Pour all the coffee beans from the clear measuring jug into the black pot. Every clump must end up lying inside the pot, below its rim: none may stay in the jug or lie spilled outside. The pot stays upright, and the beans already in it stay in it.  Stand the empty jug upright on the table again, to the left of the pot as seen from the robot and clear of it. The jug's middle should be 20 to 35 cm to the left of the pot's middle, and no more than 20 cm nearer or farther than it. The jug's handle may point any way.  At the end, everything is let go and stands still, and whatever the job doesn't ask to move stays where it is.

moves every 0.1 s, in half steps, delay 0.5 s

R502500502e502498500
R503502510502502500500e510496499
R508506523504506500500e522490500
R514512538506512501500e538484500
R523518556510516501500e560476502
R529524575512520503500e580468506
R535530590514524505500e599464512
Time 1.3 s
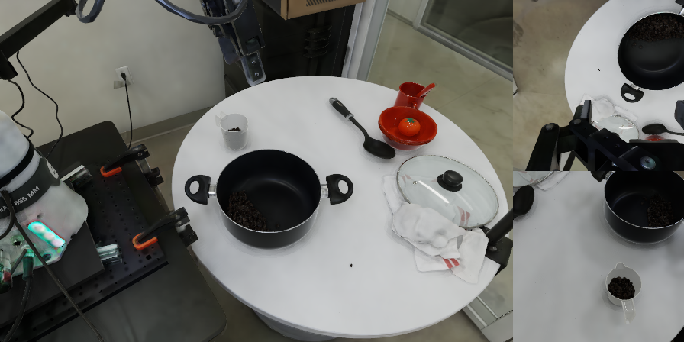C549 R496558342526596488463522590087e369464316

R538536602516528506500e614462521
R539546614515532508500e628464531
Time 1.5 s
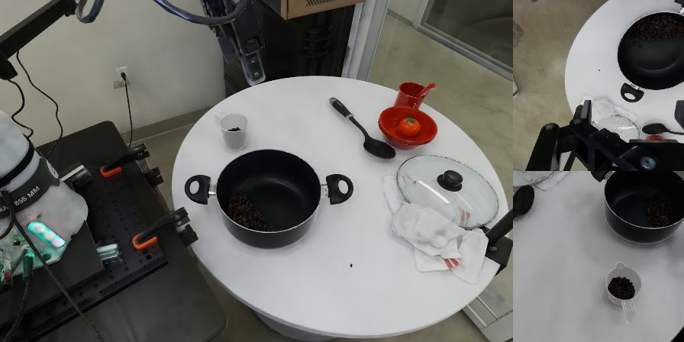C549 R496558343526596488464521591087e369464316

R538556624515536510500e637466542
R535564634515540510500e644472552
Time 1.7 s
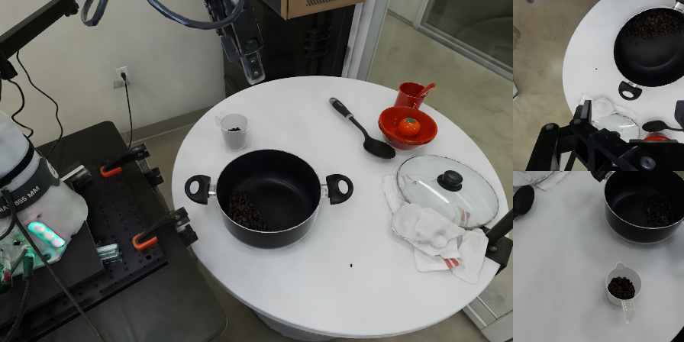C549 R496560346526596489468520593087e372463315

R532574644515542510500e648480565
R526584649515544512500e649488579
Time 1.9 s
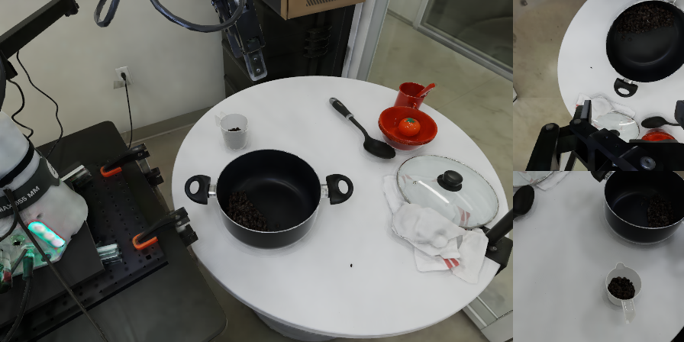C549 R498561352525596490473517595087e376461316

R517594652513546511500e646498593
R509604656511548511500e640510606
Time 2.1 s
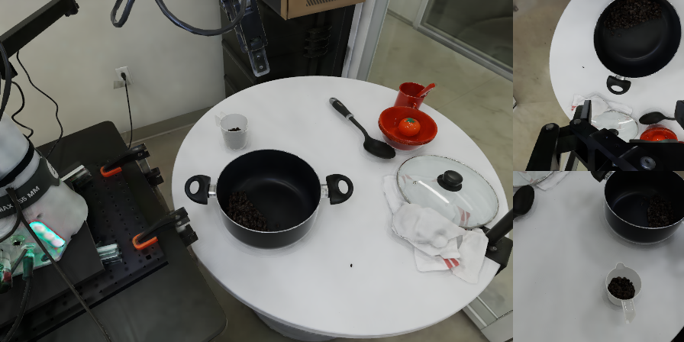C549 R499564359524597492480513597087e383459317

R501612657509550511500e631520617
R491620656507550509500e620532626
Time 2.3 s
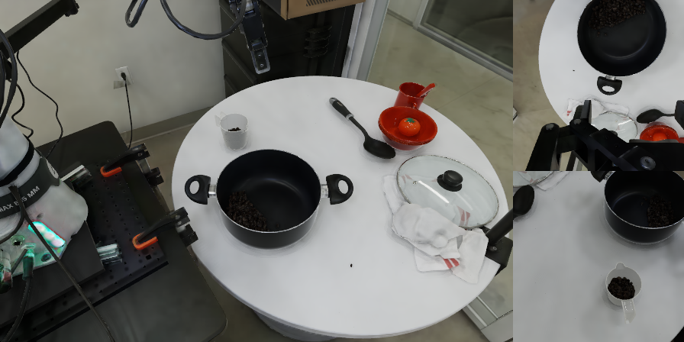C549 R501569369522597493488510599087e392457320

R479626655507550509500e609544633
R467632650505550507500e593554638
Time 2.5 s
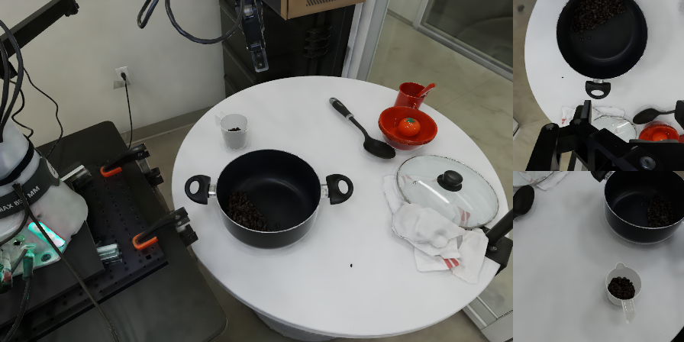C549 R501574379520598495498506600087e400456324

R460634641503548506500e577562640
R457634628502548504500e563570639
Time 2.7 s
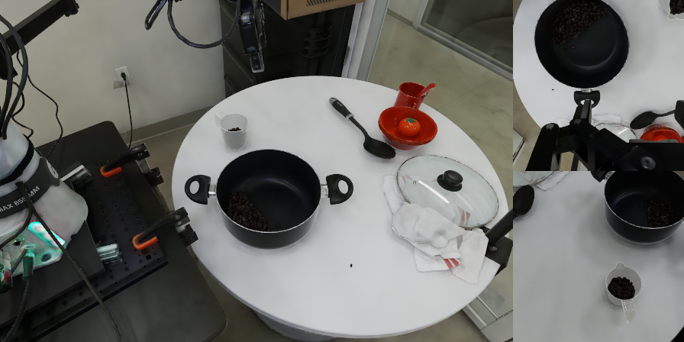C549 R501581389517598496509503600087e409456331

R454634616500546502500e549576635
R451632606500544500500e535578630
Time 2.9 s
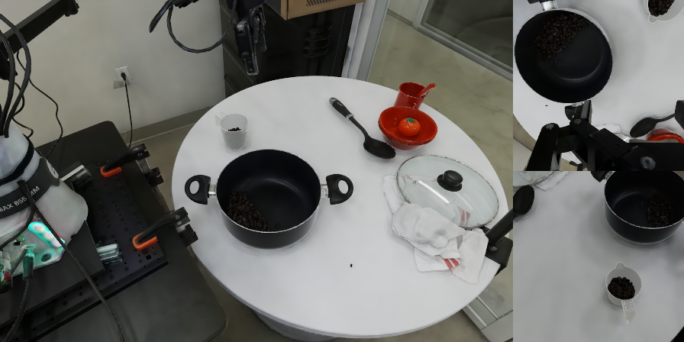C549 R499589400515599496521501598087e417458338

R449628593498542500500e524580623
R448622583498538498500e513580614
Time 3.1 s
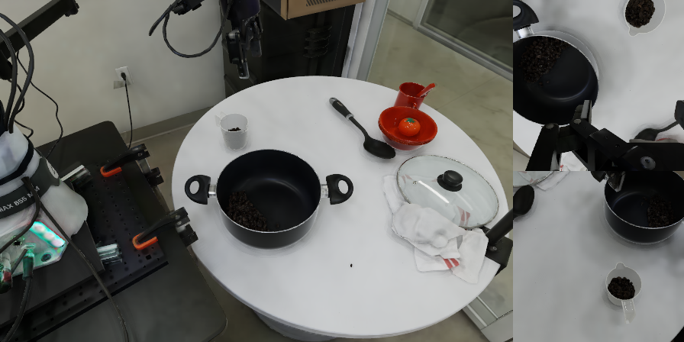C549 R494598410513599496532500595087e423461347

R451612572498536498500e504578603
R456602562500532496500e497574590
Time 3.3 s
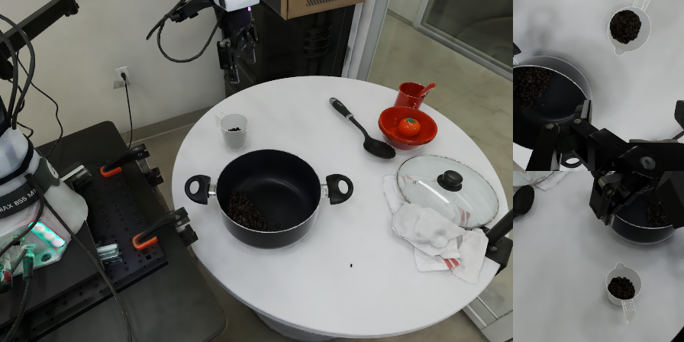C549 R490607419511599495542500591087e427465356

R463590551500528496500e494566578
R472574541500524496500e492558563
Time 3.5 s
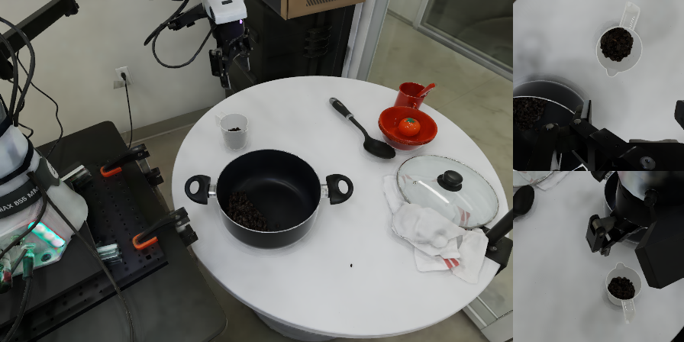C549 R485617426510599493551501586087e429470365

R481558532500520496500e493546550
R491538525500514498500e492534535
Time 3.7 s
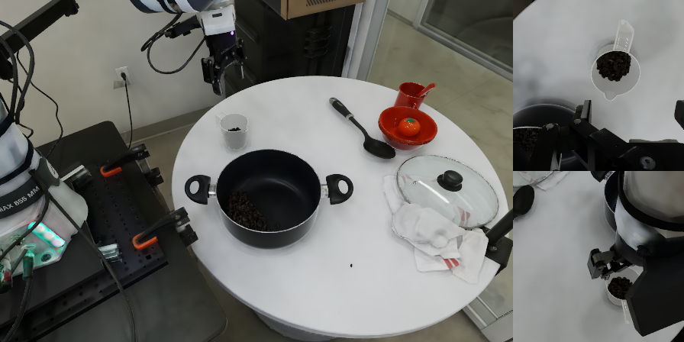C549 R479625432509599492558501581087e430475372

R500522518500510498500e496522522
R507510513500508498500
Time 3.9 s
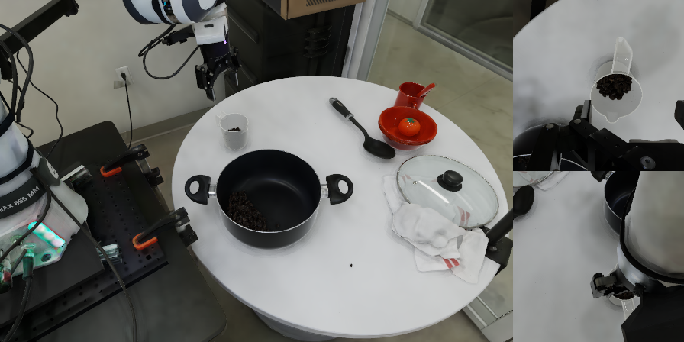C549 R475632435509599491564501577087e430480378

R509504511500506498500
R507502509
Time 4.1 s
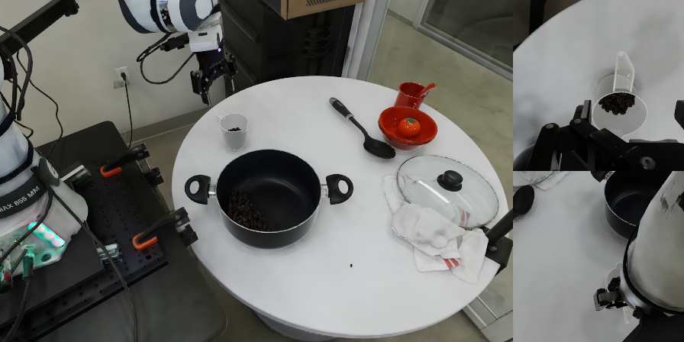C549 R471638438509599490567501574087e430483382

R505504509
R503504506
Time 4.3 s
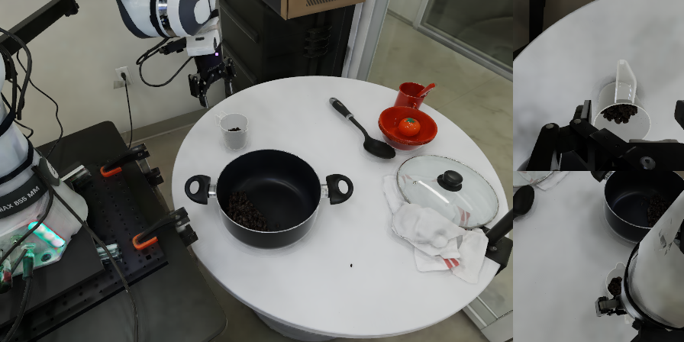C549 R470641439509599490569501572087e429485384

R502504504
hold
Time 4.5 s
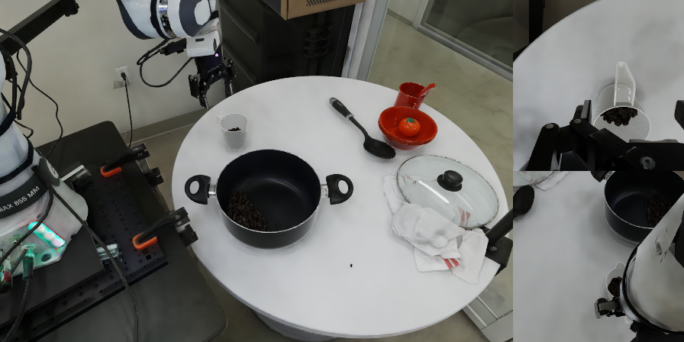C549 R470641439509599490570501571087e429486385

hold
hold
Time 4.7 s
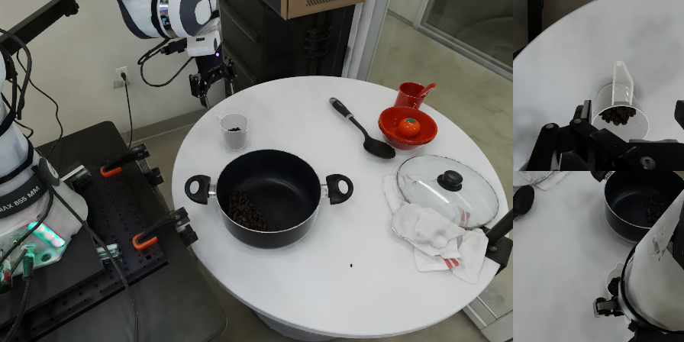C549 R471641440509599490571500571087e429486385

hold
hold
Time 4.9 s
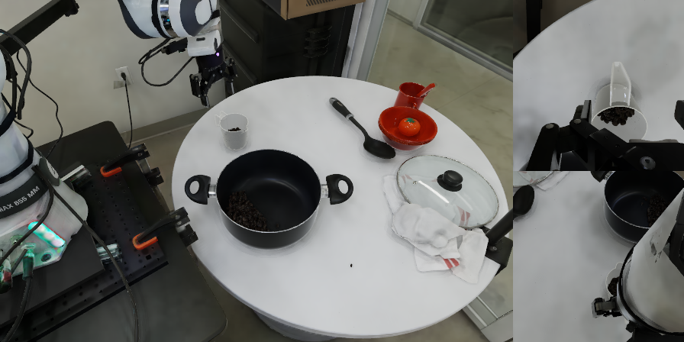C549 R471641440510599490571500570087e429487385

hold
hold
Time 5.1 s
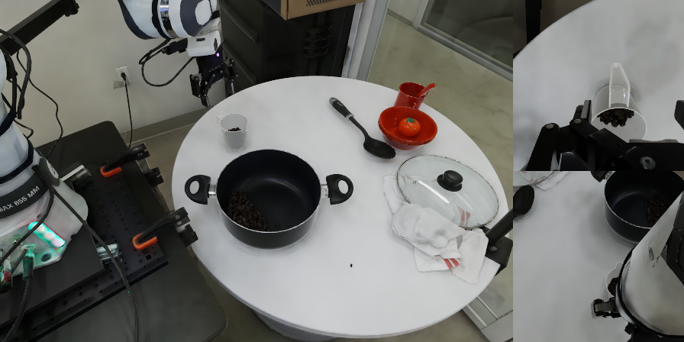C549 R471642441510599490571500570087e429487386

hold
hold
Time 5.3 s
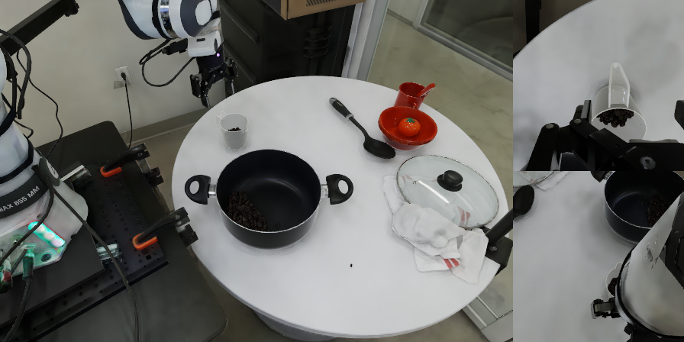C549 R471642441510599490571500570087e429487386

R492520495500498500500
R488540495500494500500
R486542495
R492550497
R498550502504496498500
R503548506506496499500
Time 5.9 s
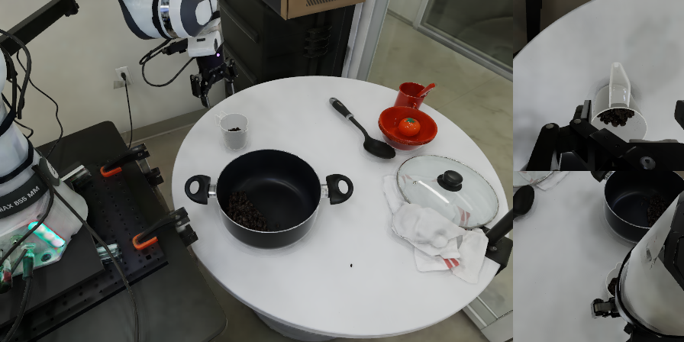C549 R471642440510599490571500570087e429487386

R505542507506496499500
R507536509506496499500
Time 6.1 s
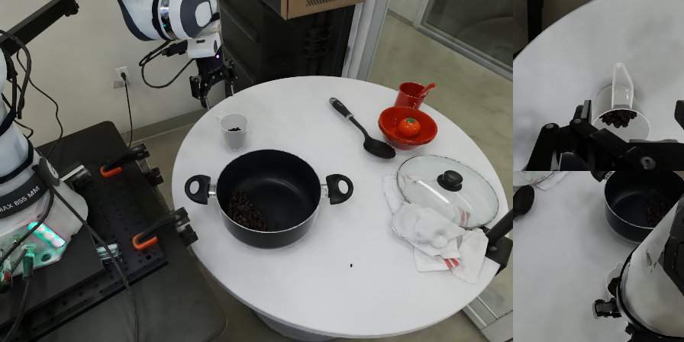C549 R470644440509599489571501570087e429488387

R507532509506498499500
R509528509506498499500
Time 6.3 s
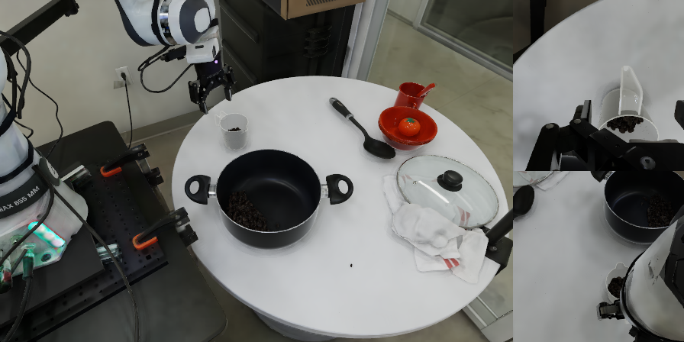C549 R469647438509599488571502571087e429490388

R509528507
R509528507
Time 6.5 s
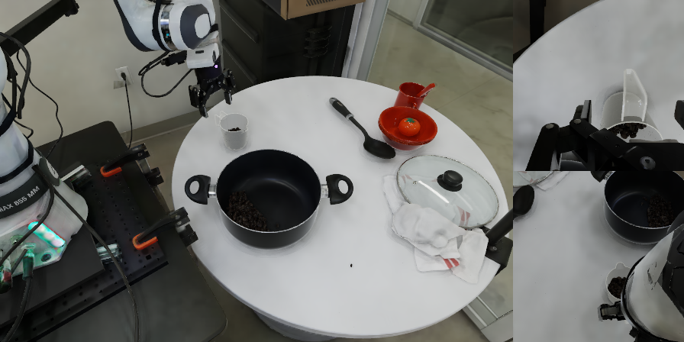C549 R469650438509599488570502571087e429492389

R507522507
R507516507506498499460
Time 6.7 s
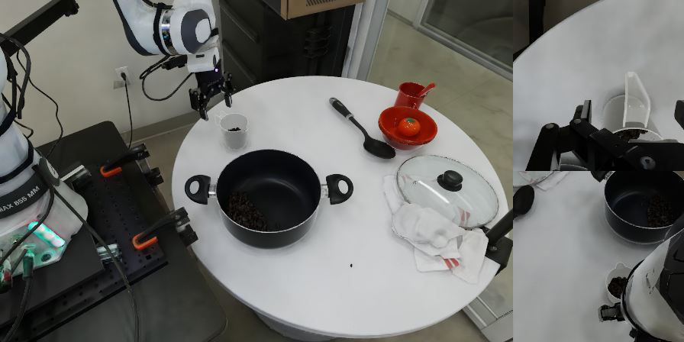C549 R469652438509599488570502571087e430493390

R505512509506498499460
R505508509506498499460
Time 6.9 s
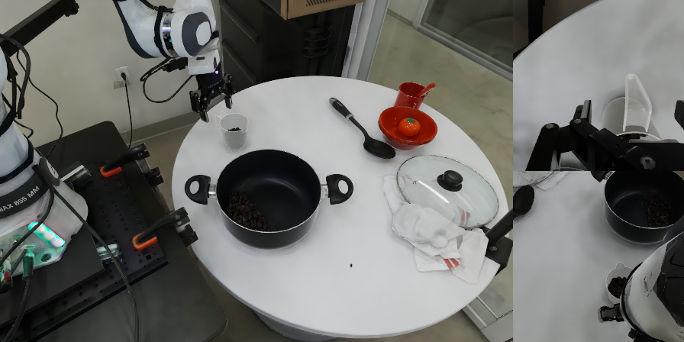C549 R469653438509599488570502571087e430495391

R505508509506498499460
R505506507504498498460
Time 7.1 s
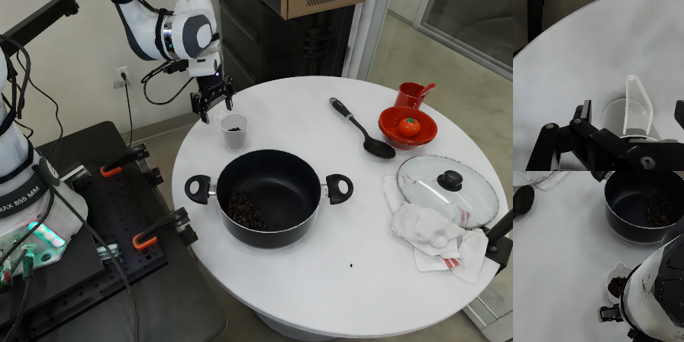C549 R469655438509599488570502571087e430496392

R504506504504498500460
R504506502502498500460
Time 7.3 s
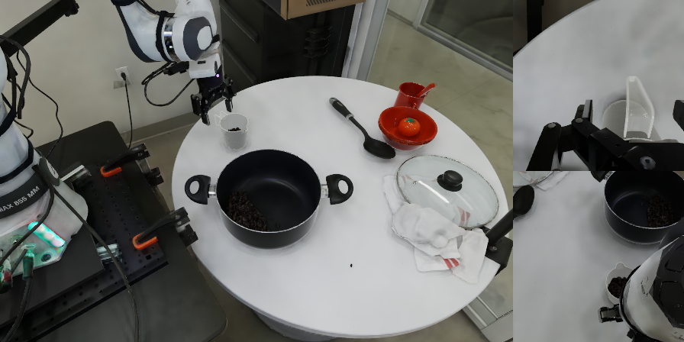C549 R469656438509599488570502571080e431496392

R504504500502498500462
R502502500500498500471
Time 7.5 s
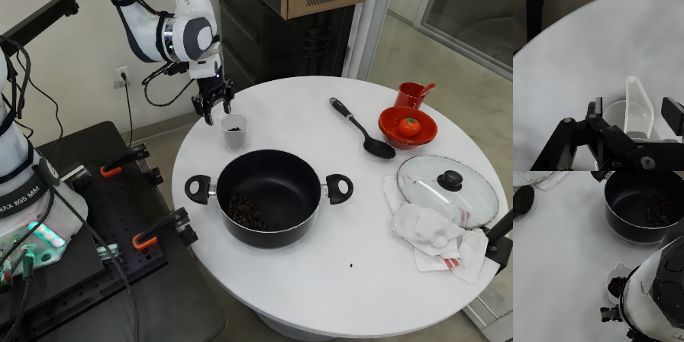C549 R469656438510599488570502571061e431496392

R500500500500498500474
R498500500500498500474
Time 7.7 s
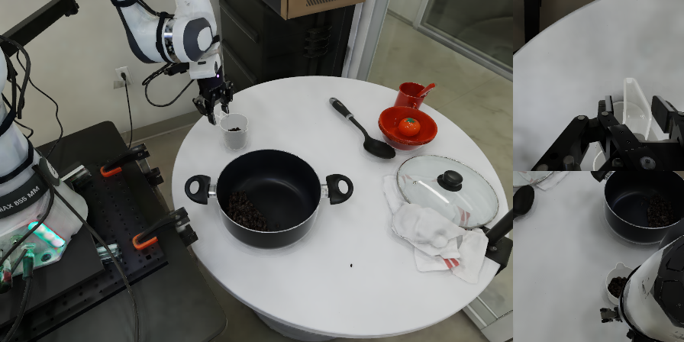C549 R470656439510599489570501571042e431497392

R498500500500498500474
hold
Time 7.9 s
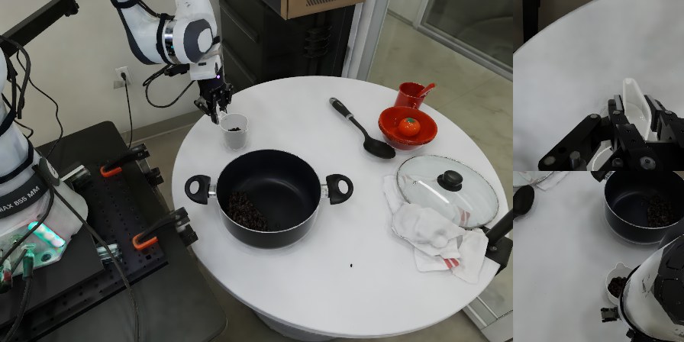C549 R470656439510599490570500571027e431497393

hold
hold
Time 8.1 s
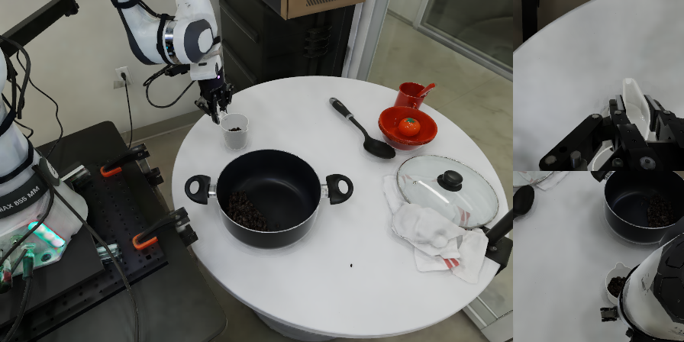C549 R470656439510599490570500571026e431497392

hold
hold
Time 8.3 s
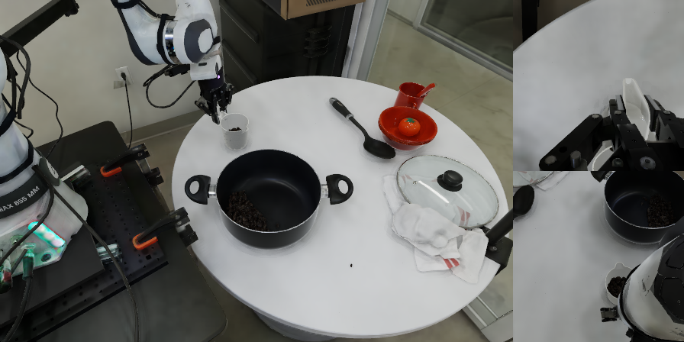C549 R470656439510599490570500572026e431497392

hold
hold
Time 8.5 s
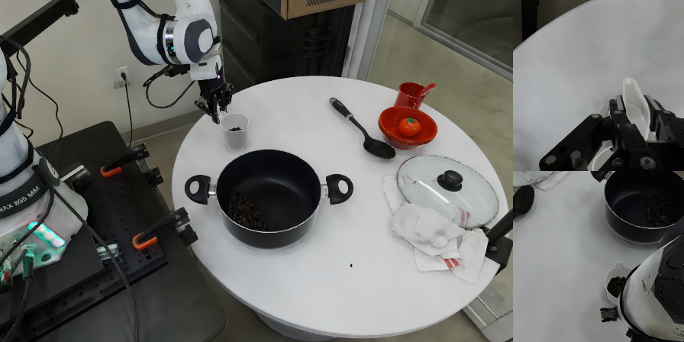C549 R470656439510599490569500572026e431497392

hold
R498474500
R498448500
R499408494
R500372484
R498348458
R495338433496500504490
R492374435495500506490
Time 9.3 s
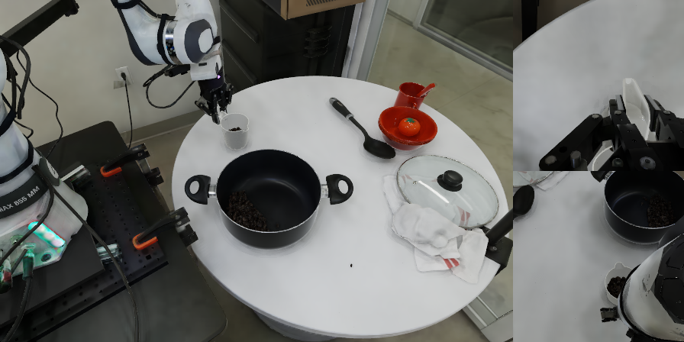C549 R470656439510599490569500572026e431497392

R490414443495500506490
R486450456496498504490
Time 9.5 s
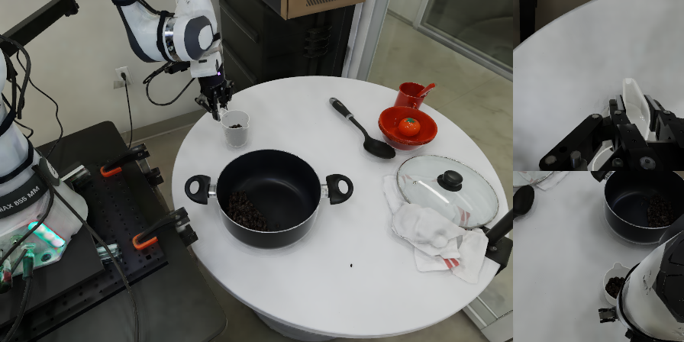C549 R471653441511599492569498572026e431495391

R483474468494498503490
R484484476494498503490
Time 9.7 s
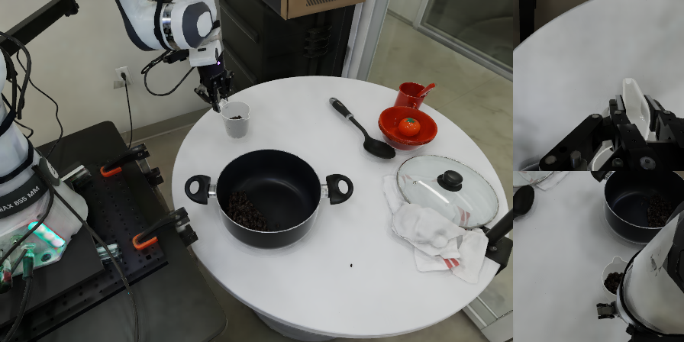C549 R472644440511599493570497572026e430489387

R488484483496498504490
R491482487
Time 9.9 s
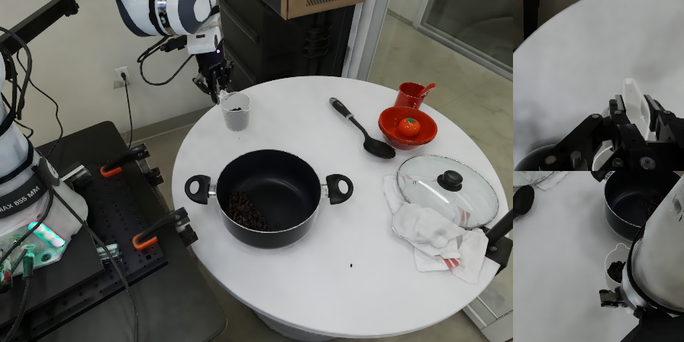C549 R472636437511599493570498571026e429482381

R493482491
R494486495
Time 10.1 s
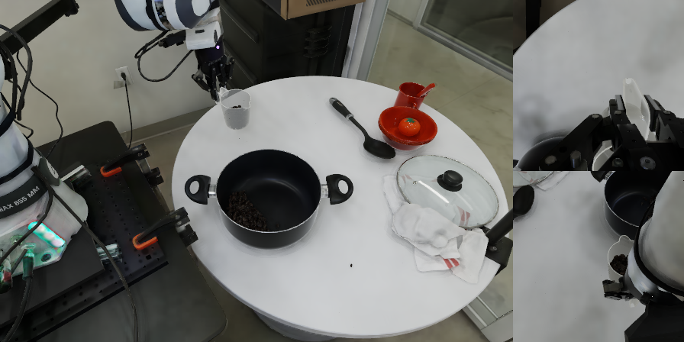C549 R472633435510599493570498571026e428479379

R496492498
hold
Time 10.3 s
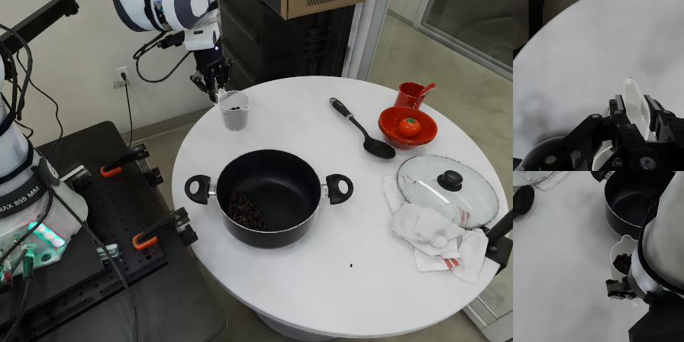C549 R471634434510599492570499571026e428479378

R498504502
R500506502
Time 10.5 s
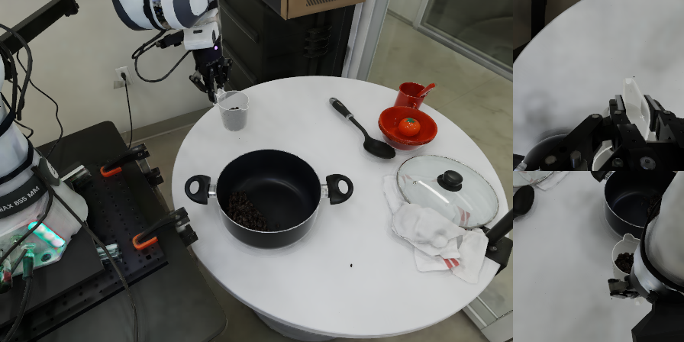C549 R471633433509599491570500572026e428478378

R500506504
R502506504
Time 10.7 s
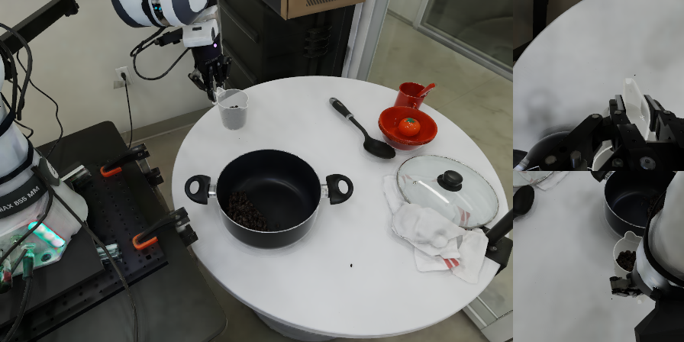C549 R471631433509599491569500572026e427477377

R502506504
R502506504
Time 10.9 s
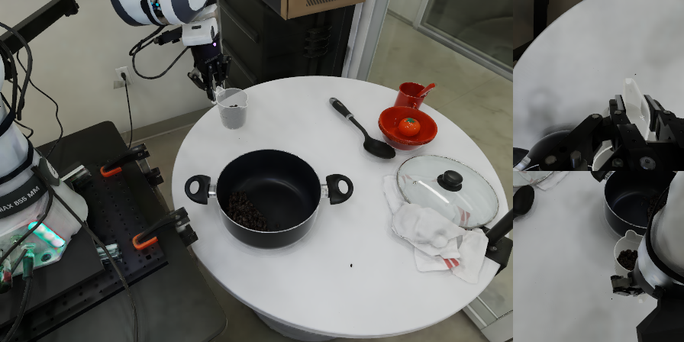C549 R470630432509599491569500572026e427477376

R502506504
R502506504
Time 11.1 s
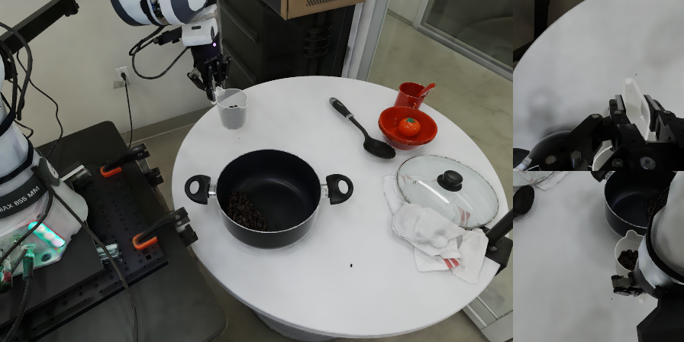C549 R470630432509599491570500572026e427477376

R502506504
R503480486502500504490
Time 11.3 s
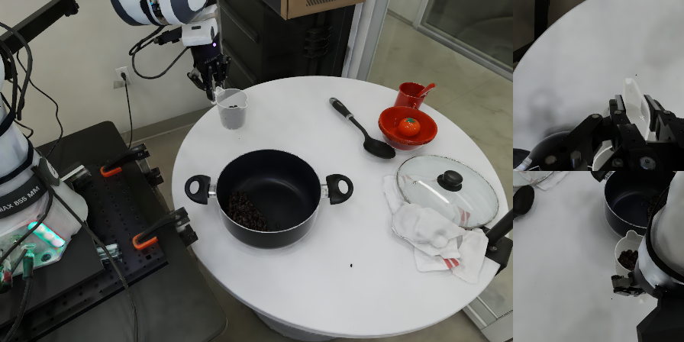C549 R470630432509599491570501572026e427477376

R503454470505502509490
R505416446514504521490
R505380426519506532490
R509366410524506541490
R509366404528504543490
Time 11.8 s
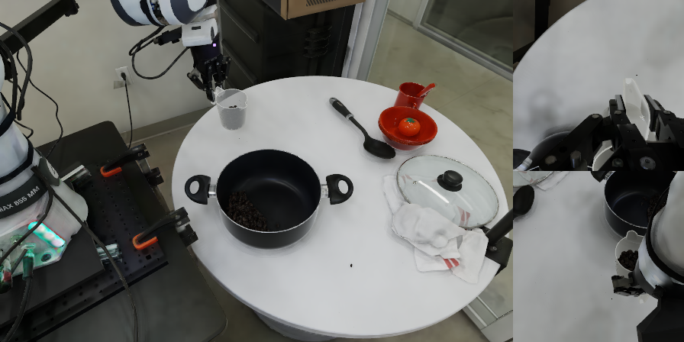C549 R470631432508599491570501572026e427477376

R507386404530504543490
R505410408530504541490
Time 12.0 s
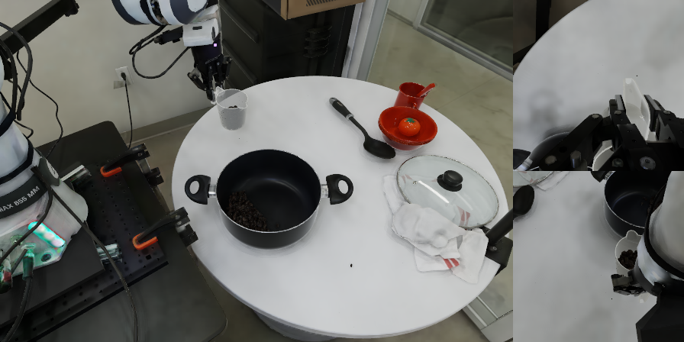C549 R470630432506600492570502571026e428476374

R505434412530506541490
R508452414528506541490
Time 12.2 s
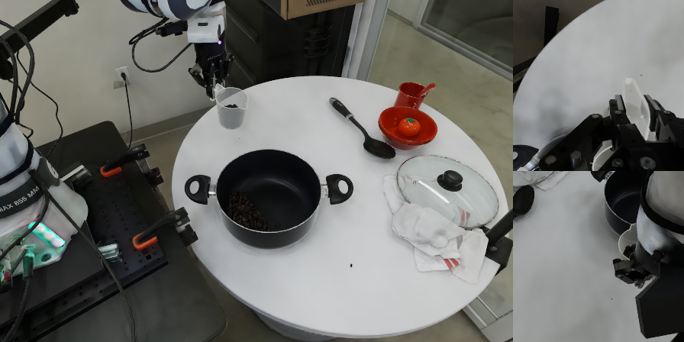C549 R471624428496600497571505570026e429472368

R514464417528506543490
R522472418528506543490
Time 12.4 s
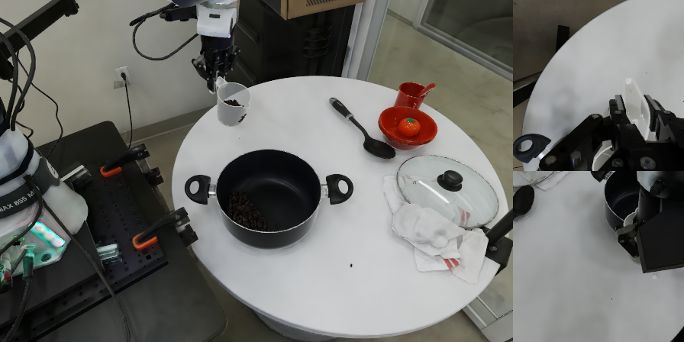C549 R473615422484599504572508569026e429467358

R530476423530508543490
R537482425530508543490
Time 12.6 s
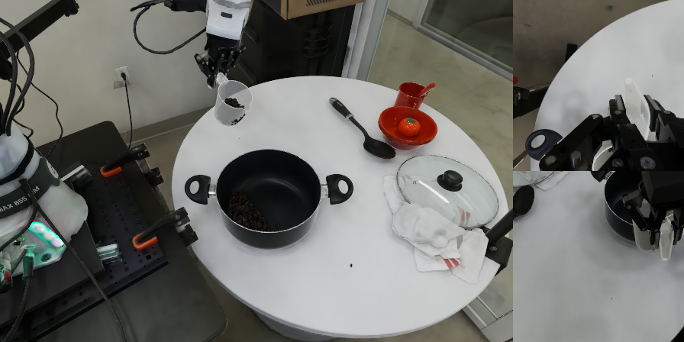C549 R473609416473596512572511569026e428464352

R541494428530508545490
R545502430530508545490
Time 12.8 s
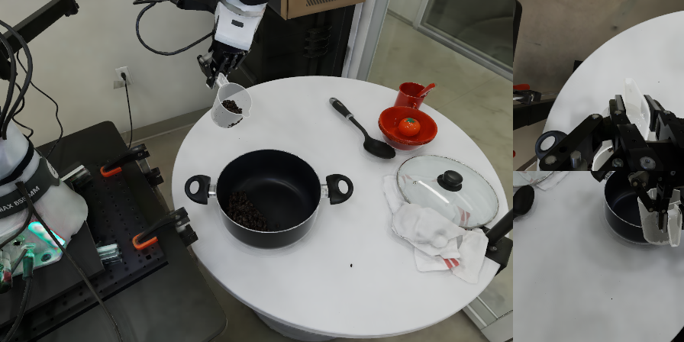C549 R474606410463591520571514569026e429463348

R547510434530506547490
R549516434530506547490
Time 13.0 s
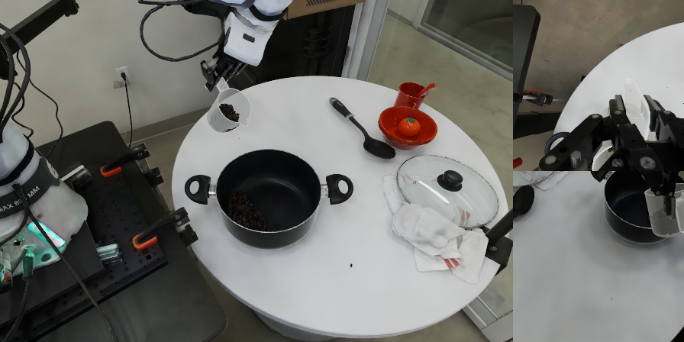C549 R474603404454584527570516569026e431463345

R550522439530506547490
R552526443530506547490
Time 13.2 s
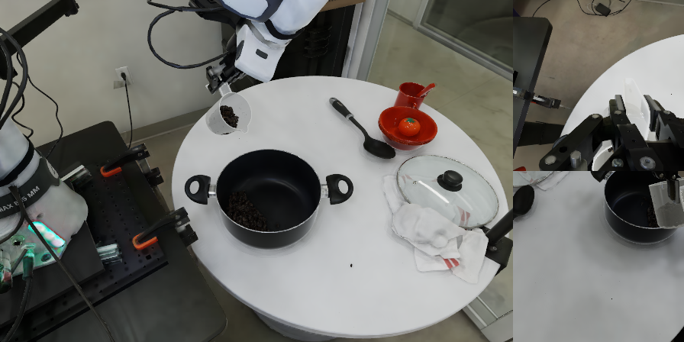C549 R476601399446576535569518570026e435464343

R553526447529504549490
R553526449529504549490
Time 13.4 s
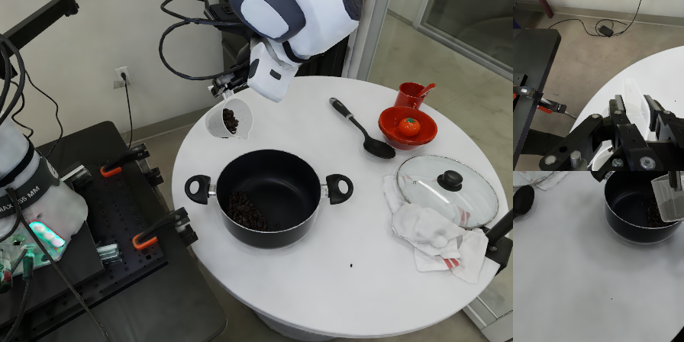C549 R478600394438567542569519570026e441467342

R553522453529502549490
R553518455529502549490
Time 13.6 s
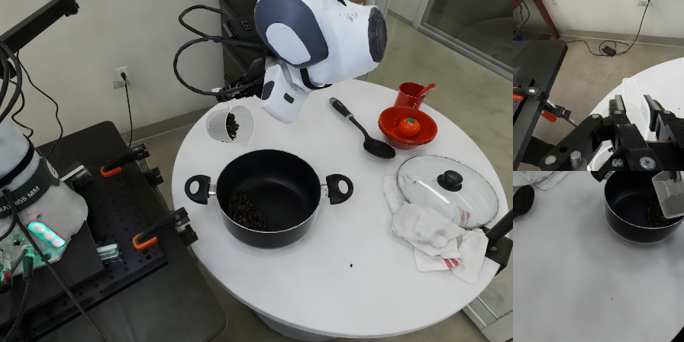C549 R481599390432556548567520571026e449471341

R552516457529500549490
R554514457530498547490
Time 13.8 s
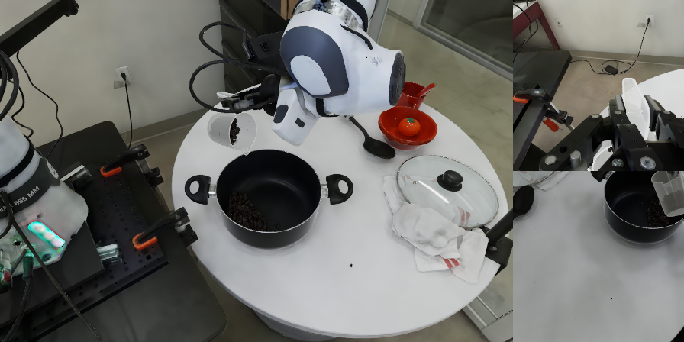C549 R483600386428544553566521572026e457478339

R552518459528496545490
R548522461524496541490
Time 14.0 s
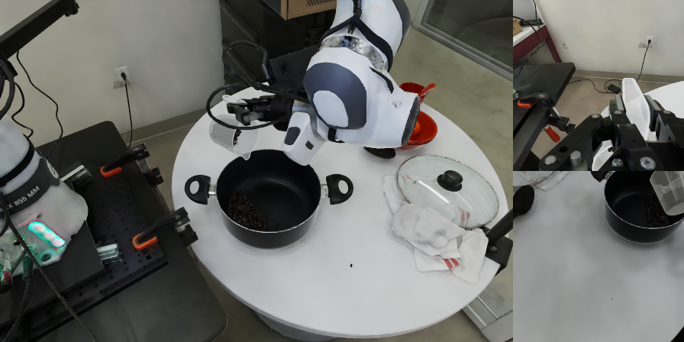C549 R486601384424531558565522573026e465486337

R542524464519494536490
R531522471507494529490
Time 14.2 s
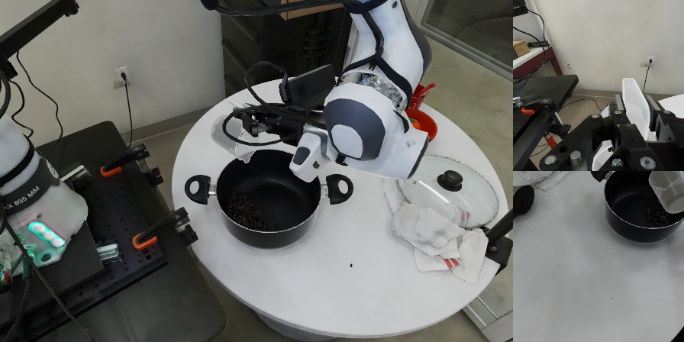C549 R489601381422517561563523574026e472494334

R529518475504494524490
R526512476502494522490
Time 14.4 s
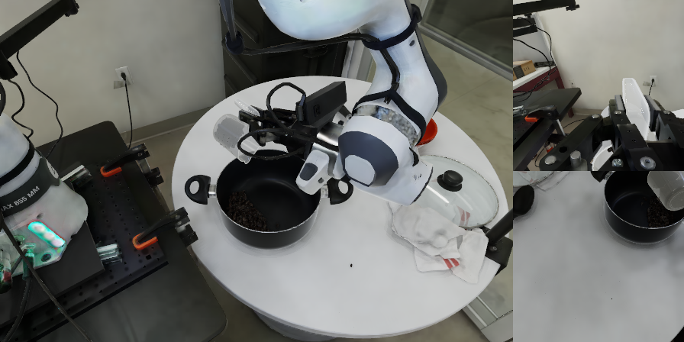C549 R492601379421503562561522576026e477504331

R526510476502494524490
R525512474502494524490
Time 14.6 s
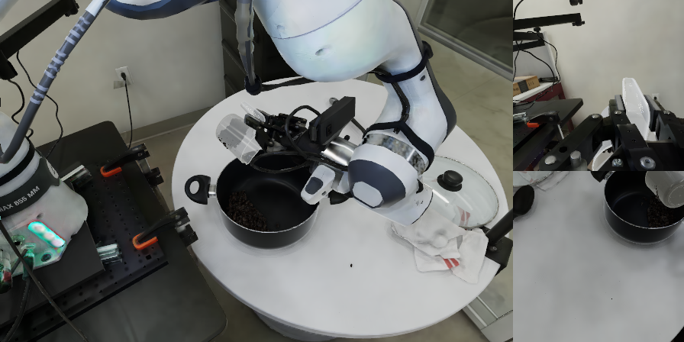C549 R495602377422491561559520578026e481513328

R525516472502494524490
R521516474500494522490
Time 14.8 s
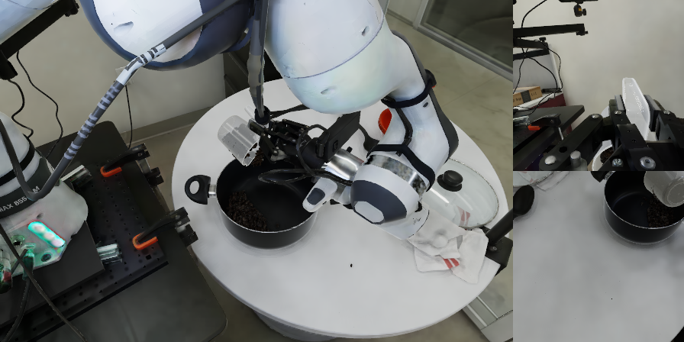C549 R496603376422484561558519579026e483521326

R516516477496494518490
R512514481493494513490
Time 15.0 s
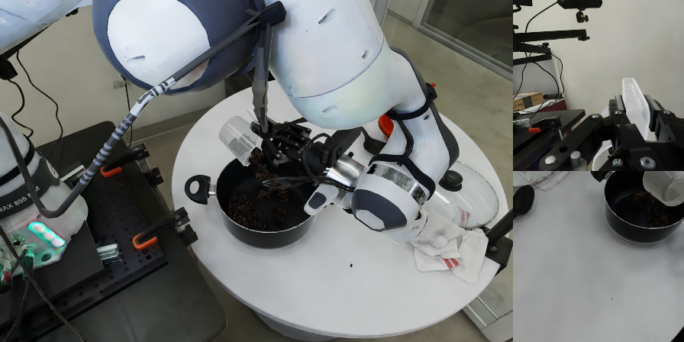C549 R498603375423479560557518580026e484525325

R510510485489494509490
R507506487489494507490
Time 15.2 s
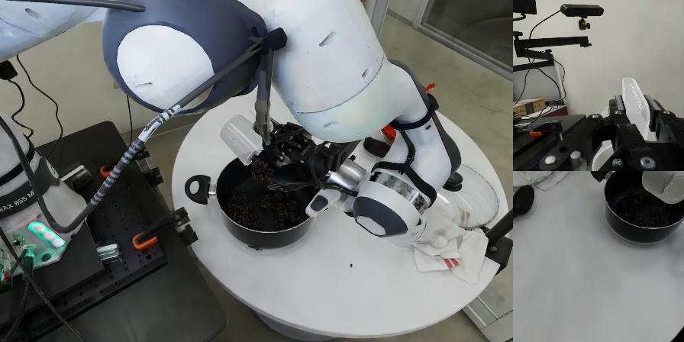C549 R499603374423474559556518581026e484529324

R507504487487494507490
R505504486489494507490
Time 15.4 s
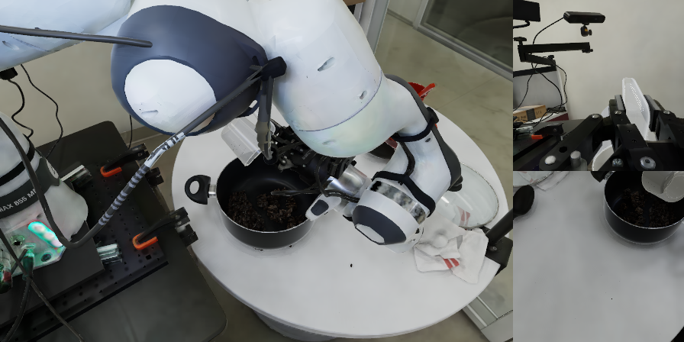C549 R500604374424470558555518582026e484534323

R501506488491496507490
R497508492496496504490
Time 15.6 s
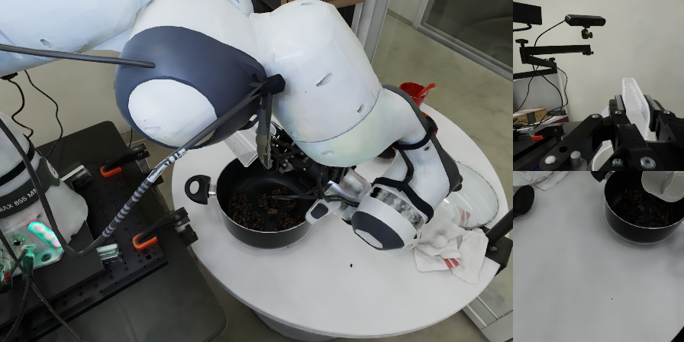C549 R500604373425468558555517582026e484536323

R494506495
R494504497
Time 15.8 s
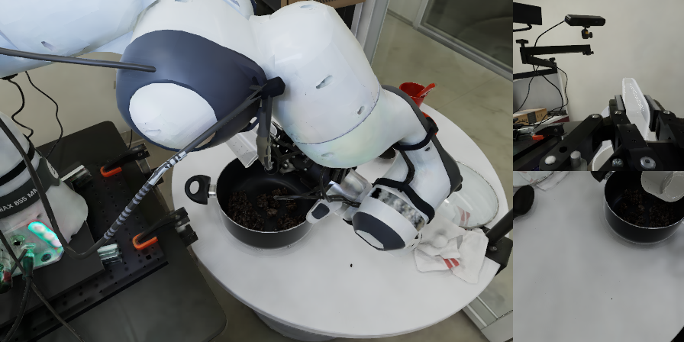C549 R501604373425468557555518582026e484537322

R494502499
hold
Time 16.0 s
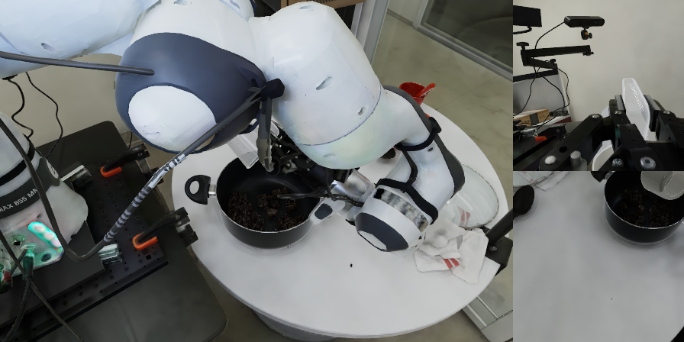C549 R502604372425468558554521582026e484537322

hold
hold
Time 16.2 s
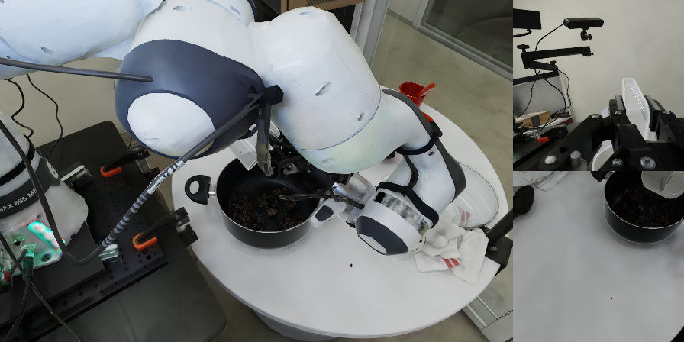C549 R502605372425468558553523582026e484538321

hold
hold
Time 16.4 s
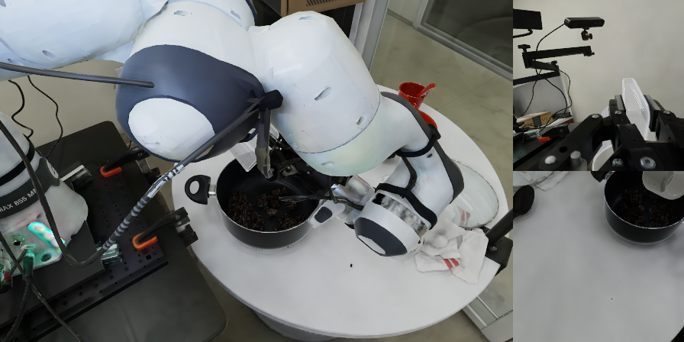C549 R502605371425468557552523582026e484539321

R496492516493500491490
R493488529486500483490
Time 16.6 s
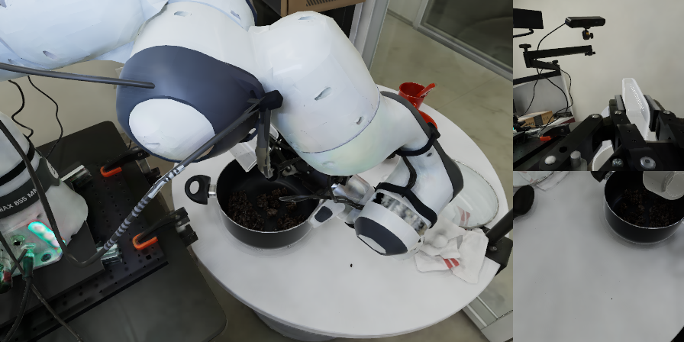C549 R501605371424468557552523582026e484539321

R487480555477500472490
R480474576468500461490
R471468592462500454490
R462464597461500452490
R457468594461502452490
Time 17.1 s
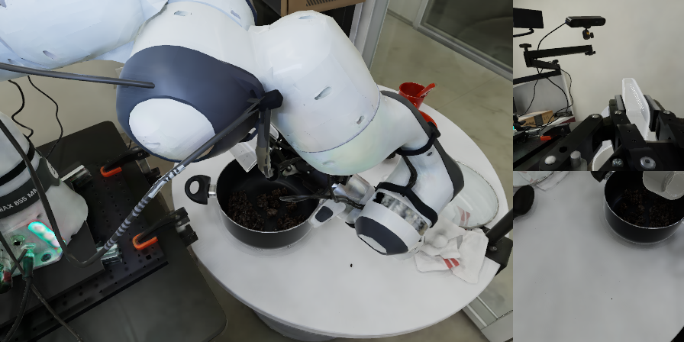C549 R502605372424469557552523582026e484538322

R453474588461502452490
R458482556471504465490
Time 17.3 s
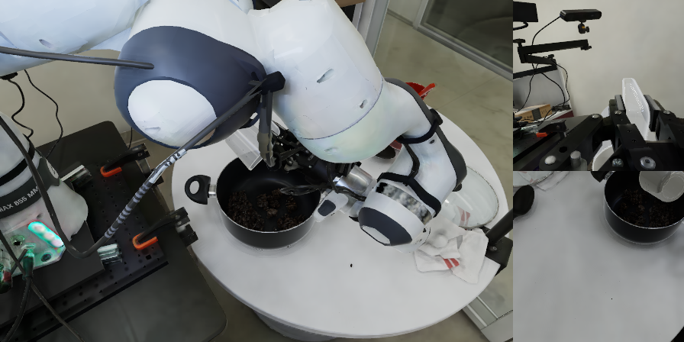C549 R502605375423475558553524581026e484533324

R458486554471506465490
R462494559469508465490
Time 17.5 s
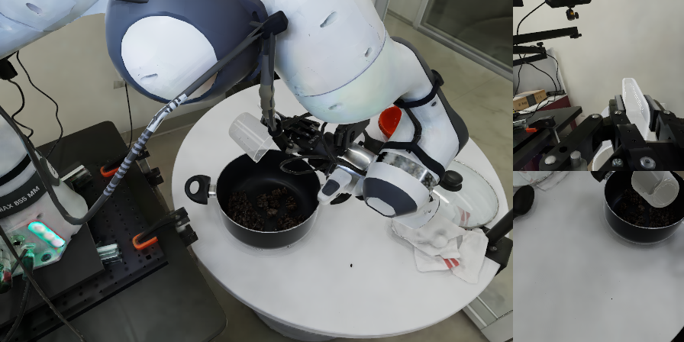C549 R502604383420488559555525579026e483524328

R470498543475510471490
R468496555473508469490
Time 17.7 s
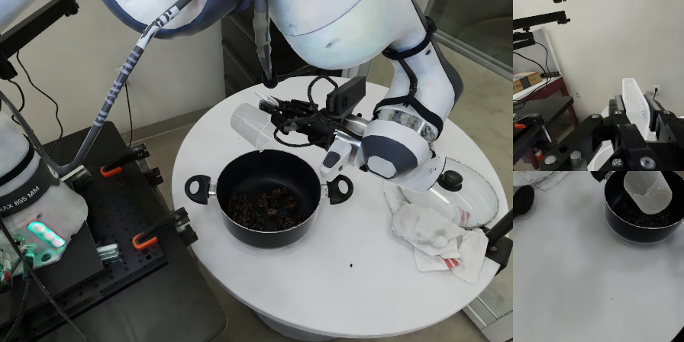C549 R501601391419503558557525578026e480513333

R469496565469510465490
R470500577466510460490
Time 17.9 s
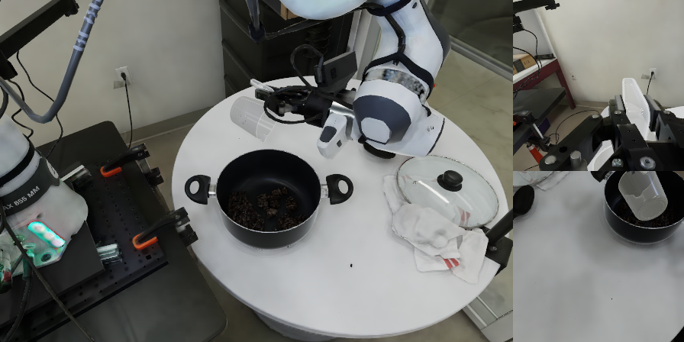C549 R499600397419514557558525577026e476504338

R466500585464510458490
R464502585462510456490
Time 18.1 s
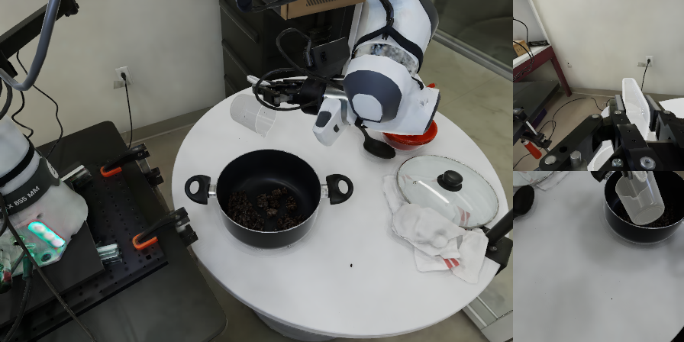C549 R498600401420524556560524576026e473498341

R462506579462510456490
R463516569464510456490
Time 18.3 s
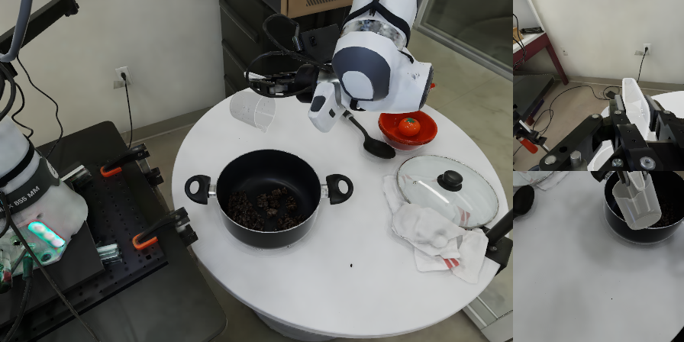C549 R496600406422533554562524575026e469492344

R464522557464508456490
R467532547462506454490
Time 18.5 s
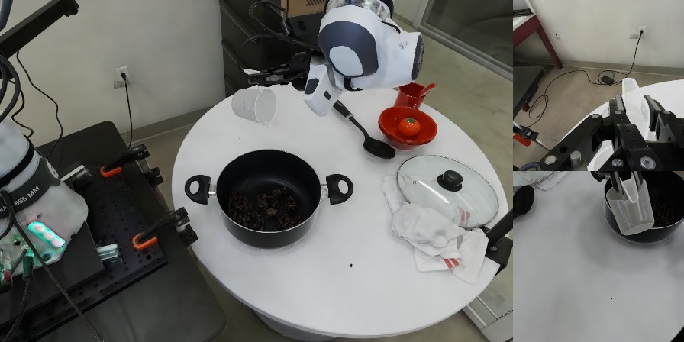C549 R496601412426545551564524573026e464488347

R470538539462506454490
R472544535462506454490
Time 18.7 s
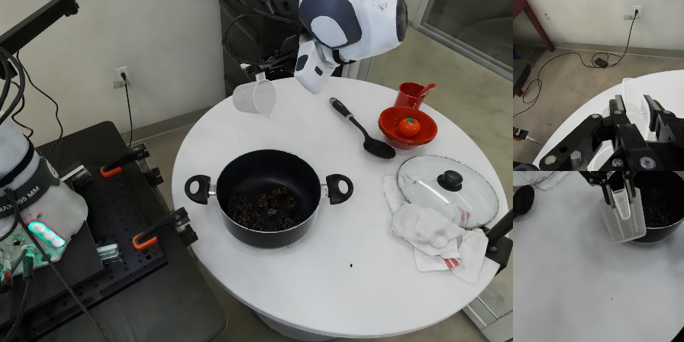C549 R494601420432557547567523570026e458483351

R475550532464506454490
R478556524464506454490
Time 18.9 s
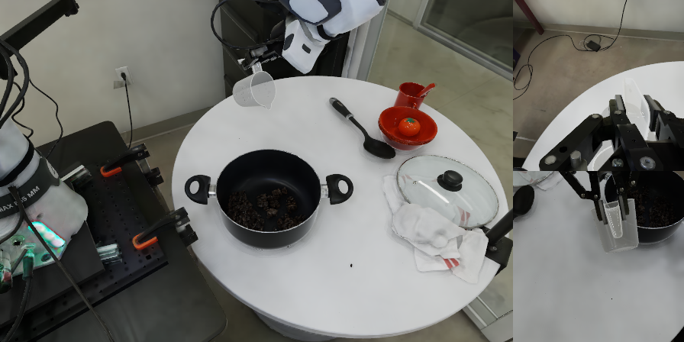C549 R492602428439567542570521568026e453479355

R482562518464506456490
R487572513464506456490
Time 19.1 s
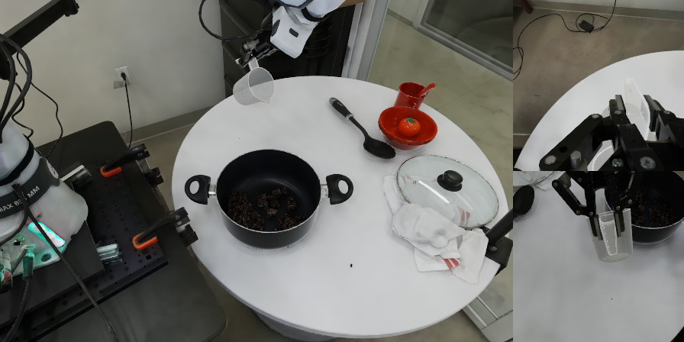C549 R490605433447577536573519566026e448477358

R493584511466506454490
R497598508466506454490
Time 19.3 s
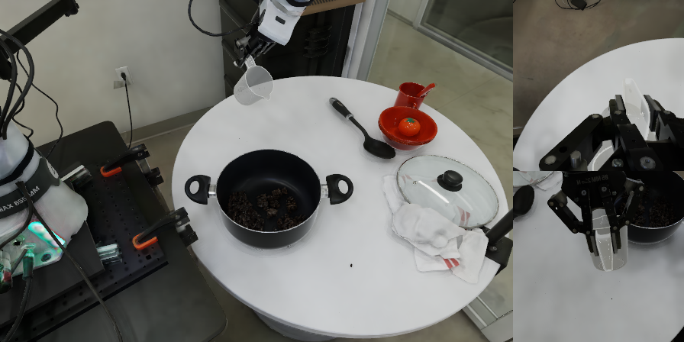C549 R488608438457586528575516565026e444476362

R499606506466506454490
R504580498477504468490
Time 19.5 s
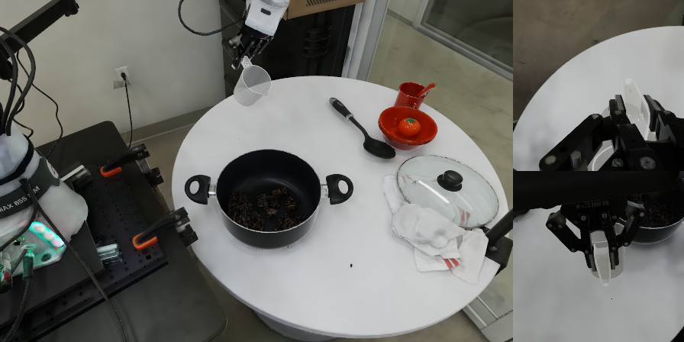C549 R486612441467592521576513563026e441476366

R510580499483504472490
R516582500484504474490
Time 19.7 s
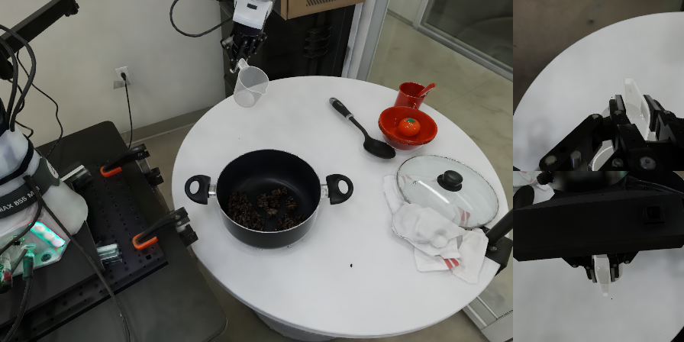C549 R485616444477596512578511562026e438477370

R522586496484504474490
R518590498488502481490
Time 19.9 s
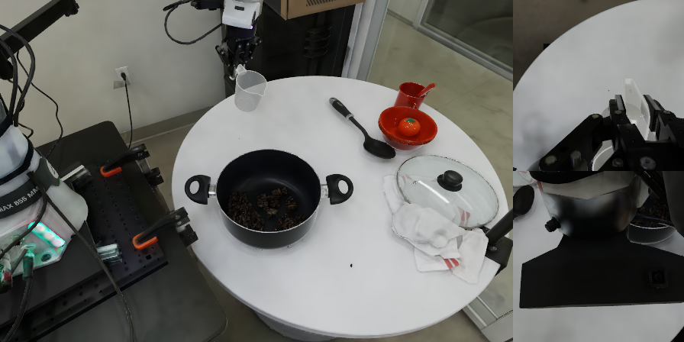C549 R483622445488599504579508561026e435480376

R516588500493502487490
R518576498497502492490
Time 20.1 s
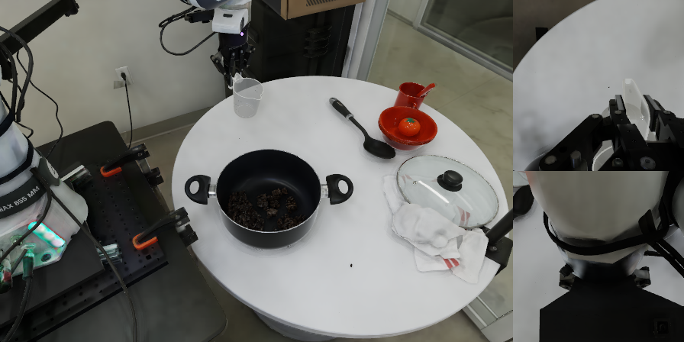C549 R481629446496600497580505560026e432484381

R522562496499502492490
R520550496501502494490
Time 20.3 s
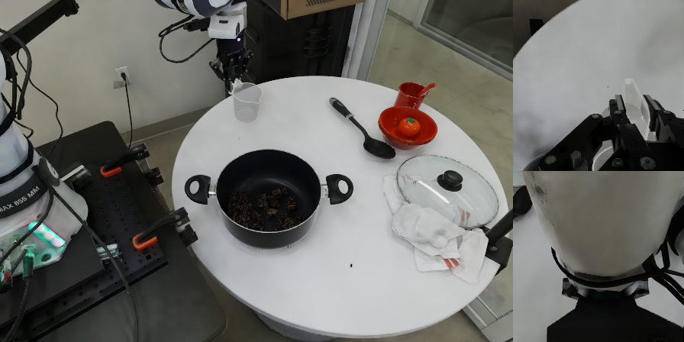C549 R481634446501600493580504560026e430487385

R516540498
R515532495
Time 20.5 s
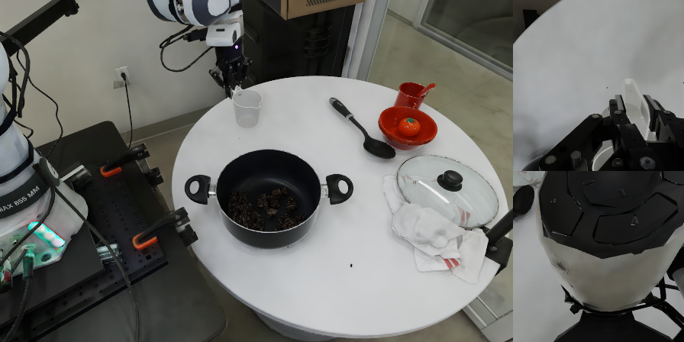C549 R481640446505599490580503560026e429491390

R513522495
R513520495
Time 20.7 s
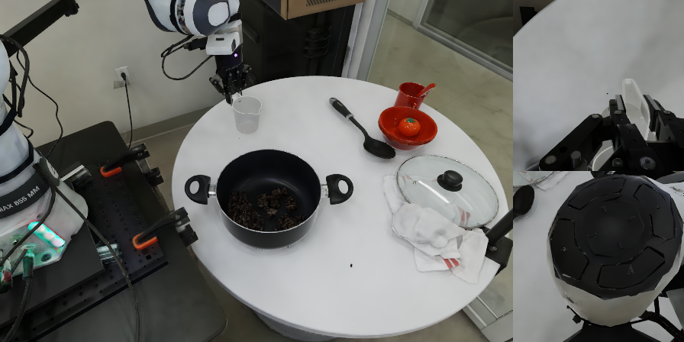C549 R481646446506599488580502560026e429496392

R511520495
R511522495
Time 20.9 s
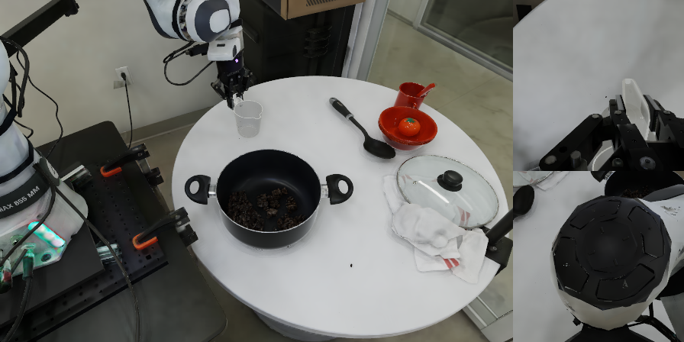C549 R482650446506599488580502560026e429498394

R509524495
R509520495
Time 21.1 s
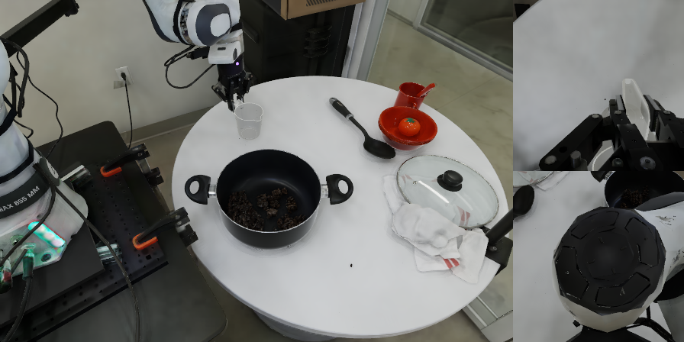C549 R482652446507599488580502560026e430500395

R509516495
R508510497
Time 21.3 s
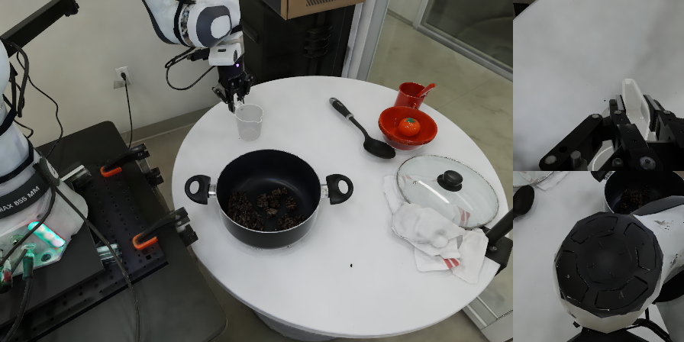C549 R482653446507599488580502560026e430501395

R508508497
R507506495
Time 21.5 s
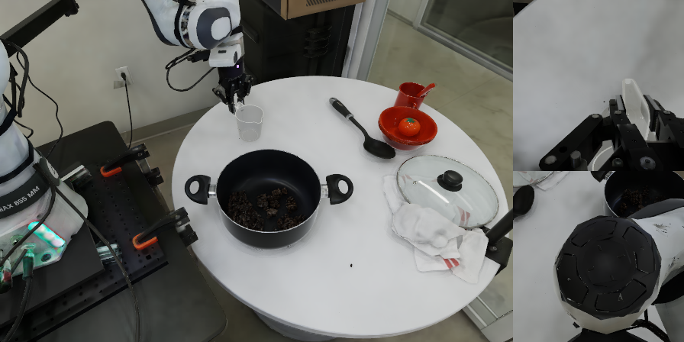C549 R483654446507599488580502560026e430502396

R507506495
R505506492
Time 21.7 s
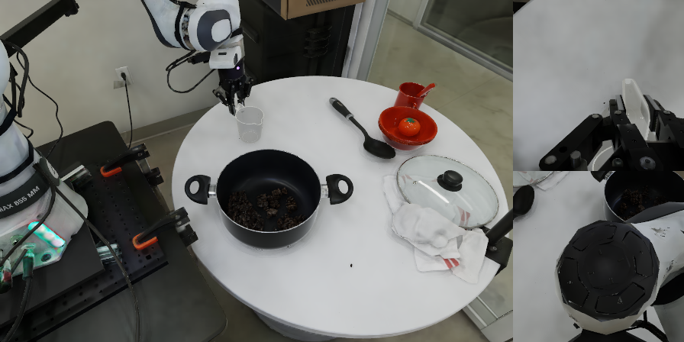C549 R483655446508599487580502560026e430503396

R503504492
R501502494
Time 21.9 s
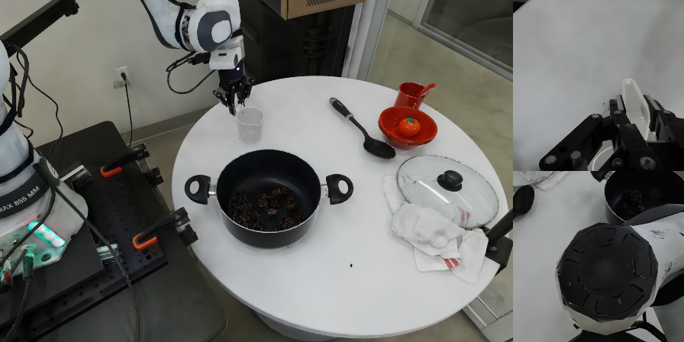C549 R483655446508599488580501560026e430503396

R496500496
R494498497
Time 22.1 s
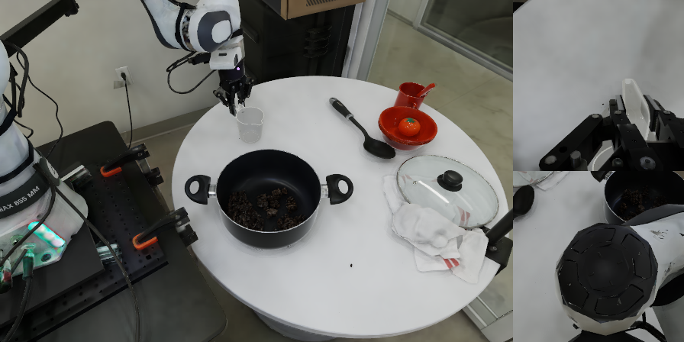C549 R483655446508599488580501560026e430503396

R494498499
R494498499
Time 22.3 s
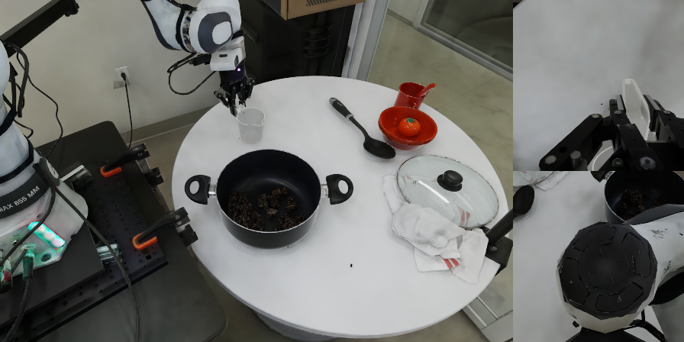C549 R484656446508599488580500559026e430504396

R494498499
R494498499
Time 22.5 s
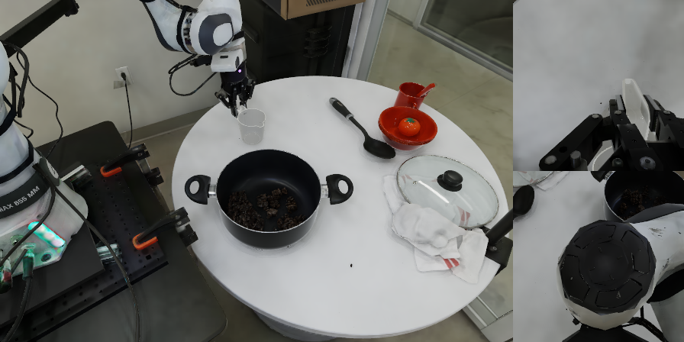C549 R484656446509599488581500559026e431504396

R494498497
R494498497
R494498497
R494498497500500500522
R496498498500500500522
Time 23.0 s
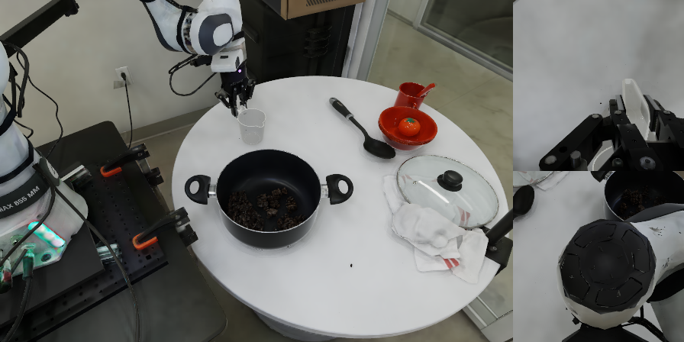C549 R484656446508599489581500559026e431504396

R500498498500500500522
R504496500500500500516
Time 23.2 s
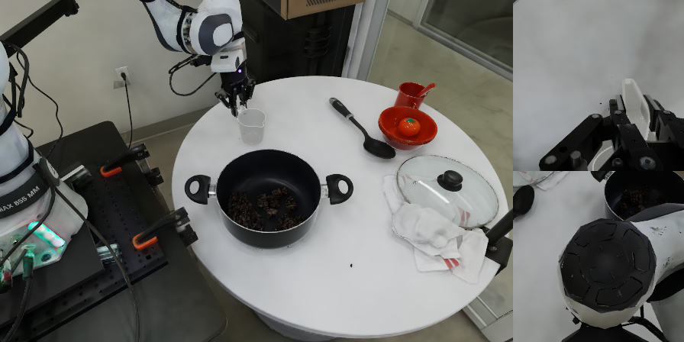C549 R484656446508599489581500559026e431504396

R508494503500500498507
R508494503
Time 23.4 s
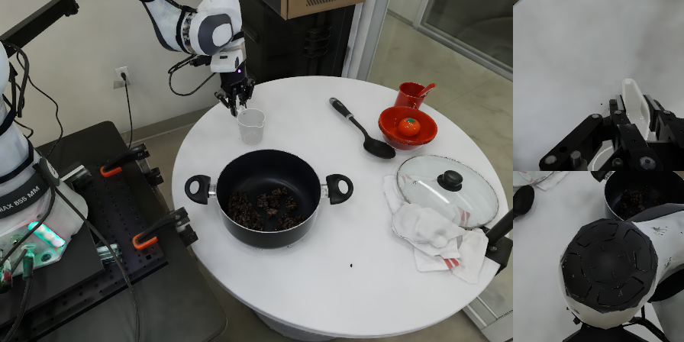C549 R484656446508599489581500559026e431504396

R508494503
R506496501
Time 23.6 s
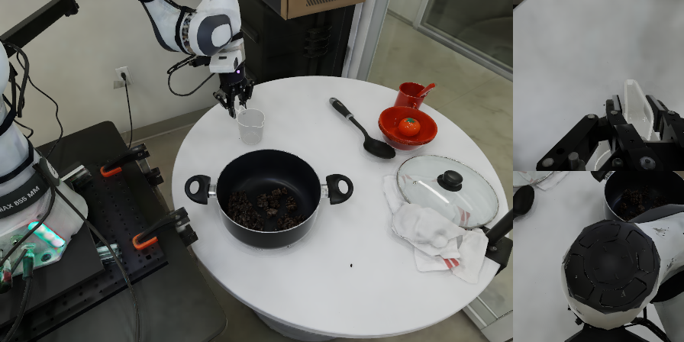C549 R483657445508599489581500558037e431504396

R506498501
R504500498
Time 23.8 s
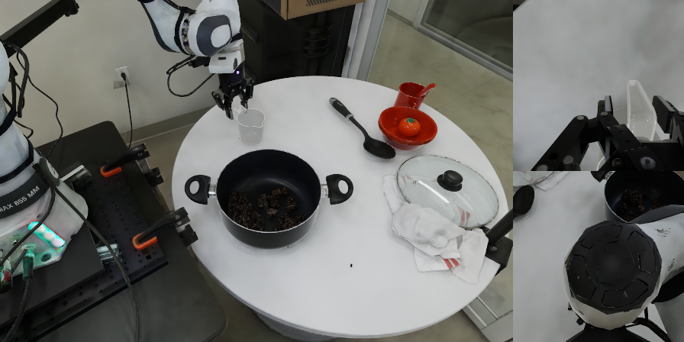C549 R483657445508599489581500558048e431504396

hold
hold
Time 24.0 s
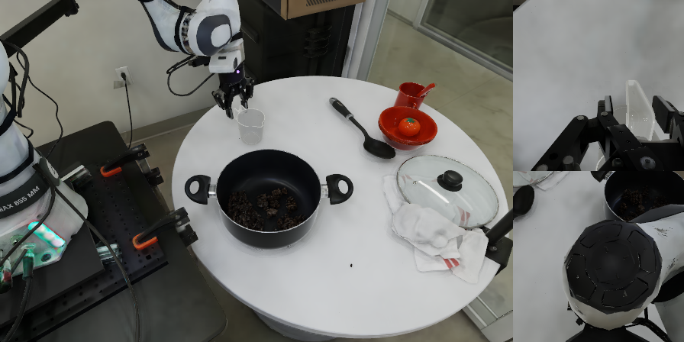C549 R483656446508599489581500558048e431503396

R498472504498498500540
R495442508498498500540
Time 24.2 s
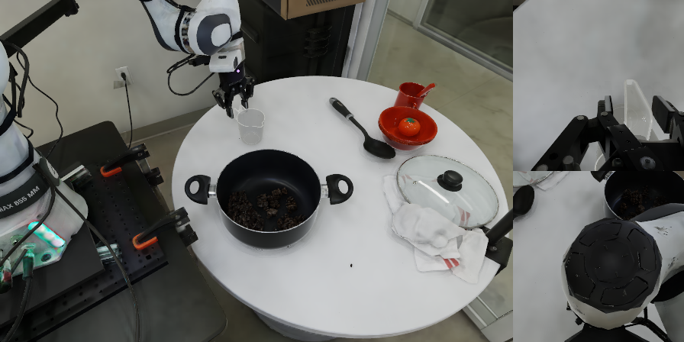C549 R483656446508599489581500558048e431503396

R491402511498498500537
R483370508498498502528
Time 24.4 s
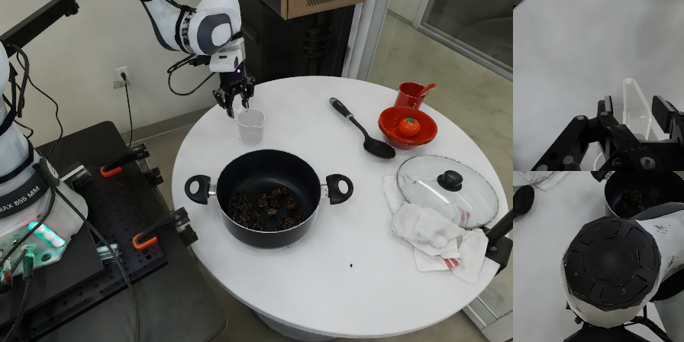C549 R484656446508599489581500558048e431503396

R482394498496500502519
R483428488496500504511
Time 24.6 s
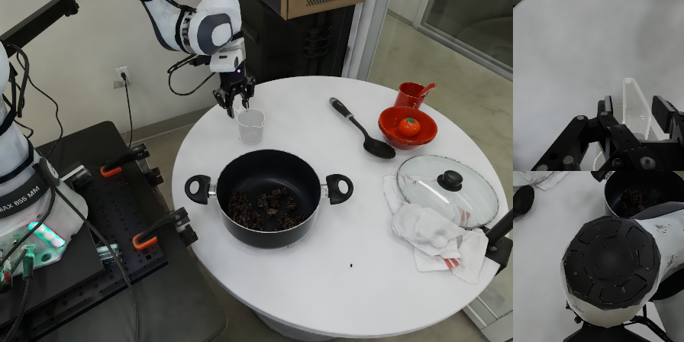C549 R484656446508599489581500558049e430503396

R486468481494500501500
R492494477492498501500
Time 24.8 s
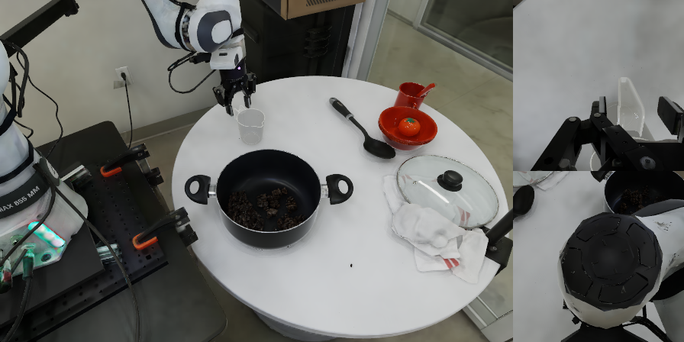C549 R484653447509599490581498558064e430501395

R496504480492498499500
R497504486494498499500
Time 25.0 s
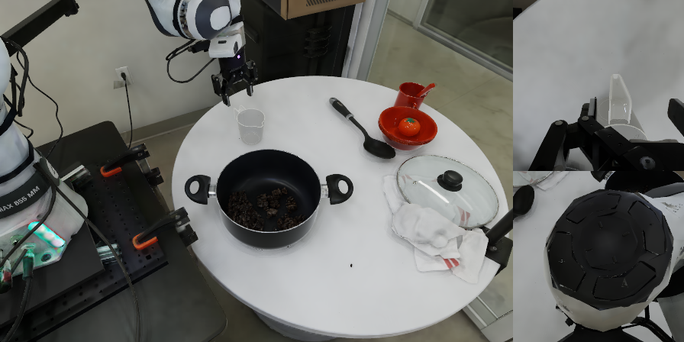C549 R484645450509599491581498559081e428497393

R499500492
hold
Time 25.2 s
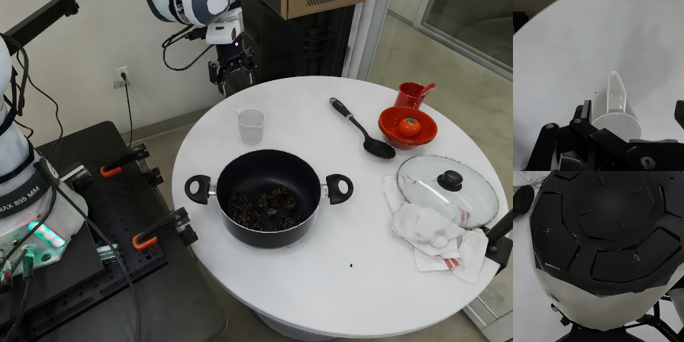C549 R483638450508599492581498558087e426492391

hold
hold
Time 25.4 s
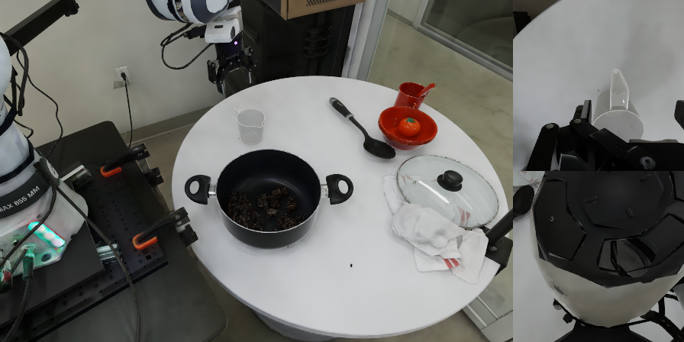C549 R482638449508599491581499558087e426491390

hold
hold
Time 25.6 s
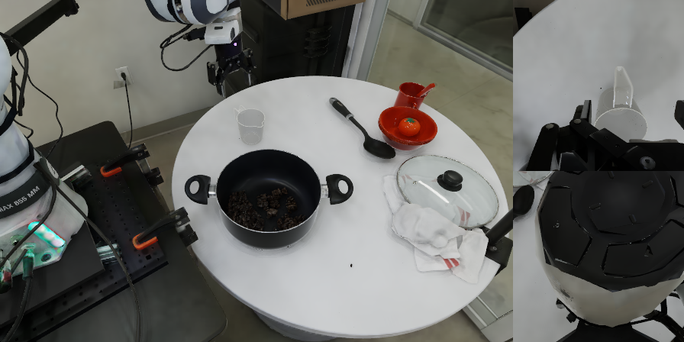C549 R482638448508599490581500559087e426491390

hold
hold
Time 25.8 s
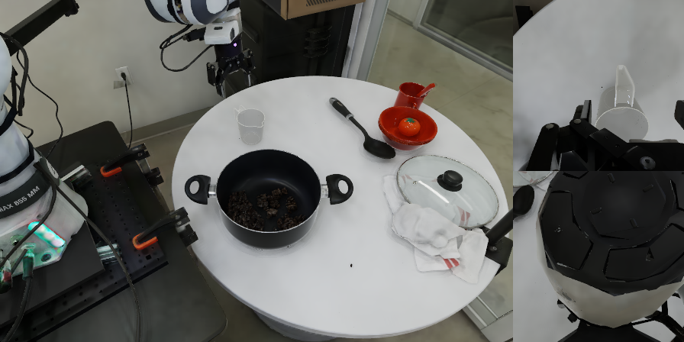C549 R482638448508599489581500559087e426491390

hold
hold
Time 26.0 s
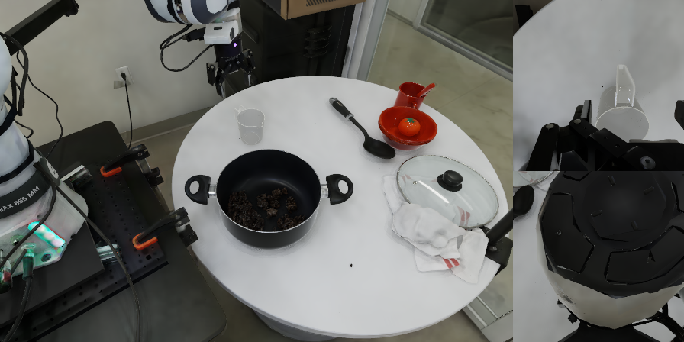C549 R482638447508599489581500559087e426491390

hold
hold
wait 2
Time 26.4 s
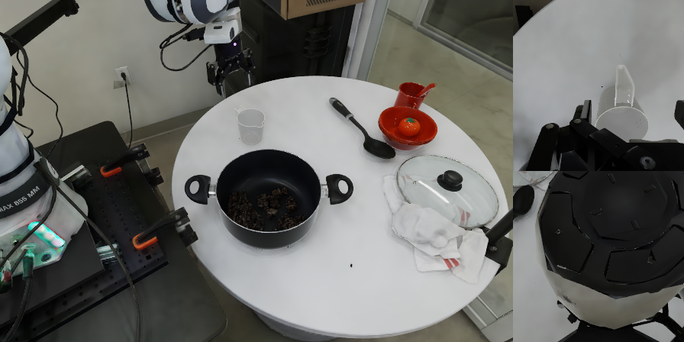C549 R482638448508599489581500559087e426491390

hold
hold
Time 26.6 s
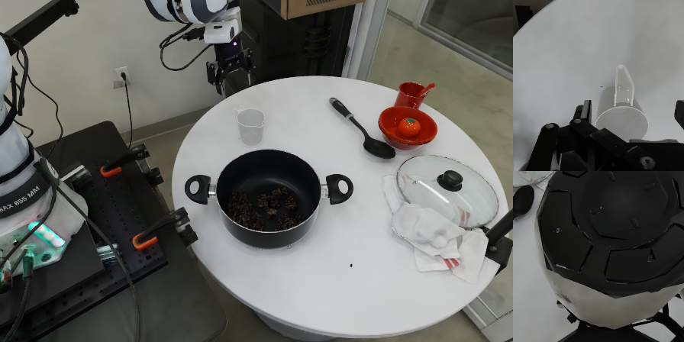C549 R482638448508599489581500559087e426491390

hold
hold
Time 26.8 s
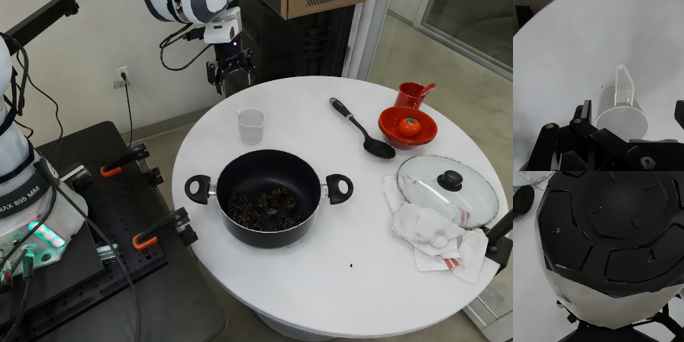C549 R482638448508599489581500559087e426491390

hold
hold
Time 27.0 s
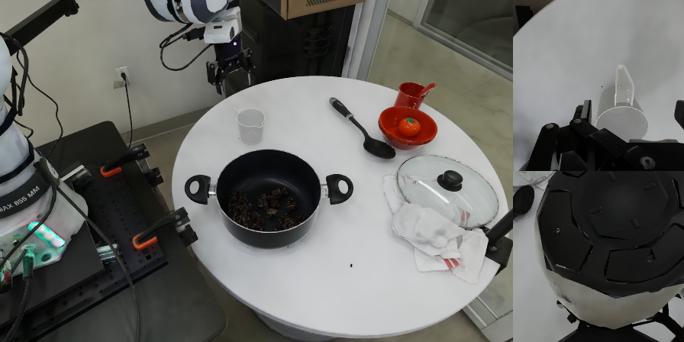C549 R482638448508599489581500559087e426491390

hold
hold
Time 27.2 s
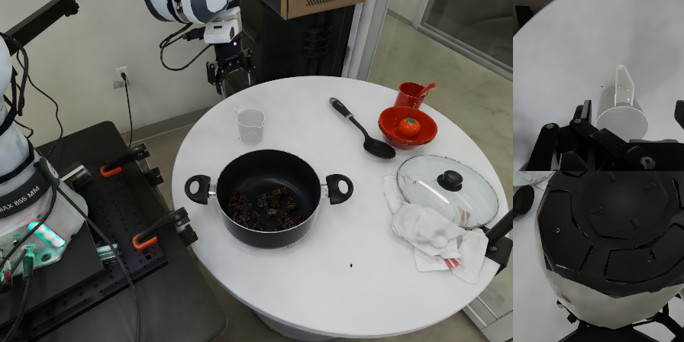C549 R482638448508599489581500559087e426491390

hold
hold
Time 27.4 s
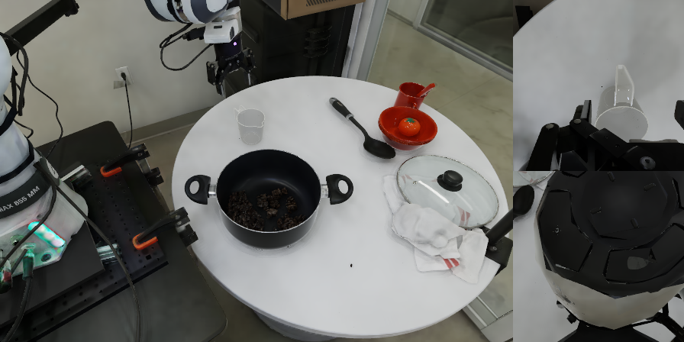C549 R482638448508599489581500559087e426491390

done
